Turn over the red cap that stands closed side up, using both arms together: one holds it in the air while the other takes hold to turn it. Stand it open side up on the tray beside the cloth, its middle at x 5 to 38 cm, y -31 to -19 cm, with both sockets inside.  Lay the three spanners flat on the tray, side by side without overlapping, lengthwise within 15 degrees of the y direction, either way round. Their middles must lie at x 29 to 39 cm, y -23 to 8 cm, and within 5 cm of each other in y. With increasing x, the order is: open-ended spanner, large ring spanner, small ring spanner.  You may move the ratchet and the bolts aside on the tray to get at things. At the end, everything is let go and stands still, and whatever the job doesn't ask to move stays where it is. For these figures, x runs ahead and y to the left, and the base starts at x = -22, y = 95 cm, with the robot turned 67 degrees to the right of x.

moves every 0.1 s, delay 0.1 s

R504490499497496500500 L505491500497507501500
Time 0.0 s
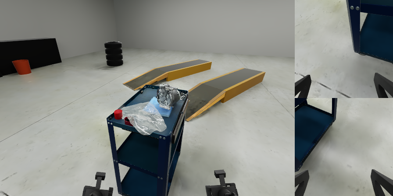C526 R591682369509559580599486499089e585656218 L442687369488562578599517501089e450655218 E500527

R508483497494492499500 L509480500495515503500
R514475498494490497500 L508471502495519504500
R520472501495491496500 L500465505497518505500
R516473500494491497500 L501467505496518505500
R514475499493491498500 L507469503495519505500
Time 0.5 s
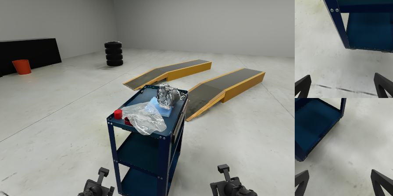C526 R594672368497567574598486516089e599653221 L448679368508570570594518471089e433651222 E500527

R512475499493490498500 L508470503496519505500
R515476499493490497500 L505468504496519505500
R514484498495493497500e584448513 L499477504498511504500e469474515
R519478496492490496500e594435518 L499477504498510503500e472472516
R523471496491489496500e600423525 L509474502496515502500
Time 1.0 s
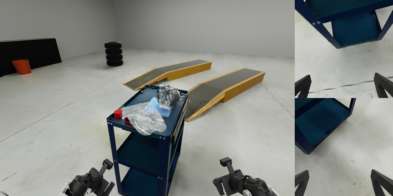C526 R594665367488571569595489529089e621643226 L452668370522576561583519447089e412641233 E500527

R526467497490487495500e604414530 L513473499494520504500
R528463496489485495500e604403534 L501464507497519506500
R529459494487484495500e600395535 L497464510499514505500
R533455494487484495500e595389536 L499473507499511504500
R537450494486484495500e589384535 L503480504499510503500
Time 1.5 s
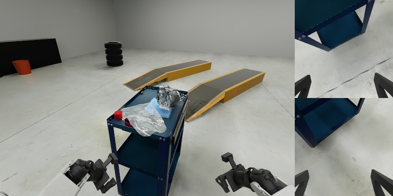C526 R591661363482576562591489540089e636628228 L453660368535582545562516423089e392630244 E500527

R540446493486484495500e582382534 L507486499497511502500
R543444493486485494500e573381531 L507478502497514504500
R546442493486487494500e564383528 L508471504497518505500
R547440494487488494500e556387524 L510463508498520505500
R548439494487489494500e548392520 L511463508499521505500
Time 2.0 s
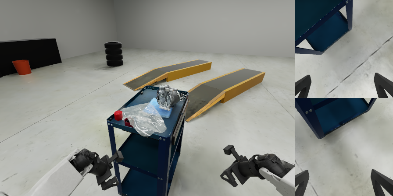C526 R593650362475582551583492555089e652608236 L461655365542587527539509408089e388621254 E500527

R549438493487490495500e543393517 L513465507499521506500
R546446493489493495500e536406512 L509476505500514504500e499481524
R547443493489493495500e533407510 L510475505500513504500
R549439493489493495460e530405508 L513474503499516505500
R546445494490495496460e526416505 L510485500499511504500
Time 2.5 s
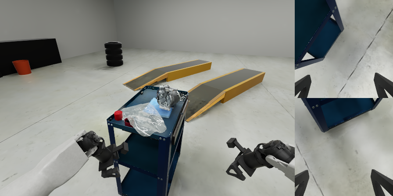C526 R596642362473586543578493562076e659592242 L467646364540591511511507401089e388612267 E500527

R547442493490495496466e524415504 L512477506502511503500
R548438493490495496486e523411503 L515476504501515504485
R546443494491497496500e520419501 L511486500500511503485
R547438493491497496500e519416500 L514479505502511502492
R545444493492498496500e517423498 L508486502501508502500
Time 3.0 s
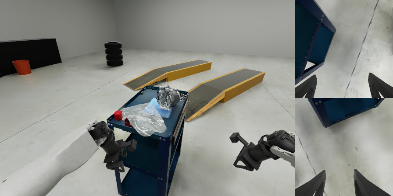C526 R599635361473589538574494567040e662580245 L474638366539592504492508401073e391607276 E500527

R547438493491498496500e516419498 L512487500500511504500e503482517
R545443493492499496500e514426496 L509488502501507502500e500482513
R547438493492499496500e514421496 L513482502501511503500
R545442493493500497500e512428494 L508482503502508502500
R547437493492500496500e512421494 L512483504502510504500
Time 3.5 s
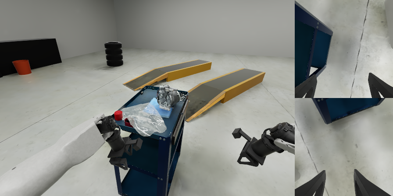C526 R601629361474590534572495569040e664571247 L479633365534594498477506403073e393601283 E500527

R545441494493501496500e511428493 L510489501502508502500e501482513
R547435493493501496500e510427491 L515488500501511503500e503477517
R545440493494501496500e509433490 L508488501501507502500
R543444494494502497500e509439489 L500485506503503502500
R545438494494502496500e508436488 L509486503503507502500
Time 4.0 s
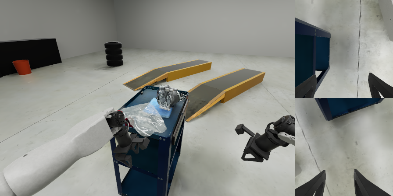C526 R604624361475592530570496571040e665562247 L484629365531595495465507407073e396594289 E500527

R542443494495503496500e507434490 L508492500502507502500e502470507
R543439495495503496500e506432490 L517488498501511503500e507461512
R543440496495503495500e506435489 L521477500503515505500
R542443497497502496500e505441489 L524466507506517505500
R536457498497504495500e504448492 L521474504504511502500
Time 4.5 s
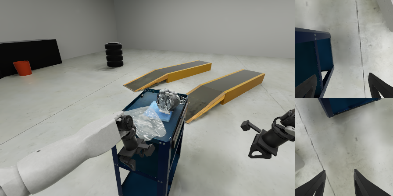C526 R609617361476594526569497573040e666555250 L490634366523597494448507415073e400591292 E500527

R533463497497504494500e503454493 L522480499502512503500e514461513
R529465499499502496500e502460494 L523482498503515505500e516457516
R517472502499504497500 L514484500503511504500
R511472503499504497500 L522472504504512503500
R511475499499501498500 L525473502504516505500
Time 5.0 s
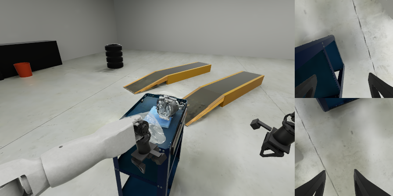C526 R618617362481595525571495570040e667552248 L501642366517598494431507428073e408591300 E500527

R509483498497502496500 L516482501503511504500
R512483500499502497500e500469501 L523482500503512503500e517460512
R510487500498504496500e499466503 L513487499502508502500e511457507
R510482498497504496500e499463502 L515483501502512504500
R511480498498502497500e499463501 L522471506504514503500
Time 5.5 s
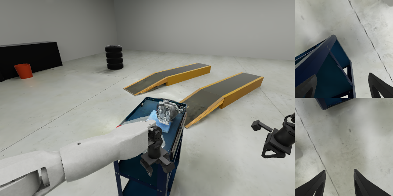C527 R622622359484596524571494570040e667554246 L510651363509599494418504442073e417589303 E500527

R508483498497503496500e499463503 L517478503503510503500
R509485499498504496500e498464504 L517483498502509502500
R508486498497504497500e498464504 L515485498502510503500e517465503
R506489498497503498500e499472503 L506491499501506503500e511473502
R507489499498503497500e498472504 L508488500502506502500
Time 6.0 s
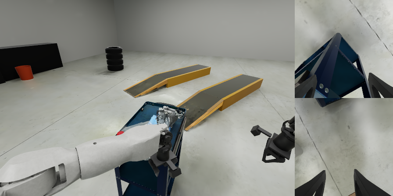C527 R625628360487597522572494569040e668556248 L519658364503600497410501456073e426590307 E500527

R506490498498502497500 L510485501502506501500
R506489498 L509488499501506502500
R506491499e500488499 L508489498501505501500e508487503
R506493499 L506492499501505501500
R507495499 L504495500501505502500
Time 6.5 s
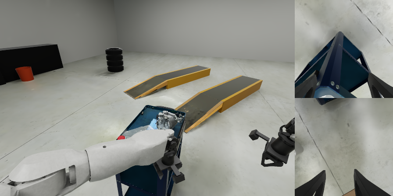C526 R625632359489597521572494569040e667556249 L523660364502600500407502464073e431591308 E500527

R507495499499502498500 L505495500501505502500
R508495499499502498500e500490499 L505494501501505502500e507492501
R506495499 L503493500501503501500
R505499499 L501495499
R505501499 L498499499
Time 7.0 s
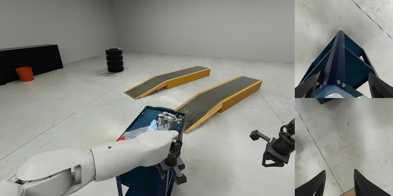C527 R628635363489597520572493569040e670559252 L528664368500600501405501469073e435594312 E500527

R505501499 L497500499
R504501499 L497500499
R502499500 L497499500
L498499500
hold
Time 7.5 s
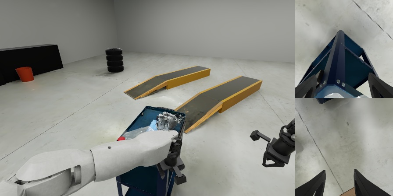C527 R629635363490597520572493569040e670559253 L527664368500600501405500468073e435594312 E500527

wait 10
R500498500500500500500 B504497505
B507493509
B511490513
B514488514
B515487515
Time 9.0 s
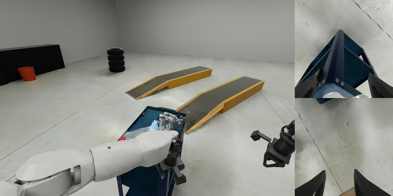C526 R629633364490597520572493569040e670557254 L526662369500600501405500468073e435592311 E500527

B516487515
B516487514
B516487514
B515487514
B515486515
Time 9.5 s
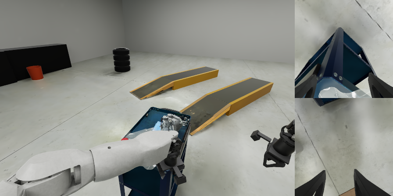C526 R628631363490597520572493569040e669556253 L525660368500600501405500468073e434590310 E500527

B515486515
B515486515
B516487514
B516487514
B516487514
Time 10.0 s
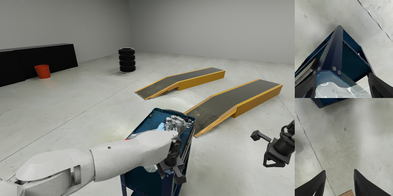C527 R628635360490597520572493569040e669559249 L525664364500600501405500468073e434594307 E500527

B516487514
B515486514
B515486514
B515486515
B515487515
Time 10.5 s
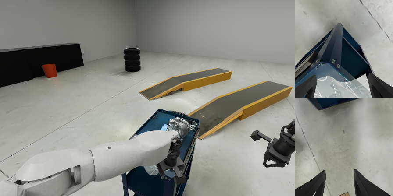C527 R629640361490597520571493570040e671564252 L527669365500600501406500467073e436599307 E500527

B516487515
B516487514
B516487514
B515486514
B515486514
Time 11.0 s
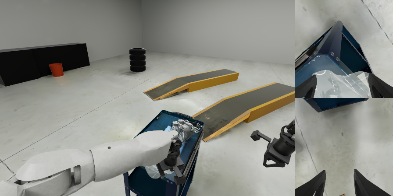C527 R628636360490597520574493567040e667560249 L526665367500600501405500470073e433595312 E500527

B515486515
B515487515
B515487514
B515487514
B515487514
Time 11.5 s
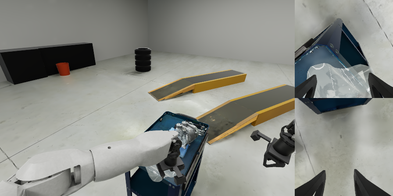C527 R628637361490597520572493569040e669561251 L526666366500600501405500468073e434596309 E500527

B516486515
B516486515
B516486515
B515486514
B515486514
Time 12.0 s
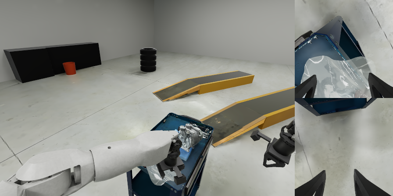C526 R626631361490597520572493569040e667555251 L523660366500600501405500468073e432590309 E500527

B515487514
B515487514
B515487515
B515486515
B515486515
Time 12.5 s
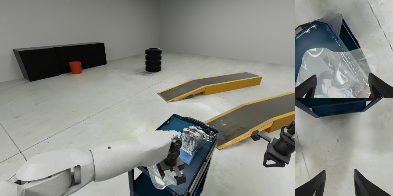C527 R627635359490597520573493568040e667559249 L524664365500600501405500469073e433594308 E500527

B515486514
B516486514
B516487514
B516487514
B515487515
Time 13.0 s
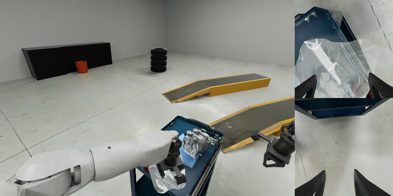C527 R629634361490597520572493569040e671558251 L527663367500600501405500468073e435593309 E500527

B515486515
B515486514
B515486514
B515486514
B515486514
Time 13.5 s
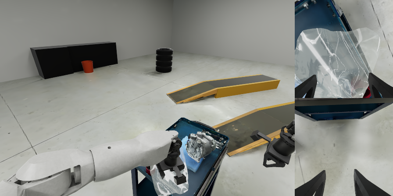C527 R630636360490597520572493569040e671561250 L527665365500600501405500468073e436595308 E500527

B515486515
B515486515
B515487515
B515487514
B515487514
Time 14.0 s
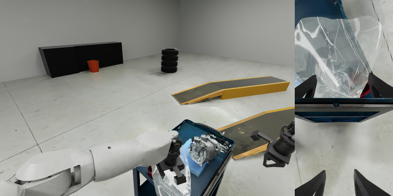C526 R624630362490597520572493570040e667554252 L522659366500600501406500467073e431589308 E500527

B515486514
B515486515
B515486515
B515486515
B515486515
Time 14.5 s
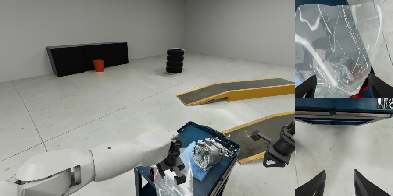C527 R627633361490597520572493569040e669557251 L525662366500600501405500468073e434592308 E500527

B515486514
B515486514
B515487514
B515487514
B515487515
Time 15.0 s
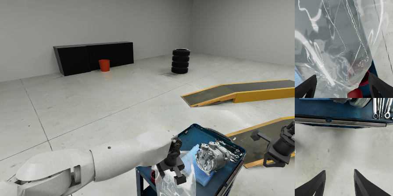C526 R628634365489597520571493570040e671558255 L525663368500600501406500467073e435593309 E500527

B515486515
B515486515
B515486514
B515486514
B515486514
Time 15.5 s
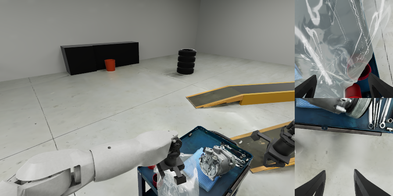C527 R628635357490597520573493568040e667559246 L525664364500600501405500469073e433594308 E500527

B515486514
B515486514
B515486515
B515486515
B515486515
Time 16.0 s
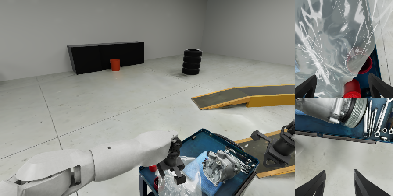C526 R623630362490597520572493569040e665554252 L521659366500600501405500467073e430589308 E500527

B515486514
B515487514
B515487514
B514487515
B514486515
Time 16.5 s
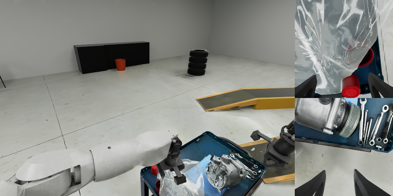C527 R627634361490597520572493569040e669558251 L525663367500600501405500468073e434593310 E500527

B514486515
B515486514
B515486514
B515486514
B515486515
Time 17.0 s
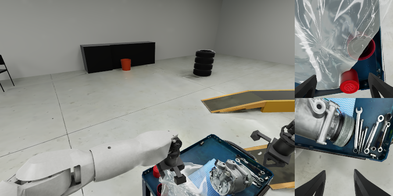C528 R627637359490597520572493569040e669561249 L525666364500600501405500468073e433596307 E500527

B515486515
B515486515
B515486514
B514486514
B514486514
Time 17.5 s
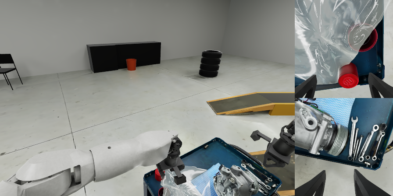C526 R625639365490597520572493569040e667563255 L523668369500600501406500467073e432598311 E500527

B514486515
B515486515
B515487515
B515486514
B515486514
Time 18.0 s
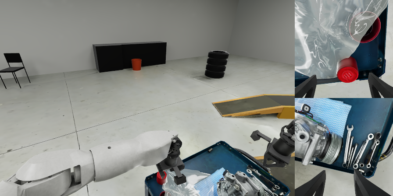C527 R628635359490597520572493569040e670559249 L526664364500600501405500468073e435594306 E500527

B515486514
B515486514
B514486514
B514487515
B514487515
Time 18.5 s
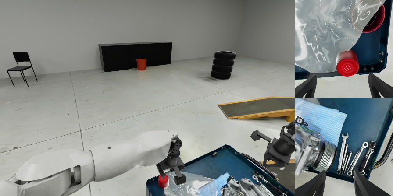C526 R625635357490597520573493569040e666559246 L523664362500600501405500468073e431594306 E500527

B515487515
B515486514
B511490510
B508493506
B504496502
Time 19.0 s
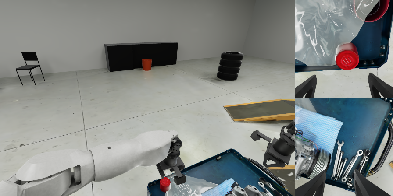C526 R627634360490597520572493569040e669558250 L525663365500600501405500468073e433593307 E500527

hold
hold
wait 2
R499514502496498497500
R498529503492497495500
R495534503491496494500
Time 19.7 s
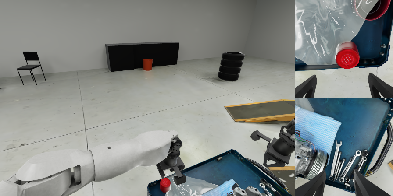C527 R629637361493598517571493570040e667558253 L526663365500600501405500468073e434592308 E500527

R491536502490496494500
R493536503490496494500
R495531503491497494500e483504529 L500498499e501494499
R493532503491496494500 L500497500
R494535503490496494500
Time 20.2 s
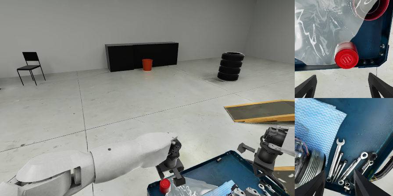C527 R626658361501600501566498575040e659566265 L524667364500600501405500469073e433595307 E500527

R496534503491497494500
R492532502492497495500
R494528502493497495500
R496524502494497496500
R496520501495498497500
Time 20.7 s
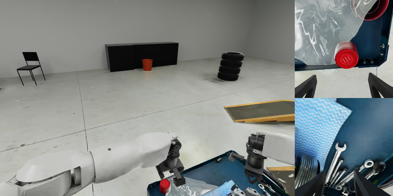C527 R625673362511599488562503578040e651573275 L524667364500600501405500469073e433595307 E500527

R497513501497498498500e491516505
R499510500e495518499
R499512496
R503514492497501499500
R503512495
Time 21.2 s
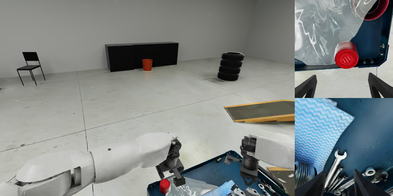C527 R625678362513598485561504579040e647580278 L524667364499600501405500469073e433595307 E500527

R501508499e497516496
R498507500e498520494
R499510496
R502512491
R501508493
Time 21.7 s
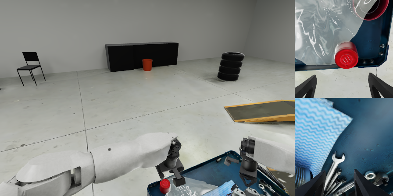C527 R625681363514598485561503579040e646585277 L524667364499600501405500469073e433596307 E500527

hold
R499498500
R500497501
R500498501
R499498501
R500498500
R500498500
R500498500
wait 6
R501501499
R502504499
R502505499
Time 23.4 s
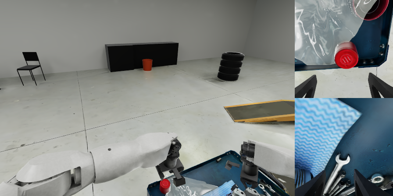C527 R625683361514598484561505579040e646586276 L524667364499600501405500469073e433596307 E500527

R502506499e498511497
R502508497e497513495
R502511493
R503513492
R502510495
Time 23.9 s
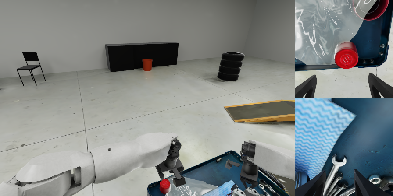C527 R626685361513598484562504578040e646589275 L524667364499600501405500469073e433596307 E500527

R502507498
R500506499
R500507498
R500507498e497509498
R500507497e497510498
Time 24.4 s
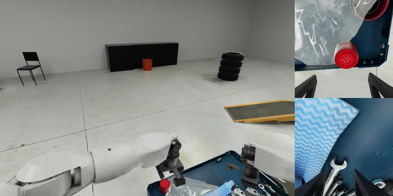C527 R627688361514598485562504579040e646591274 L524667364499600501405500469073e433596307 E500527

R500509496
R500510495
R500508496
R500507498
R501506498
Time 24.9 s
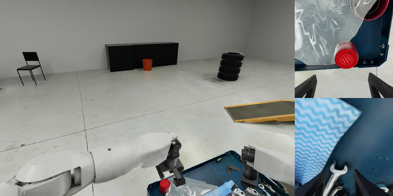C527 R627691360514598484562504579040e645594274 L524667364499600501405500469073e433596307 E500527

R500507498
R500507497
R500507498
R499507498
R500508497
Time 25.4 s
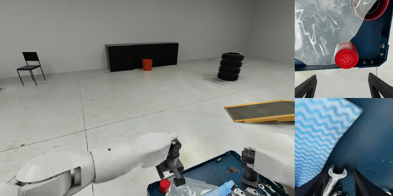C527 R628692360513598484562504578040e644595274 L524667364499600501405500469073e433596307 E500527

R500500500500500500500
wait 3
R498501500
R496501500
R496501501500500500484
R497501500500500500484
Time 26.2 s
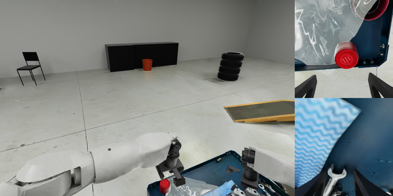C527 R628692361513598484563504578033e644595274 L524667364499600501405500469073e433596307 E500527

R497501499500500500492
R498500498
R498500498
R499500498
R499500498499500500489
R499500499499500500489
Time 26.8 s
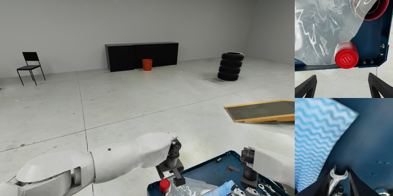C527 R628693361513598485563504578026e644595274 L524667364499600501405500469073e433596307 E500527

R499500499500499500489
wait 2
R498497499
R497495500
R498485500
R500475501
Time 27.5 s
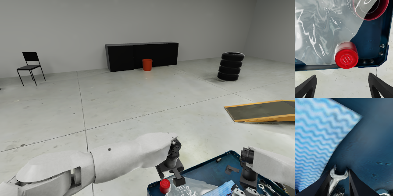C527 R627692361514598485561503579026e645594274 L524667364499600501405500469073e433596307 E500527

R499464502
R501456507501500501490
R501460519502493500490
R499468526503488500490
R494481530503483500490e490498513
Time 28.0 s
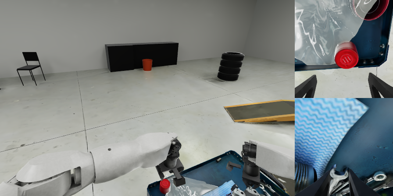C527 R626680362515598484555505584026e646588275 L524667364499600501405500469073e433596307 E500527

R489489528501481500490e486505514
R488496523501481500490
R488499516500483500490
R486497513500483500490
R486493514501482500490
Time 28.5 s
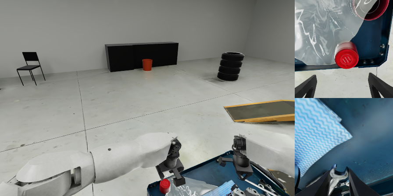C527 R619680371518598489525506597026e642588280 L524667364499600501405500469073e433596307 E500527

R486491512501484500490e495503503
R487490510502487500490e496505501
R486493507501489500490
R488498501500489500490
R488497502500489500490
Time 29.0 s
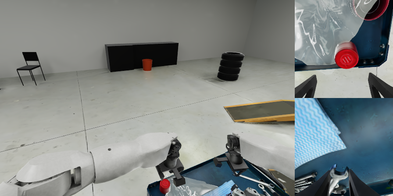C527 R614678374520598495502505600026e640589282 L524667364499600501405500469073e433596307 E500527

R487494504501489500490
R487493505501489500490
R486493505501488500490e498503500
R481491506502485500490e498503500
R477492504501482500490
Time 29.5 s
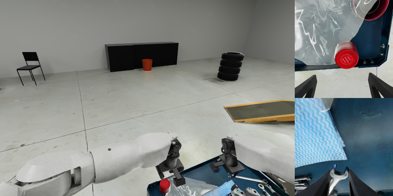C527 R607677375521598500481504598026e639590282 L524667364499600501405500469073e433596307 E500527

R474496500500480500490
R474494502501480500490
R478493504501484500490
R484491505501488500490
R487489508502489500490e498503500
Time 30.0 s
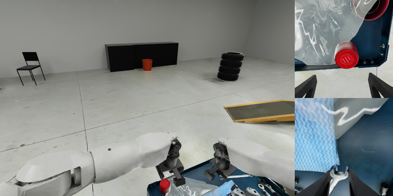C527 R596679373520598503453507588026e638591283 L524667364499600501405500469073e433596307 E500527

R487491506502489500490e498504499
R485500503501488501490
R483511499500486500490
R489508500500491500490
R494507502501497500490
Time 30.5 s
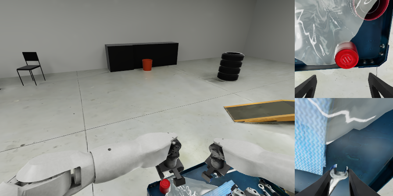C527 R589681374519598508437505577026e636593284 L524667364499600501405500469073e433596307 E500527

R499506505
R501508505
R504506504e496508498
R502504505e496508498
R501505502
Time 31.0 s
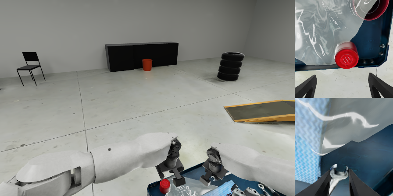C527 R588685375517598510437503577026e634596284 L524667364499600501405500469073e433596307 E500527

R502506501
R501504503500499499490
R501503505
R501499505
R501496504
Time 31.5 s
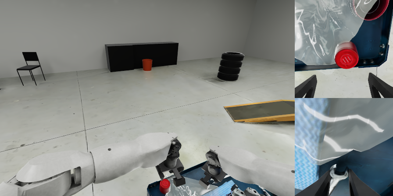C527 R587690374519598509436505577026e633598284 L524667364499600501405500469073e433596307 E500527

R503494504
R503494504
R503494505
R503494505
R502495503
R502496502
R501497501
R501498501
hold
R501503500500497500490 L498510501
R501507500500494500490 L495521503
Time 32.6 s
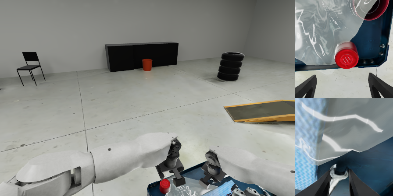C527 R588690375518598510435505576026e632599284 L525667364500600502405501469073e433597307 E500527

R502505499500496500490 L493529502499501500500
R501502499 L492531500
R500500499500500500514 L495525500e505517492
R500500499500500500511 L498520501e506517492
R500499499500500500508 L501518498
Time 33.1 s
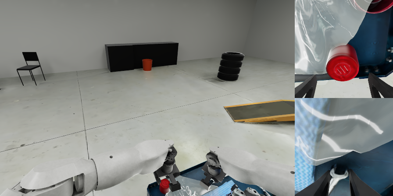C527 R588691375518598511432504573036e633598284 L522680366500600502405501470073e434602305 E500527

L501517497
R497485498 L500514498
R494470497 L500513499
R494472497 L500510499
R494471501500502505539e508494496 L500505499
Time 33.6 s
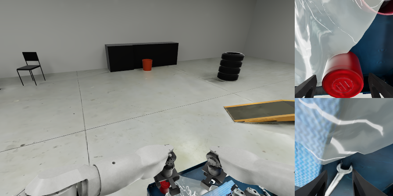C527 R587685373518598510431506572036e635597283 L522687366500600501405500469073e436606303 E500527

R493471498497504509539e509496494
R495476494496504510526 Le501504497
R497485493496504509507 Le501505497
R497489491496504509500
R495487493496504510500
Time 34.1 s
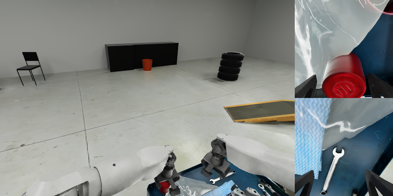C527 R584674373503600505437498578074e638594281 L522688366500600501405501470073e437607302 E500527

R494482494495505514500 L500498500
R494479494494506516500 L500497500
R496479492494507517500 L500498500
R497481491493507517500
R496482491493507517500
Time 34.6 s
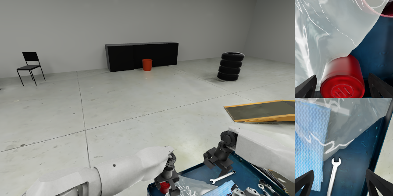C527 R580663370475597497448489584074e642593277 L522688365500600501405500470073e437607302 E500527

R495482492493507517500 L500498500
R495482492494507517500 L500498500
R497482491493507516500
R498483491493508516500
R497483491493508517500
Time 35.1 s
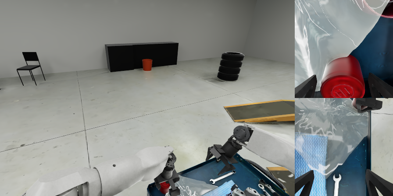C527 R576654367449586492461485591074e646594272 L522688365500600501405500470073e437607302 E500527

R497484491493507517500
R498486491493507517500
R497486491494507517500
R497485490494507517500
R498486490493507517500e506509483
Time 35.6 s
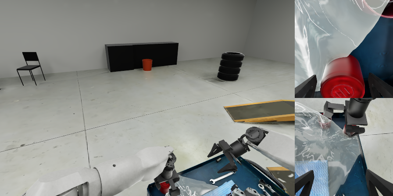C527 R574644363422563493479486597074e650596265 L522688365500600501405500470073e437607302 E500527

R497486490493507517500e505510482
R495488488493507517500
R495490486493507517500
R497491489494506514500
R498493492495504511500
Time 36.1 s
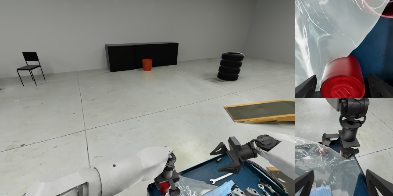C527 R572637359407537498495493600074e652599258 L522688365500600501405500470073e437607302 E500527

R497491494496504510500
R496490494496504510500
R492489494496504510500
R489493493496504510500
R490497494497502507500
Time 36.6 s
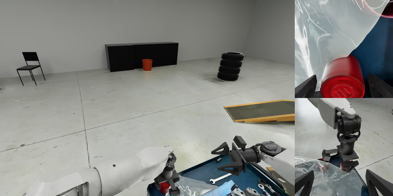C527 R570631358402520504504498600074e654601254 L522688365500600501405500470073e437607302 E500527

R490501495499500503500
R489501499
R488499500
R488499499
R489499499 L500498501
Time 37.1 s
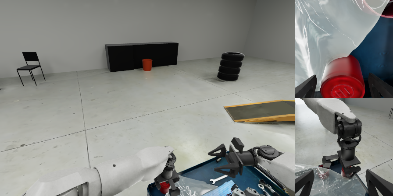C527 R566632357402517504504499600074e653602253 L522688365500600501405500470073e437607302 E500527

R490499499
R490499499
R492499499
R495499499
R497499499
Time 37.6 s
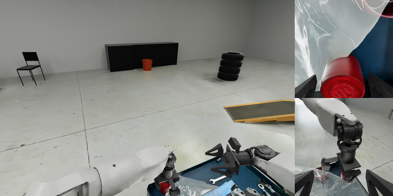C527 R563632357402517504504498600074e652603254 L522688365500600501405500470073e437607302 E500527

R497499499
R497500499
R498500500
hold
hold
hold
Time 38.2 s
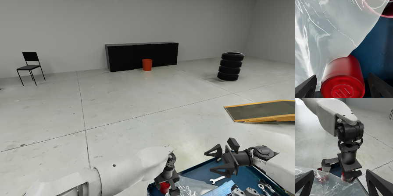C527 R562632357401517504504498600074e652604254 L522688365500600501405500470073e437607302 E500527

hold
hold
hold
hold
hold
hold
hold
hold
R500498500
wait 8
L500499500500501500472
L500499500500501500472
L500499500500500500483
L500499500500500500492
L500499500500500500492
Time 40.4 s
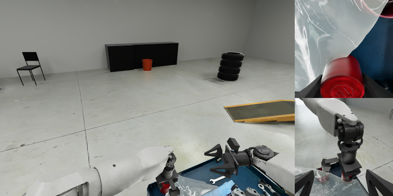C527 R562632357402517504504498600074e652604254 L522688365500600501404500470054e436607302 E500527

L500499500500500500492
L500488500
L500476500
L502471499500500498490
L503469503501500496490
L503471502502501492490
L503474499502502488490
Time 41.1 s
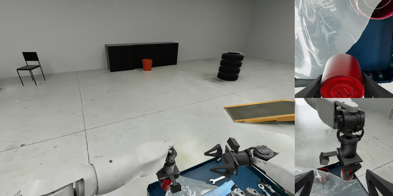C527 R562632357402517504504498600074e652604254 L523677365505600501404505471054e432605302 E500527

L505476497502502483490
L504477497502502482490
L504480495502502482490
L505483493501503482490
L506484493501503482490
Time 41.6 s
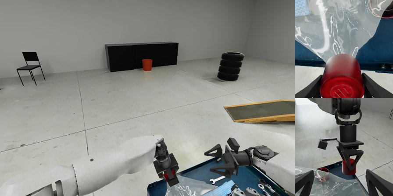C527 R562632357402517504504498600074e652604254 L528665365536593505410536476054e421604298 E500527

L505484495502503483490
L505484495502503483490
L505485494502503483490
L505486494502503483490
L505487494502503483490
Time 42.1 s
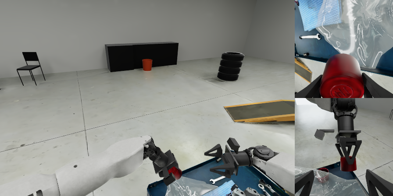C527 R562632357402517504504498600074e652604254 L532656363564577506425564483054e413608292 E500527

L505487495501503482490e492514483
L506487495501503482490e494515484
L506490494501503481490
L506492493502503482490
L505492494502503481490
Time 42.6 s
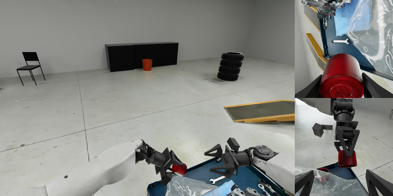C527 R562632357402517504504498600074e652604254 L537648361586551504450586490054e410614286 E500527

L505490496502503481490
L505491496501503481490
L506493496501502482490e503507494
L508493494501503482490e505506497
L507493494502504483490
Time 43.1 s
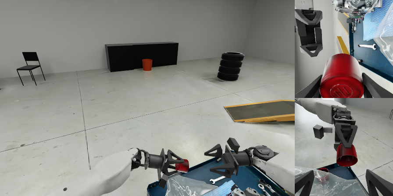C527 R562632357402517504504498600075e652604254 L539644359598519501481598494054e411620281 E500527

L507488498502503481490
L508488498502502481490
L509494494501503482490e512504503
L509495493501504482490e513500507
L505498497501502492490
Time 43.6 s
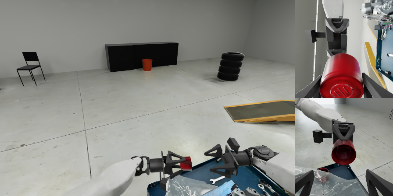C527 R562632357402517504504498600075e652604254 L542640356599486495514599498054e416625280 E500527

L502491505501499497490
L501491503
L500495502
L500497500
L500497500
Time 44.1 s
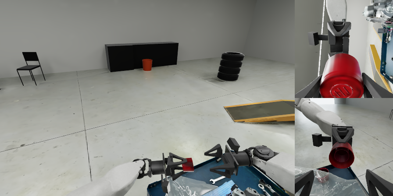C527 R562632357402517504504498600075e651604255 L543638358598483495517599498054e418625281 E500527

L500498501
L500498500
L500497500
L500498500
L500498500
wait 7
R490503500
R479507501
R471509501
R469509499499499501500
R480503499
R485502500
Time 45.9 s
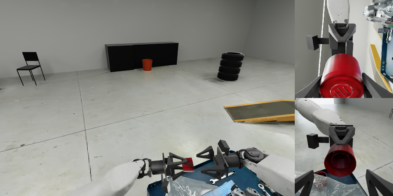C527 R552636358401516504504499600075e648607257 L543638358598483495517599498054e418625281 E500527

R486502501
R485502501
R485502499
R487501499
R490500500
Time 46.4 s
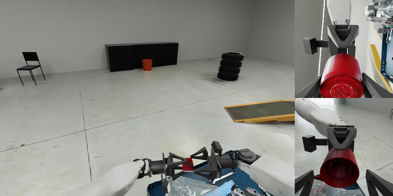C527 R547638358401516504504500600075e646609259 L543638358598483495517599498054e418625281 E500527

R491500500
R491500499
R493500499
R494499499e496505500
R495499500
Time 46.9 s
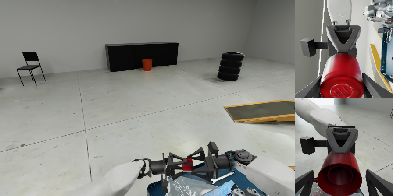C527 R544638358402517504504500600075e645611260 L543638358598483495517599498054e418625281 E500527

R495498500
R497500498
R499501498
hold
R499500499500500500477
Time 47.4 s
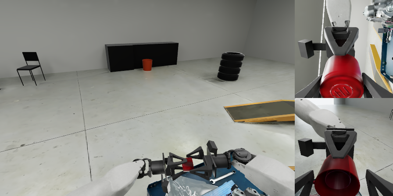C527 R543637359401516504504499600075e644612260 L543638358598483495517599498054e418625281 E500527

R499499499500500500477
R499499499500500500488
hold
hold
hold
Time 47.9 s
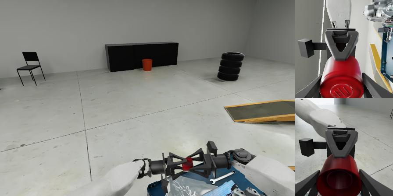C527 R543637358401516504504499600055e644612260 L543638358598483496517599499054e418625281 E500527

R500499500500500500490
R500499501500500500490
R500499500500500500490
hold
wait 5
L500499500500500500523
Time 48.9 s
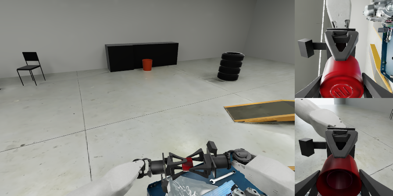C527 R543637358401516504504499600055e644612260 L543638358598483496517599499054e418625281 E500527

L500499500500500500523
L500498500500500500517
R501497501
R501497501
R500498501
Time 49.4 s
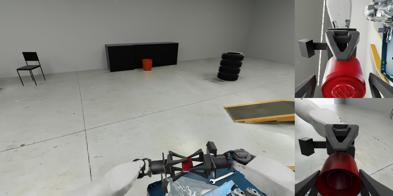C527 R543638358401516504504499600055e645611259 L543638358598483496517599499074e417624281 E500527

hold
R514496500 L485502501
R528494500 L470504501
R539499504501499493490 L460507502
R545504511502500487490 L458509504e473480499
R531503510501500490490 L473507502e480479505
R527499512502499489490 L488506502
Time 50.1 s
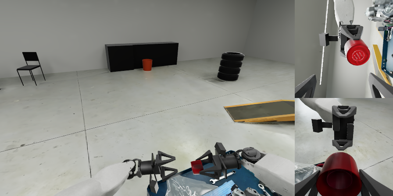C527 R555641358403526502502499600055e648607258 L530640357598482495518598498074e411621280 E500527

R529506512502498485490 L496493507
R525504511501499488490 L501493503
R529502514502499488490 L501499499e498489507
R533506513502498484490 L501500499e497487508
R526504512501499487490
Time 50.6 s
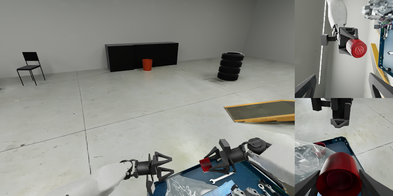C527 R569645363413549499496496600055e649602262 L528642357599484495516599498074e408617282 E500527

R527500513502499488490 L498493505
R532506513502498484490 L499498501
R527504512502499487490 L500502498
R521500511502500491490e498496505 L500503498e497489506
R520503508501499491490e498497504 Le498488507
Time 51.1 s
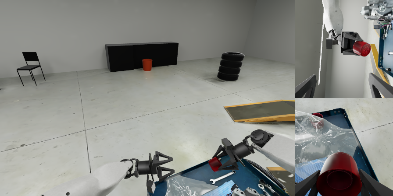C527 R580648368425566498493495600055e649598265 L528640358598483495517599499074e408615283 E500527

R522505508501499489490 L499496502
R521507507500499489490 L499492504
R526508509501498487490
R532509512502498484490 L500502498
R525504510502499488490 L500502498
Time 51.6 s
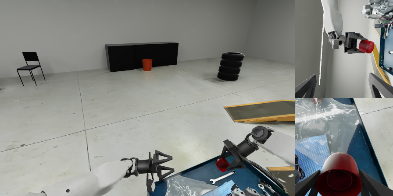C527 R594654371443582497488496599055e648596268 L528639359598483495517599499074e407613285 E500527

R524506508502498488490 Le499492505
R529512507502497485490 Le499491505
R524510506501498488490 L500497501
R523508506501499489490 L500494503
R527513506502498486490
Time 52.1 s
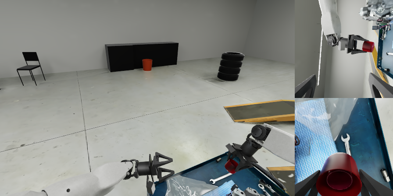C527 R606660373462592497484497599055e648593270 L528640359598483495517599499074e407611285 E500527

R522509505502498489490
R522511504501498490490
R527515504502498487490
R526513504502498487490
R523515502501498489490
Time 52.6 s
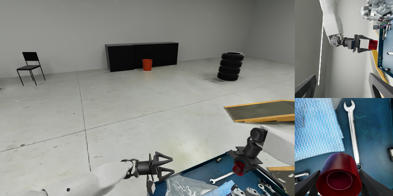C527 R619669375484599498480499598055e647593272 L528640359598483495517599499074e407611286 E500527

R524517503501499489490
R523518502501499489490 Le500493504
R513510501501499494490 Le500493504
R507509499 L500498501
R506512498500500499490 L499496501
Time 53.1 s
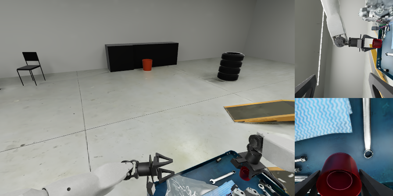C527 R627676375497600499478500597055e646594272 L528640359598483495517599499074e407610286 E500527

R506514496e497508497
R505513496e497508497
R502513495
R503510496
R503507498
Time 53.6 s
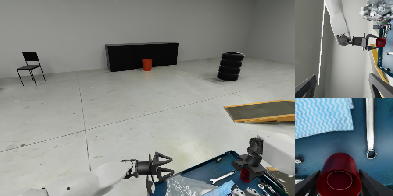C527 R629681375498600500478500598055e645596272 L528640359598483495517599499074e406610286 E500527

R503507498500500499490 L500498500
R503507498
R502506497
R502503498
R502501499
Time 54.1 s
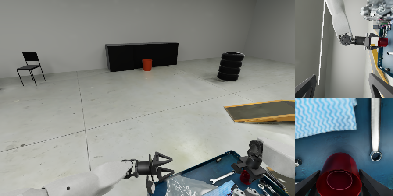C527 R630684374499600500478500598055e645597271 L528640359598483495517599499074e406610286 E500527

R502500500
hold
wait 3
R500501499
R500504499
R499505499
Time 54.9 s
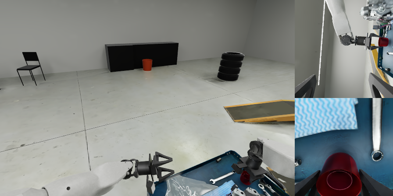C527 R630684374499600500478500598055e645598271 L528640359598483495517599499074e406610286 E500527

R498506499
R498505500
R498505500
R498505500
R498505499
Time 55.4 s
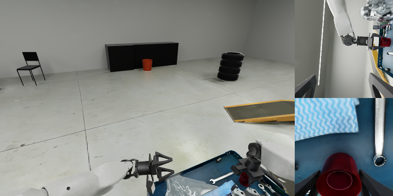C527 R630687374499600500478500598055e644599272 L528640359598483495517599499074e406610286 E500527

R498507499
R500500500
R500500500
hold
hold
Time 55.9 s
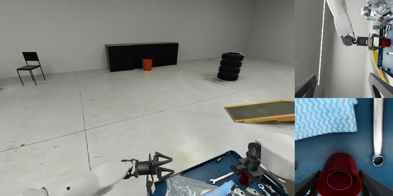C527 R630687374499600500478500598055e643599272 L528640359598483495517599499074e406610286 E500527

R500501499500500500519
R500501499500500500519
R500501499500500500514
R500498500
R500496501
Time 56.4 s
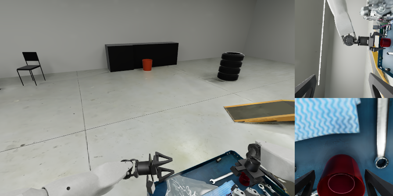C527 R630688374499600500478500598071e644599272 L528640359598483495517599499074e406610286 E500527

R500497501
R500498500
R501479500
R503460500
R514467490500496500460
R527479484502494500460
R530494475501494499469
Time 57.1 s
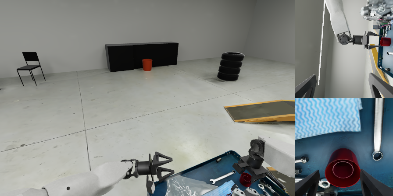C527 R632677372498600501472498596038e649595268 L528640359598483495517599499074e406610286 E500527

R531503468499494499489
R528507466499493499500
R526504468500492499500
R518501478500495500500
R521501478500495500500
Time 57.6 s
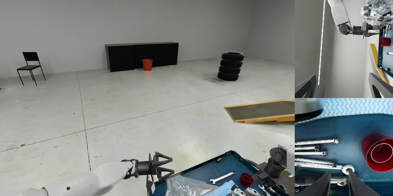C527 R644679358499600500462500592026e658590256 L528640359598483495517599499074e406610286 E500527

R523502476500493500500
R523503472499492499500
R522502476499496499500e510495479
R519501480500497499500e509496481
R514503482500496500500
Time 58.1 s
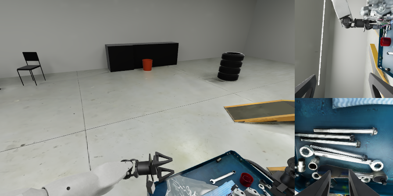C527 R654680348499600501454499589026e663587247 L528640359598483495517599499074e406610286 E500527

R511505481499495500500
R511501486500496500500
R510500488
R509499490499498499500
R506500492
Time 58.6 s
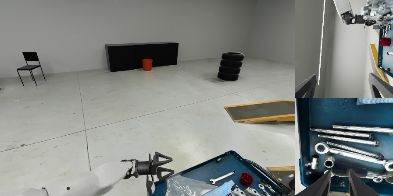C527 R658681342499600501448499586026e665585242 L528640359598483495517599499074e406610286 E500527

R505500494500498500500
R504500493
R506500492500498500500
R506500494
R503500496
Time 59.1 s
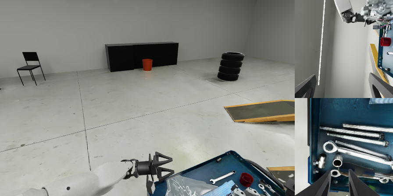C527 R660682340499600501446499584026e666584240 L528640359598483495517599499074e406610286 E500527

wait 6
R501498500
R500498500
hold
hold
hold
hold
R499503499
R497508499
R496512498
R496514498499500499500
R497514499
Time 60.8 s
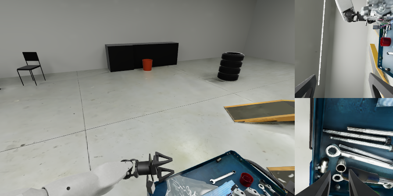C527 R659685339499600500445500584026e666585240 L528640359598483495517599499074e406610286 E500527

R498513501
R499509501
R500506500
R500502501
hold
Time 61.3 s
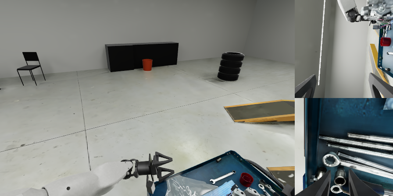C527 R659689339500600500445500583026e665587241 L528640359598483495517599499074e406610286 E500527

hold
hold
R500500501500501500488
R500500500500501500488
R499499500500500500493
hold
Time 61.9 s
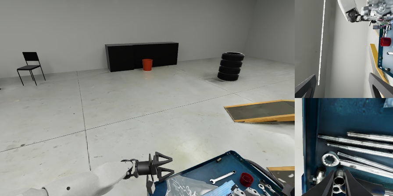C527 R659690339500600500445500584016e665587242 L528640359598483495517599499074e406610286 E500527

hold
hold
R500499500500500500491
R500499500500500500491
R500499500500500500492
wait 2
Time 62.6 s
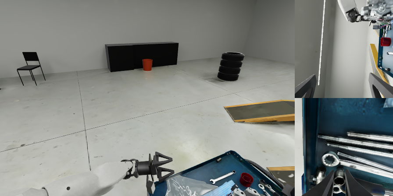C527 R659690339500600500445500584016e665587241 L528640359598483495517599499074e406610286 E500527

R500495501
R501491502
R502481503
R502474502
R500464504
R500456508
R490466518
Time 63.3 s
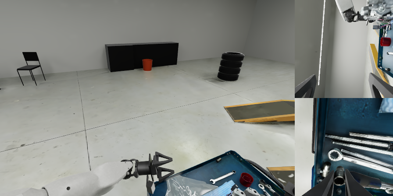C527 R658680338500600498445502584016e665585241 L528640359598483495517599499074e406610286 E500527

R481481527
R476492526
R470498527
R472497528
R476496529
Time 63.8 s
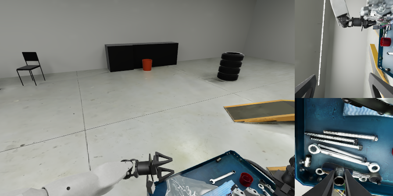C527 R649677349500600498445502584016e662587248 L528640359598483495517599499074e406610286 E500527

R474496531
R474495531e482516524
R477495529e482515522
R483498518
R488502510
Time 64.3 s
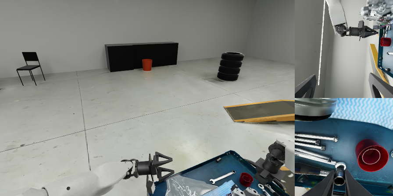C527 R636674364499600501445499583016e655593259 L528640359598483495517599499074e406610286 E500527

R492500510
R493497513
R491497512
R491495512
R495495510
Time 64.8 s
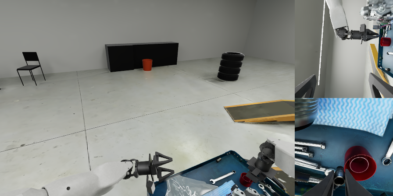C527 R633676366499600499445500584016e652596263 L528640359598483495517599499074e406610286 E500527

R497496508
R497496507
R497496508
R497495507
R499495505
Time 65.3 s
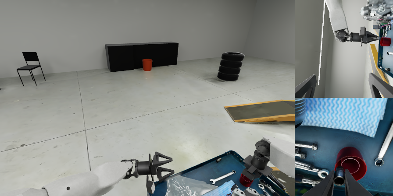C527 R631677369500600499445500584016e650596265 L528640359598483495517599499074e406610286 E500527

R501495503
R503495502
R503496502
R502496502
R501497501
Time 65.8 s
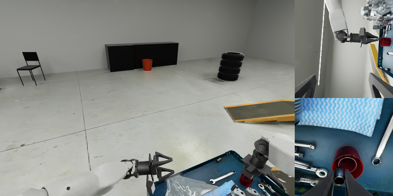C527 R631676370500600500445500584016e649597266 L528640359598483495517599499074e406610286 E500527

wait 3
R500501501
R500503503
R500506503
R498509502
R498511500
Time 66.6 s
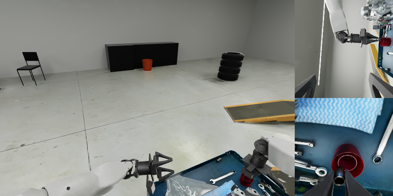C527 R632677371500600500446500584016e648597267 L528640359598483495517599499074e406610286 E500527

R498512499
R498508499
R498504499
R498503498
hold
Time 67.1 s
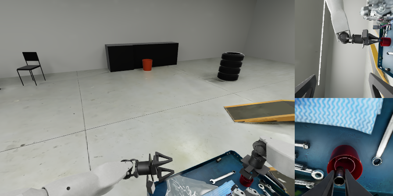C527 R631680372500600500446500584016e647598268 L528640359598483495517599499074e406610286 E500527

R499501499500500501514
hold
hold
R500499500500500500492
R500498500500500500491
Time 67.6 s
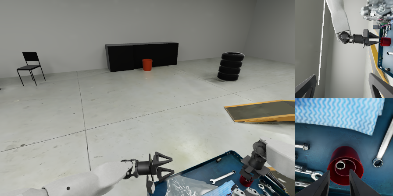C527 R631680371500600500446500584025e647598268 L528640359598483495517599499074e406610286 E500527

R500498500500500500494
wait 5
R501493501
R501487503
R502485502500502500514
R503486500501505500514
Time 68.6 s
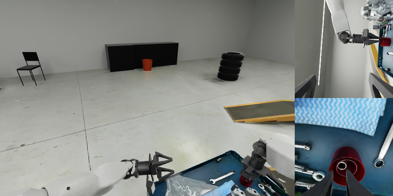C527 R631680371500600499446501584024e648598267 L528640359598483495517599499074e406610286 E500527

R507488497503512500509
R512492494503518500500
R513496492502518500500
R512501491501516500500
R508502491502514500500
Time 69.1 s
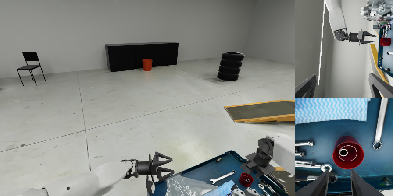C527 R636675370501600504469497595032e651596263 L528640359598483495517599499074e406610286 E500527

R507501492502514500500
R508499492502516500500
R512498492503519500500
R513499491503520500500
R514501490502520500500
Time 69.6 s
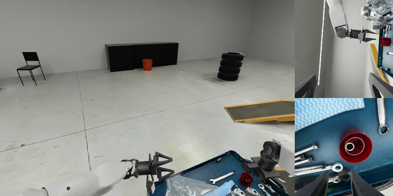C527 R638675367501600508495492600032e654596259 L528640359598483495517599499074e406610286 E500527

R512501490502519500500
R511500491503519500500
R511500491503519501500
R513500490502520500500
R513501489502520500500
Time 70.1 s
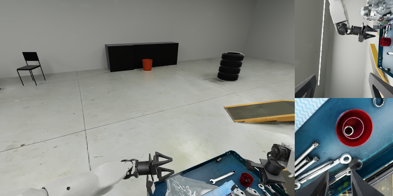C527 R644675363504599512529488595032e657596253 L528640359598483495517599499074e406610286 E500527

R511501490502519500500e503505487
R511501489502519500500e503505487
R511504488502519500500
R509505487501519500500
R511504487501520500500
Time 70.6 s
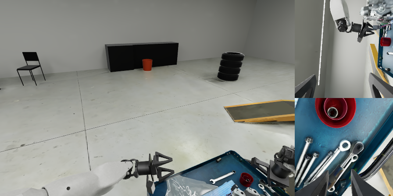C527 R650676359509599515562483577032e659597247 L528640359598483495517599499074e406610286 E500527

R509501490502517500500
R509500491502515500500
R509503490502512502500
R506500494500509500500
R508496495499510498500e515437520
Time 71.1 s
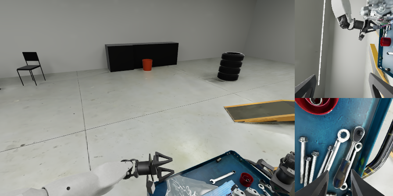C527 R652681353510598514578483560032e660596244 L528640359598483495517599499074e406610286 E500527

R511487502502517498500e514428526
R516484501505525498500e514424525
R520488496504528498500e513429521
R526492489503531498500e512434517
R529495489503530497500e510444514
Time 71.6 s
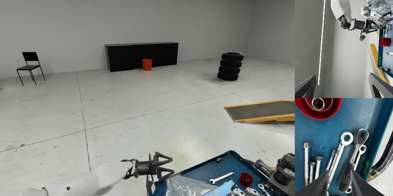C527 R649680356509598516581483556032e662588248 L528640359598483495517599499074e406610286 E500527

R530497490502529497500e508453511
R531498490502526497500e507463509
R530501491501523497500e505472506
R527502492501519497500e503482504
R522502496501514498500e501491503
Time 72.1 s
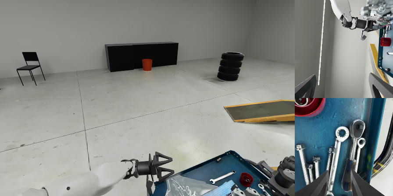C527 R654683354514598516591481537032e663581250 L528640359598483495517599499074e406610286 E500527

R512498502501506499500
R502495506
hold
hold
hold
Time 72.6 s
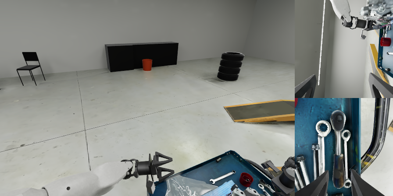C527 R657681355516597516593479531032e663579251 L528640359598483495517599499074e406610286 E500527

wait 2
R500505501499498500500
R499511502498497500500
R500514503
R499513505
R501514504e495513503
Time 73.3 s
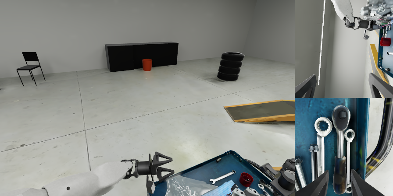C527 R657687355516598514592480534032e662581253 L528640359598483495517599499074e406610286 E500527

R503515503e495514502
R503515498
R501512496
R500504497
hold
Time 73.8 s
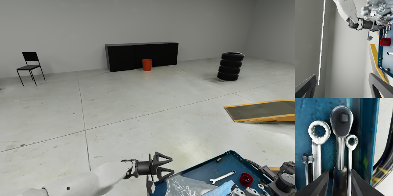C527 R658692355516598514592480534032e660585255 L528640359598483495517599499074e406610286 E500527

R500498501
R500498501
R500498501501499500484
R501498501500500500484
R500499500500500500491
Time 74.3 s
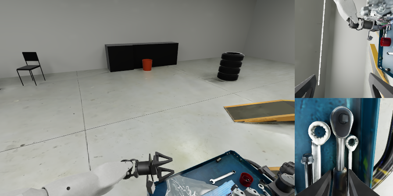C527 R658692356516598514592480534020e660585255 L528640359598483495517599499074e406610286 E500527

hold
hold
hold
R500499500500500500489
hold
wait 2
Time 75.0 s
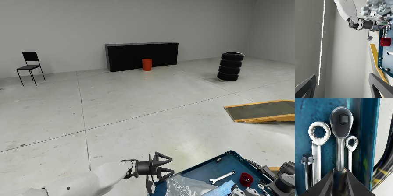C527 R658692356516598514592480534020e660585255 L528640359598483495517599499074e406610286 E500527

hold
R501496503
R501493506
R500484506
R500476504
R494474517
R491476531
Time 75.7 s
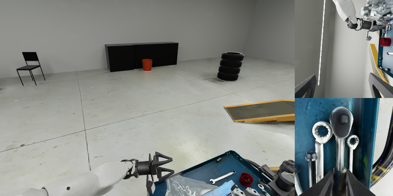C527 R657689356515598513592481535020e660584255 L528640359598483495517599499074e406610286 E500527

R493484527
R484488533502498500490
R483491536
R485496538
R487493529
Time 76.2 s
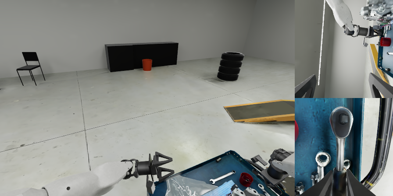C527 R654686369516598513591480535020e655583266 L528640359598483495517599499074e406610286 E500527

R485492530501498500490
R487494530
R492494533
R487495529501498500490
R490494518e489505510
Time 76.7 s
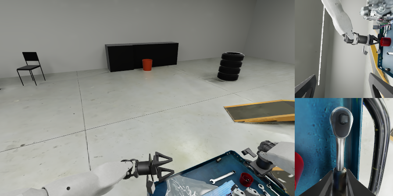C527 R648686381516598513591481537020e646585276 L528640359598483495517599499074e406610286 E500527

R494498514e491508506
R499504510
R501510506
R497508505
R494504508
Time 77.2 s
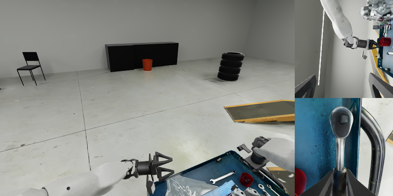C527 R646687386516598514591480537020e641588281 L528640359598483495517599499074e406610286 E500527

R495502509e491509504
R498501509e492509503
R498503506
R499505502
R499500503
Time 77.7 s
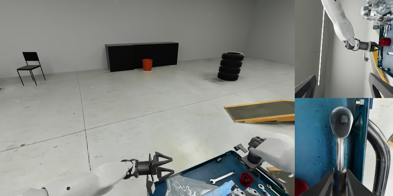C527 R644688390515598514591480537020e638591283 L528640359598483495517599499074e406610286 E500527

R500498502
R501497502
R501497502
R501497502
R501497502
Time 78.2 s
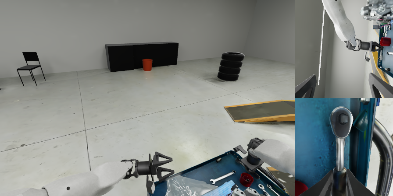C527 R644690389516598514591480537020e637592283 L528640359598483495517599499074e406610286 E500527

R500498501
R499498501
R499498501
R499498501
R499498501
R500498500
R501498500
R501498500
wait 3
R500503499
R499508499
R500507498
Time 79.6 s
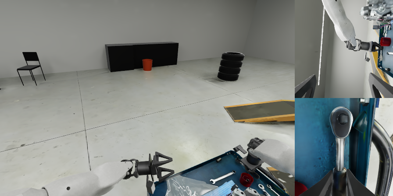C527 R645690390516598515591480537020e637592283 L528640359598483495517599499074e406610286 E500527

R499504498
R498502498500500500514
R499502498500500500507
R500501498
R499501498
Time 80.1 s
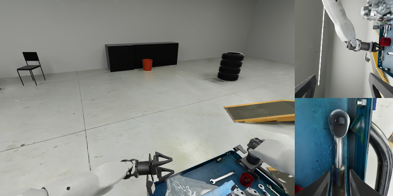C527 R645690390516597515590479537027e636593284 L528640359598483495517599499074e406610286 E500527

hold
hold
hold
R496480497
R493461494
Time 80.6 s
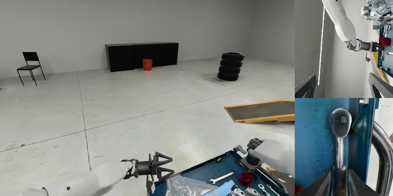C527 R643690389516597515590479538026e639590282 L528640359598483495517599499074e406610286 E500527

R499457484500502504511
R507453482501504505511e534449483
R514463471501506508507e537464471
R519476464501507510500e537480461
R520489464500507509500e531493461
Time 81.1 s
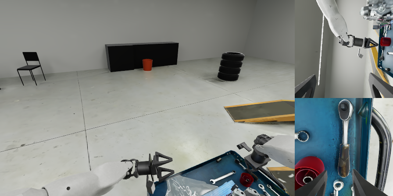C527 R642675381506599516594489534036e649578275 L528640359598483495517599499074e406610286 E500527

R522502463498506507500
R516507467498505506500
R507503476499504506500e513507475
R506501482500503505500e510509478
R506502487500502503500
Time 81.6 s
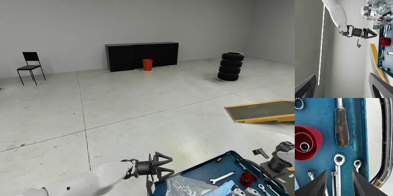C527 R648675369496599516597500526036e658578263 L528640359598483495517599499074e406610286 E500527

R505510488
R503512494
R501508499
R499507502
R499506502e496509501
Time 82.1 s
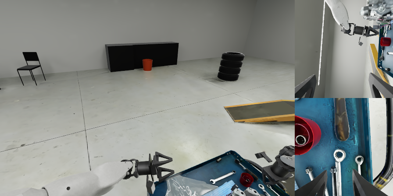C527 R649680365495599514597501525036e659580260 L528640359598483495517599499074e406610286 E500527

R500507502500500501500e496509501
R500509498
R502509495
R501501500
R502499502
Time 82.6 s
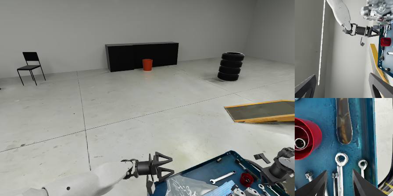C527 R648683365494599514597503525036e658583261 L528640359598483495517599499074e406610286 E500527

R502498502
R501498501
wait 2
R499502500
R499505500
R498504501
R498506499499499500500
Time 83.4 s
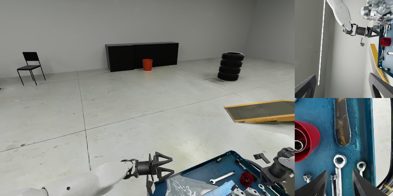C527 R648683366494599514597502525036e657583261 L528640359598483495517599499074e406610286 E500527

R499507499
R499506499
R499506500
R499507500
R500507499
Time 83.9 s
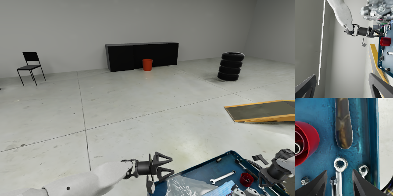C527 R648686367494599514597502526036e656585262 L528640359598483495517599499074e406610286 E500527

R499507499
R499506499
R499506500
R499506499
R500506499
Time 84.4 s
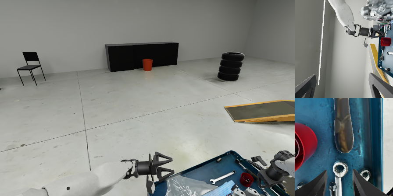C527 R648689367494599514597502526036e655586264 L528640359598483495517599499074e406610286 E500527

R500506499
R500506500
R499506500
R499505500e497507500
R499505499e497507500
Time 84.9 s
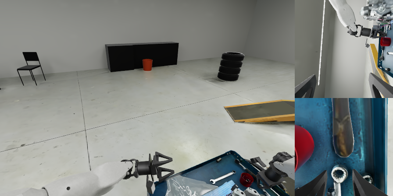C527 R648692368495599514596502526036e654587264 L528640359598483495517599499074e406610286 E500527

R500508496
R500509496
R500506499
R500500500
hold
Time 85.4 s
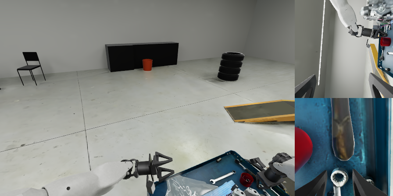C527 R648693368493599514597503525036e653589265 L528640359598483495517599499074e406610286 E500527

hold
hold
R500501499500500500485
R500501500500500500485
R501501500500500500491
hold
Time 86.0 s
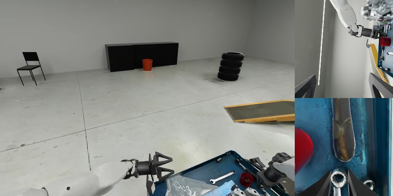C527 R647693368493599514597503526024e653589265 L528640359598483495517599499074e406610286 E500527

hold
hold
R500501498500500500488
R500500498500500500488
R501500499500500500489
R502501498
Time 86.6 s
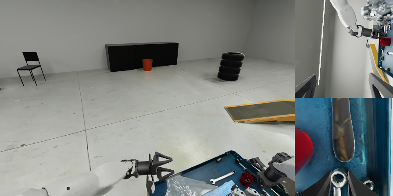C527 R647693368493599514597503526023e654589264 L528640359598483495517599499074e406610286 E500527

R501501498
R501496500
R503492501
R503482501
R502472501
R500463501500499501490
R500455505501498500490
R489462508501491501490
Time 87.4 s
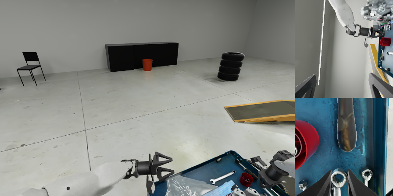C527 R647685367495599512596502528023e655585264 L528640359598483495517599499074e406610286 E500527

R477474509501484501490
R472486509501481501490
R466489511501480502490
R467491511500480502490e492502511
R469489513501481501490e491505510
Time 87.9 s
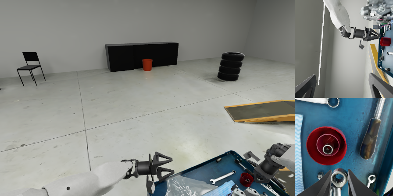C527 R637680368491599509582502557023e655581266 L528640359598483495517599499074e406610286 E500527

R469491511501481502490
R471498504499481501490
R471495506500481501490
R470491511501481501490e490507510
R468487513501481502490e489510510
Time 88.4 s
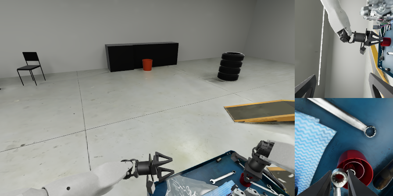C527 R624680372488599505558502582023e651582272 L528640359598483495517599499074e406610286 E500527

R468492510500481502490
R470501502498480501490
R472498505499481500490
R472493508500481500490e487508511
R471488512501481501490e486509510
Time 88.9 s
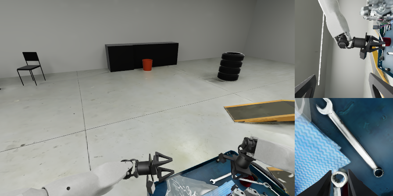C527 R610679374487599500525504597023e645585278 L528640359598483495517599499074e406610286 E500527

R470492510501482502490
R472500503499481500490
R473498504499481500490
R472494508500481500490e483506513
R471489512501481501490e482507513
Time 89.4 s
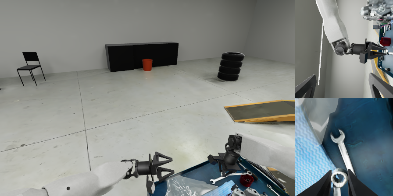C527 R598680377487599496494504600023e639588283 L528640359598483495517599499074e406610286 E500527

R469491511500480502490
R473504504499482500490
R478509505499485499490
R487505504500492500490
R495506504e492510501
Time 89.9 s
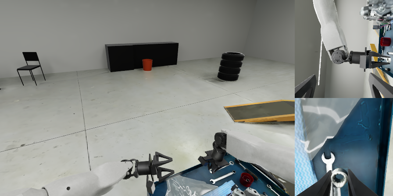C527 R584681381488599492463503593023e630592290 L528640359598483495517599499074e406610286 E500527

R501508502e495511498
R503511500
R503513497
R501508499499500500490
R499504501
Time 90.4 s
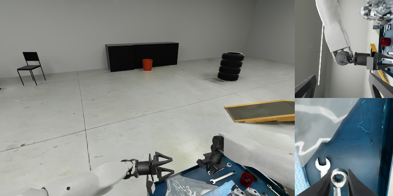C527 R584687381488599492463503593023e627595290 L528640359598483495517599499074e406610286 E500527

R500503502
R502502502
R501503502
hold
R501497502
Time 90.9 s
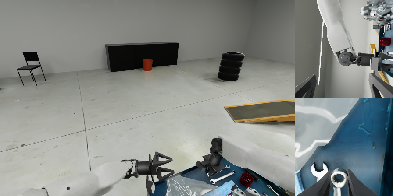C527 R584689382487599493463502593023e626597290 L528640359598483495517599499074e406610286 E500527

R501496501
R502496501
R502496501
R502497501
R500497501
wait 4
R499500501
R498501503
R498504502
R496506500
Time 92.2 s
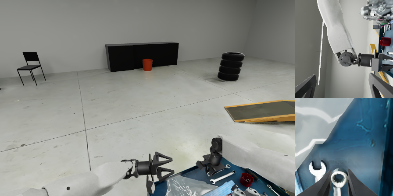C527 R585690383488599493464502593023e625597291 L528640359598483495517599499074e406610286 E500527

R497504498
R499503498
R500501499500499500514
R499500500500499500509
R500499500500499500506
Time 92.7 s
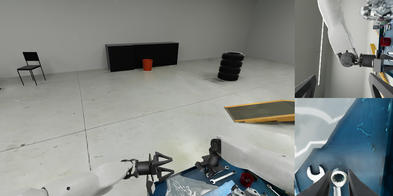C527 R584691382487599493463502593032e624598291 L528640359598483495517599499074e406610286 E500527

hold
hold
hold
R502478502
R505456503
R513453502500504500484
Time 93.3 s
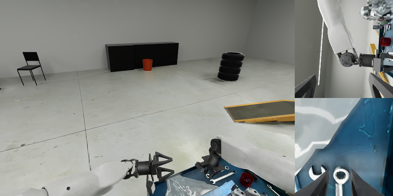C527 R583687380488599490461504592031e626596290 L528640359598483495517599499074e406610286 E500527

R523457505503510499484
R533478496502515498492e526493482
R537492488501518498500e527500476
R539506481500520498500
R539509479499520498500
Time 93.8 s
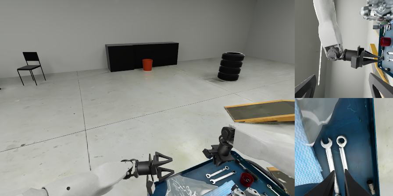C527 R596674381488599499485500599014e637591284 L528640359598483495517599499074e406610286 E500527

R536503483500519499500
R535499487501519499500
R535499487502519498500
R535499487501520498500
R535500485501520499500
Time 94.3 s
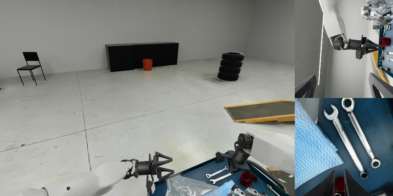C527 R611675375491600504515498599014e646591274 L528640359598483495517599499074e406610286 E500527

R535503484501519499500
R536503482500519498500
R536502483500519498500
R534500485501519498500
R534501485501520499500
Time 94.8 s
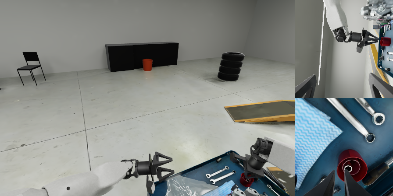C527 R628675369496599510550493587014e654591263 L528640359598483495517599499074e406610286 E500527

R535502484500520499500
R536503483500519498500
R535502483501519498500
R534502483501519499500
R534503482500519499500
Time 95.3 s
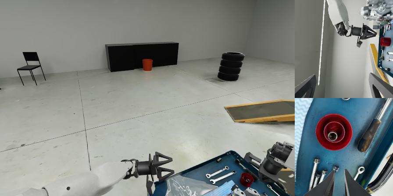C527 R644675364502599513576490565014e658590255 L528640359598483495517599499074e406610286 E500527

R534504482499519498500
R522501488499512499500
R523498492500513499500e509465503
R526489500503516498500e508465504
R530487500504517498500e508468502
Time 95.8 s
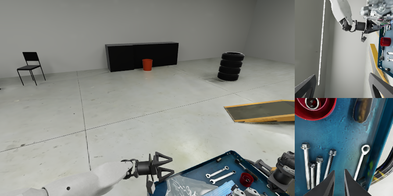C527 R651680357505599511585490551014e661585252 L528640359598483495517599499074e406610286 E500527

R530489498503516498500e507474500
R523496497502511499500e504486499
R513498502501506499500
R504502503
R499507501
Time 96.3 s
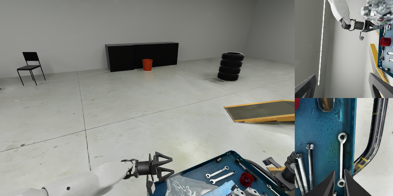C527 R660679357510599513592486538014e663579253 L528640359598483495517599499074e406610286 E500527

R497508500500501501500
R499508499
R501508499
R501504500
hold
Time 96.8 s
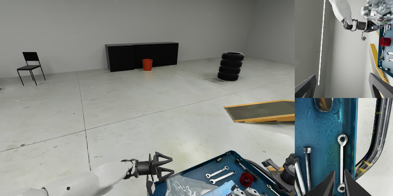C527 R660682357510599512592487537014e662581254 L528640359598483495517599499074e406610286 E500527

R498500499
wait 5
R500501500
R500504500500501500500
R500505500
R500506500
R500506501
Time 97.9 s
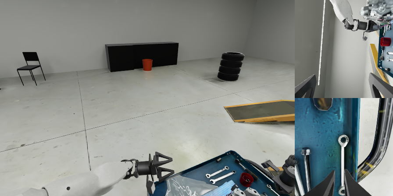C527 R660685357509599512592487536014e661582255 L528640359598483495517599499074e406610286 E500527

R500505501500501500500
R500505500
R500506500
R500505501
R500505501
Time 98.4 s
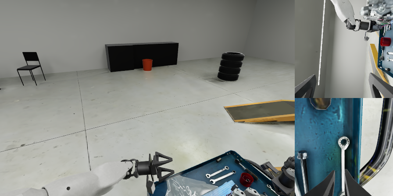C527 R660688357509599512593487535014e661583255 L528640359598483495517599499074e406610286 E500527

R500505502
R500505502
R500504501e497507500
R500504501e497507500
R501507498
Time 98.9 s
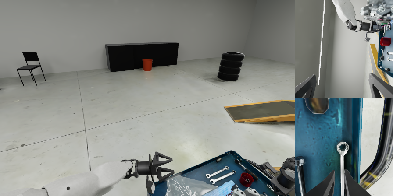C527 R660689359509599514593487535014e659585256 L528640359598483495517599499074e406610286 E500527

R501509496
R500505499
R500504501
R501504501
R501505501
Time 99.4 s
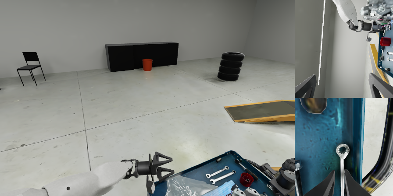C527 R660692359509599513593487535014e659587257 L528640359598483495517599499074e406610286 E500527

R500507499
R500500500500500500500
R500500500
hold
hold
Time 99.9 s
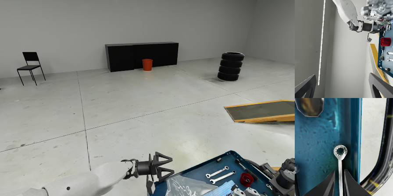C527 R661693360509599513593487534014e658587258 L528640359598483495517599499074e406610286 E500527

R500500500500500500492
R500499500500500500492
hold
hold
hold
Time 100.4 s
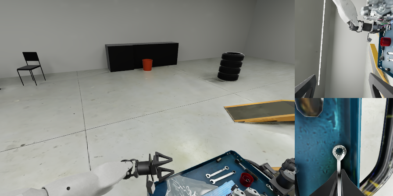C527 R661693360508599513593487534006e658587258 L528640359598483495517599499074e406610286 E500527

hold
R500499499500500500495
R500499500500500500495
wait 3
R497497499
R494494499
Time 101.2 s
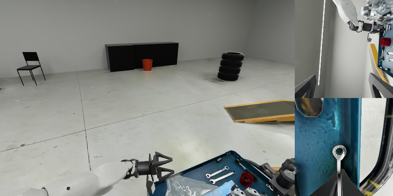C527 R661693360509599513593487534005e658587257 L528640359598483495517599499074e406610286 E500527

R496483500
R498474500
R501463501500499500496
R502454505501498500496
R488462513502491499496
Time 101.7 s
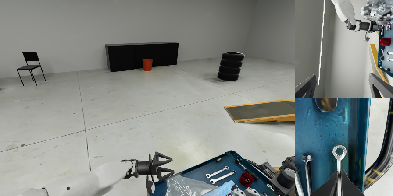C527 R658684358508599512592488537005e660584256 L528640359598483495517599499074e406610286 E500527

R476474518502484500496
R466487519501480500496
R460492521501479501496
R461493522502479501496
R462491522502480501496e490507514
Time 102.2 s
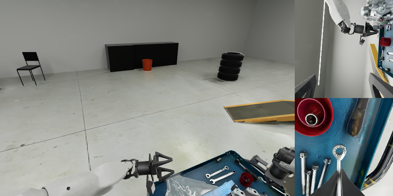C527 R645680363504599513576488564005e659580260 L528640359598483495517599499074e406610286 E500527

R464490522502480500496e490509513
R463494520501480500496
R462504512499479500496
R463500515500479501496
R465493520501480501496e486509515
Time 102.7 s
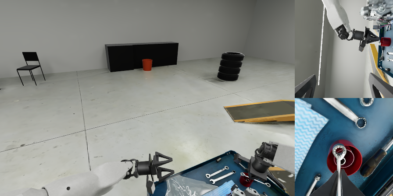C527 R628681370499599513548489587005e654582267 L528640359598483495517599499074e406610286 E500527

R467487525502480500496e485511515
R465493521502480500496
R464503512499480500496
R464501513499480500496
R466495519501480500496e481508518
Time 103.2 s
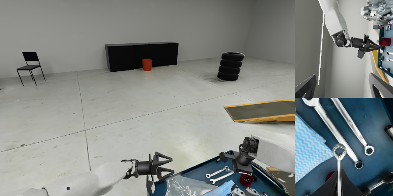C527 R613680378494599512516489598005e647586276 L528640359598483495517599499074e406610286 E500527

R465490523502480501496e480509518
R463492521501480501496
R464499515500479500496
R464497516500479500496
R466500517501481500496
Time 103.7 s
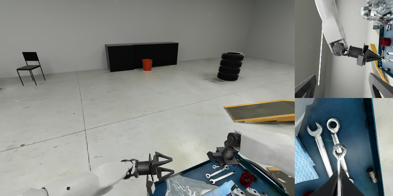C527 R596678386488599510480488597005e637589284 L528640359598483495517599499074e406610286 E500527

R471502518501484500496e475511516
R480501513501490501496e482511509
R489508506500496501496
R499516499
R503518498
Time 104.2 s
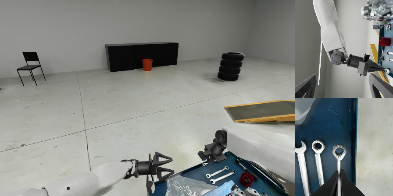C527 R587680392487599509465487593005e629592290 L528640359598483495517599499074e406610286 E500527

R501512501
R499507502
R497505503
R497504502
R499504503
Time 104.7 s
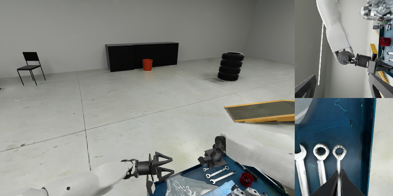C527 R588687391487599508465488593005e627595290 L528640359598483495517599499074e406610286 E500527

R500504502
R500504502
Re499505498
R500498502e500503498
R499498500
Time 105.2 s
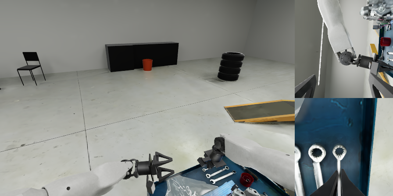C527 R588688392487599509465487593005e626597290 L528640359598483495517599499074e406610286 E500527

hold
R500496502
R500496502
R500497501
R500497500
R500498501
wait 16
R500504500
R500509500
R499506500
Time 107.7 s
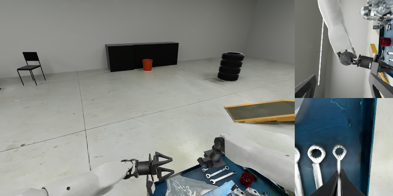C527 R588689393487599509465487593005e625598290 L528640359598483495517599499074e406610286 E500527

R498503499
R499500499500499500514
R500499500501499500514
R501499500501500500512
hold
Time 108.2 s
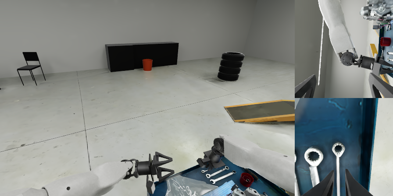C527 R588690393487599509464486592017e625598290 L528640359598483495517599499074e406610286 E500527

hold
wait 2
R504476498
R506453496
R518454490499505499521
R527457494501511499521
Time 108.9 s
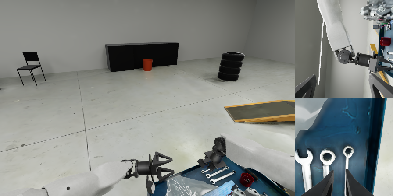C527 R588684388487599507464489592022e630596288 L528640359598483495517599499074e406610286 E500527

R534479485499515498512
R534493478497517497500
R525503480497513498500
R523503480498513498500e515503482
R526500479498515498500e516502480
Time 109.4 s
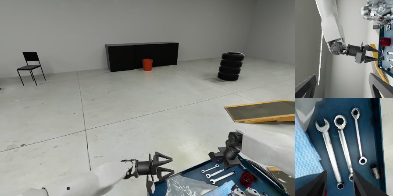C527 R603675382493599509489490599037e642590279 L528640359598483495517599499074e406610286 E500527

R520501482498512499500
R527502481497513498500
R529501480497516497500
R522500483498512498500
R524499483498512499500
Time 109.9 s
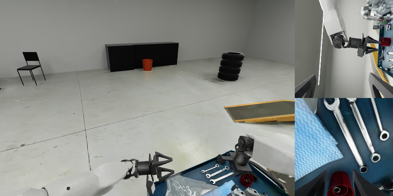C527 R614676373499600506512494599037e648590272 L528640359598483495517599499074e406610286 E500527

R527498481498516498500
R521499484498512498500
R525500482498512498500
R527499480498516498500
R521499484498513499500
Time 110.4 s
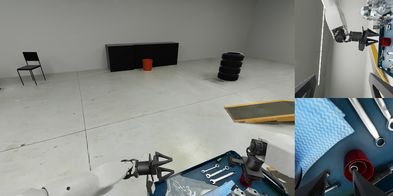C527 R625676365503600503535497594037e653589265 L528640359598483495517599499074e406610286 E500527

R525500483498513498500
R527499480498515498500
R522499484498512498500
R525500482498513498500
R528500481498516498500
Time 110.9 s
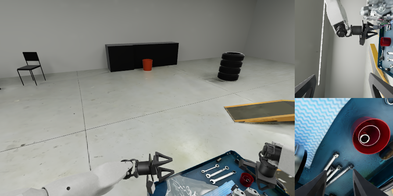C527 R637676357506600499555498584037e658587258 L528640359598483495517599499074e406610286 E500527

R522500483498513499500
R525500481498513498500
R528499480498515498500
R521499484498512498500
R526499482497513497500
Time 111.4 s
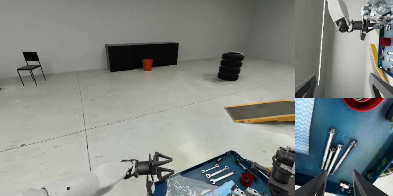C527 R648679346507599492572500569037e661583253 L528640359598483495517599499074e407609286 E500527

R530490488500516499500e508442509
R524486494501516497500e503442513
R528487492500516497500e501445512 L500498501
R534492489499518496500e500453509 L502497499
R535497486499519495500e498463506 L502498498
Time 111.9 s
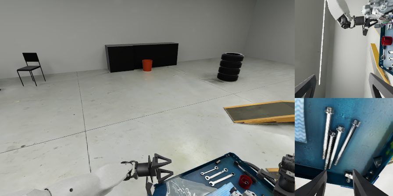C527 R652683342507599490581500558037e661576255 L527644360598483495517599499074e408610288 E500527

R528493490499515495500
R516491493498511497500
R507493494497507498500 L500502500
R501500496498504498500 L500503499
R497503498 L501502499
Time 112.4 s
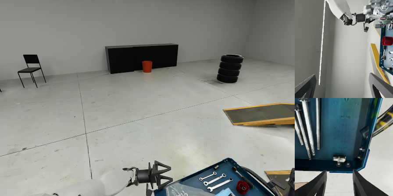C526 R666692339510599487590497543037e664575259 L531651362598483495517599499074e417612290 E500527

R498505499 L499504500
R500506499499501500500 L499506499
R501507500 L499506500
R500507500 L500503499
R499507500500501500500e498509498
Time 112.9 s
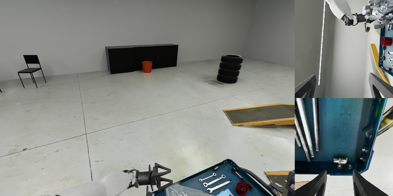C527 R664700337510598486591497542037e660581259 L529657360598483495517599499074e416615287 E500527

R498503501e499508497 L500498501
R500503497
R502503493 L500498501
R501499498 L500498500
hold
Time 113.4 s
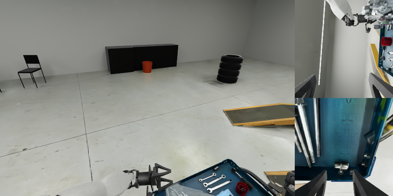C527 R663701338509599487591497542037e660583259 L529657360598483495517599499074e416615287 E500527

L500498500
L500498500
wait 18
R501502499
R501504498
R501505497500501500500
R500506496
R501507496
R500505497e499509495
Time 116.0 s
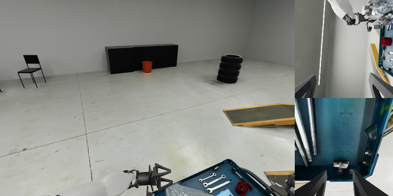C527 R665703335510598485591497541037e660584258 L529657360598483495517599499074e416615287 E500527

R499506499e498512494
R499509496
R502511491
R502509493
R499506499
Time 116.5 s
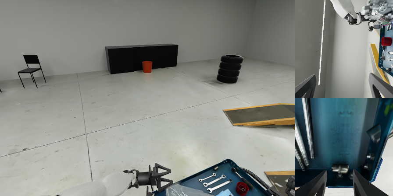C527 R665706335510599486591497541037e659588256 L529657360598483495517599499074e416615287 E500527

R498506501e497510497
R497506501e496511497
R499509496
R500510493
R500507496
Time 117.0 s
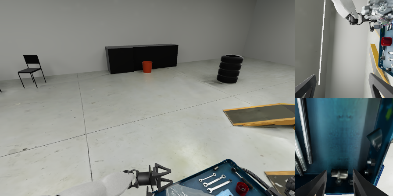C527 R665709335510599486591497540037e658591256 L529657360598483495517599499074e416615287 E500527

R499505500
R499506500
R499506500
R498506500
R499506499
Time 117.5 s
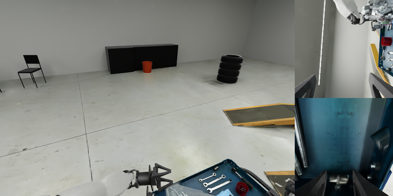C527 R665711335510599486591497540037e657592256 L529657360598483495517599499074e416615287 E500527

R499506499
R500500500
R500500500500500500500
hold
hold
R500501500500500500486
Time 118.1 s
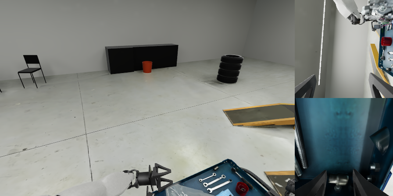C527 R666711335508599486592498539038e657592257 L529657360598483495517599499074e416615287 E500527

R499501500500500500486
R501500501500499499492
R503500501
R502500501
R502500501
R502500501501499499487
R502500501501499499487
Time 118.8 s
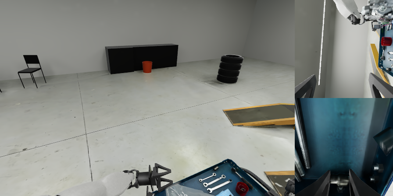C527 R665711335507599485592499539027e657592257 L529657360598483495517599499074e416615287 E500527

R502500501501499499488
R503500501
R503500501
R502500503
R501499505
R501499506
R500498508
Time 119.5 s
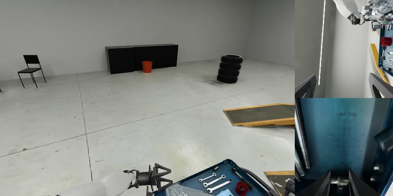C527 R665711335507599485592500539027e657592257 L529657360598483495517599499074e416615287 E500527

R499492509
R498487511
R498476509
R495464507
R496461509501499501490e510463505
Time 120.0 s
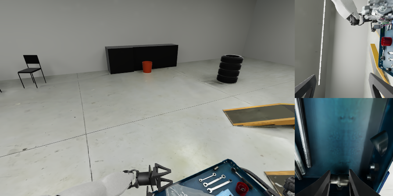C527 R663708336509598485591498541027e658589258 L529657360598483495517599499074e416615287 E500527

R498460512501497501490e509469502
R494466516501489502490e506478502
R488474519501483503490
R488487517502483503490
R487496510500486503490
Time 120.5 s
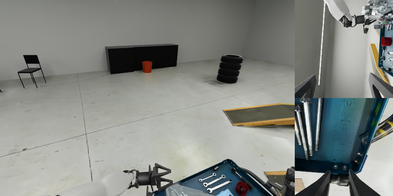C527 R663696341511599488582498557027e660581260 L529657360598483495517599499074e416615287 E500527

R488497509500488502490e498506500
R489496509500488502490e498509498
R487499509500485503490
R488504503498482502490
R487502507498480502490
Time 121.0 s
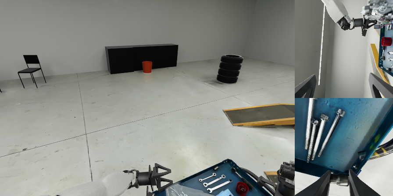C527 R659696346511599490567500574027e659582261 L529657360598483495517599499074e416615287 E500527

R484497515500480503490e495509503
R483492521501481503490e495512501
R485497516500480503490
R488504506498480503490
R489507501497481502490
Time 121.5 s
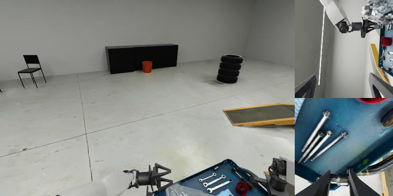C527 R653696352510599494534502594026e656585264 L529657360598483495517599499074e416615287 E500527

R488499511499481502490e495511501
R487496514500481503490e494514500
R485497515500480504490
R487505505498480502490
R488505504498480501490
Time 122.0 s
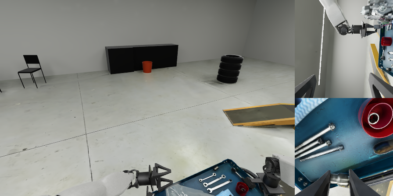C527 R648696358508600497500503600026e654589266 L529657360598483495517599499074e416615287 E500527

R487499511499480502490e493508505
R487496514500481503490e492509505
R487497514500482503490
R488502508498481502490
R489499511499481501490
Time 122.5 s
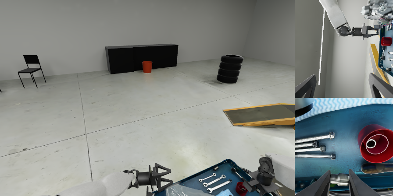C527 R643697363505600498466504594026e651591269 L529657360598483495517599499074e416615287 E500527

R487497513500480502490
R487494516500480502490
R488494516500481502490e491505508
R488495516501481502490e490506508
R487497513500483503490
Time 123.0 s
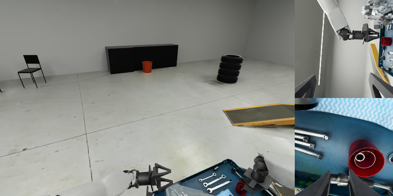C527 R637694371502600502435500576026e647593273 L529657360598483495517599499074e416615287 E500527

R491502505498485501490
R494500506499488500490
R495496507500494501490
R496495507500494501490
R496494508501492501490
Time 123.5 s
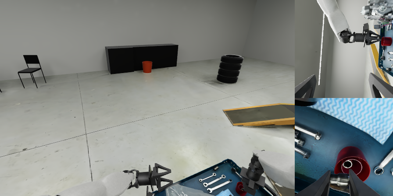C527 R634698371500600499422501563026e644594276 L529657360598483495517599499074e416615287 E500527

R495495508501491500490
R493496508500491500490
R495497506500494500490
R497496504
R500496502
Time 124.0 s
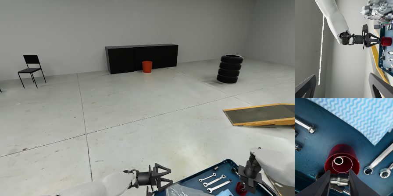C527 R632697374499600500415500553026e642594277 L529657360598483495517599499074e416615287 E500527

R501496501
R501496501
R501496501
R501496501
R501497501
R501498500
hold
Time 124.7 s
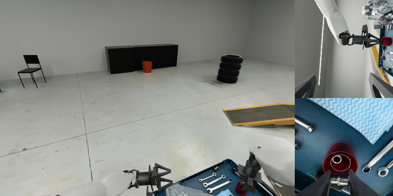C527 R632697375499600500415500553026e642594278 L529657360598483495517599499074e416615287 E500527

hold
R501504501
R501509502
R501513502
R497515502
R495511500
R497506498
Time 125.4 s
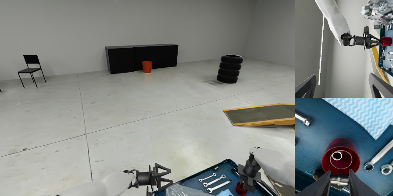C527 R633700377500600501415500553026e640595279 L529657360598483495517599499074e416615287 E500527

R498502498
hold
R499500499500500500514
hold
hold
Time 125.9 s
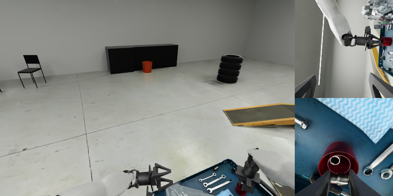C527 R633701377500600500415500553037e639596280 L529657360598483495517599499074e416615287 E500527

R500500499500500500492
R500500499500500500491
R501500499499500500494
hold
R499498501
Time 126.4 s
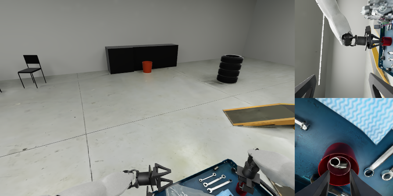C527 R633701376500600500415500553029e639596280 L529657360598483495517599499074e416615287 E500527

R498498501
R498498501
R499498501
R499493501
R499486502
R501475501
R502464501
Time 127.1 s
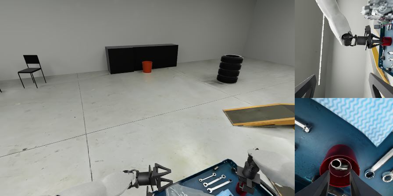C527 R632699375500600498415501552029e641595279 L529657360598483495517599499074e416615287 E500527

R505461503502502500531
R507465503502504500531
R507473498501509500519
R507476496500513500500
R509480494500517500500
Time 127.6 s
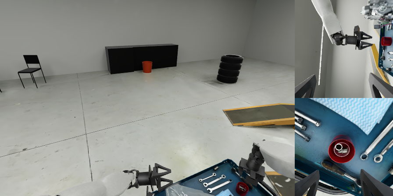C527 R633684375499600499421500561059e647589275 L529657360598483495517599499074e416615287 E500527

R513481494501520500500
R513482494501521500500
R513483493500520500500
R511485492500519500500
R510485493500519500500
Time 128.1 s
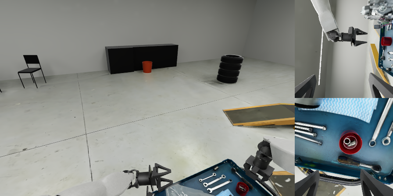C527 R638677371499600499447500584059e652586270 L529657360598483495517599499074e416615287 E500527

R510485493500519500500e509499488
R511485493500519500500e508499487
R510487491500519500500
R512491487499519500500
R511489489499520500500
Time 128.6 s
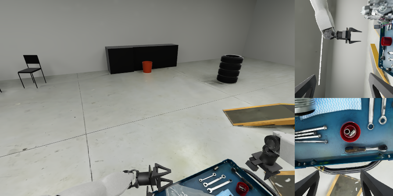C527 R642669369499600500477500597059e655584266 L529657360598483495517599499074e416615287 E500527

R512486491500520500500
R507489496500512500500
R504495498500503500500
R502499499
hold
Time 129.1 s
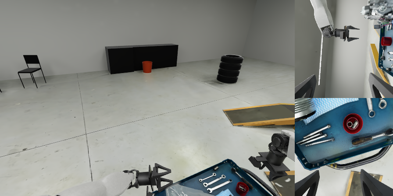C527 R645665367499600500495500600059e658583263 L529657360598483495517599499074e416615287 E500527

hold
hold
hold
hold
hold
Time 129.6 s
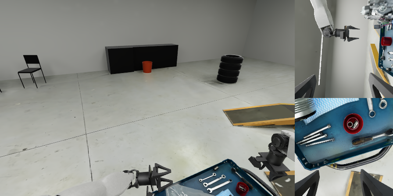C527 R645666367499600500495500600059e657583263 L529657360598483495517599499074e416615287 E500527

hold
hold
hold
hold
hold
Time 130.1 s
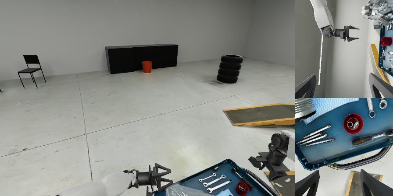C527 R645666367499600500495500600059e657583263 L529657360598483495517599499074e416615287 E500527

hold
hold
hold
hold
hold
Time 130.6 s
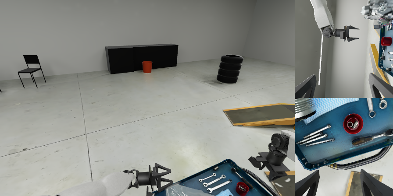C527 R645666367499600500495500600059e657583263 L529657360598483495517599499074e416615287 E500527

done
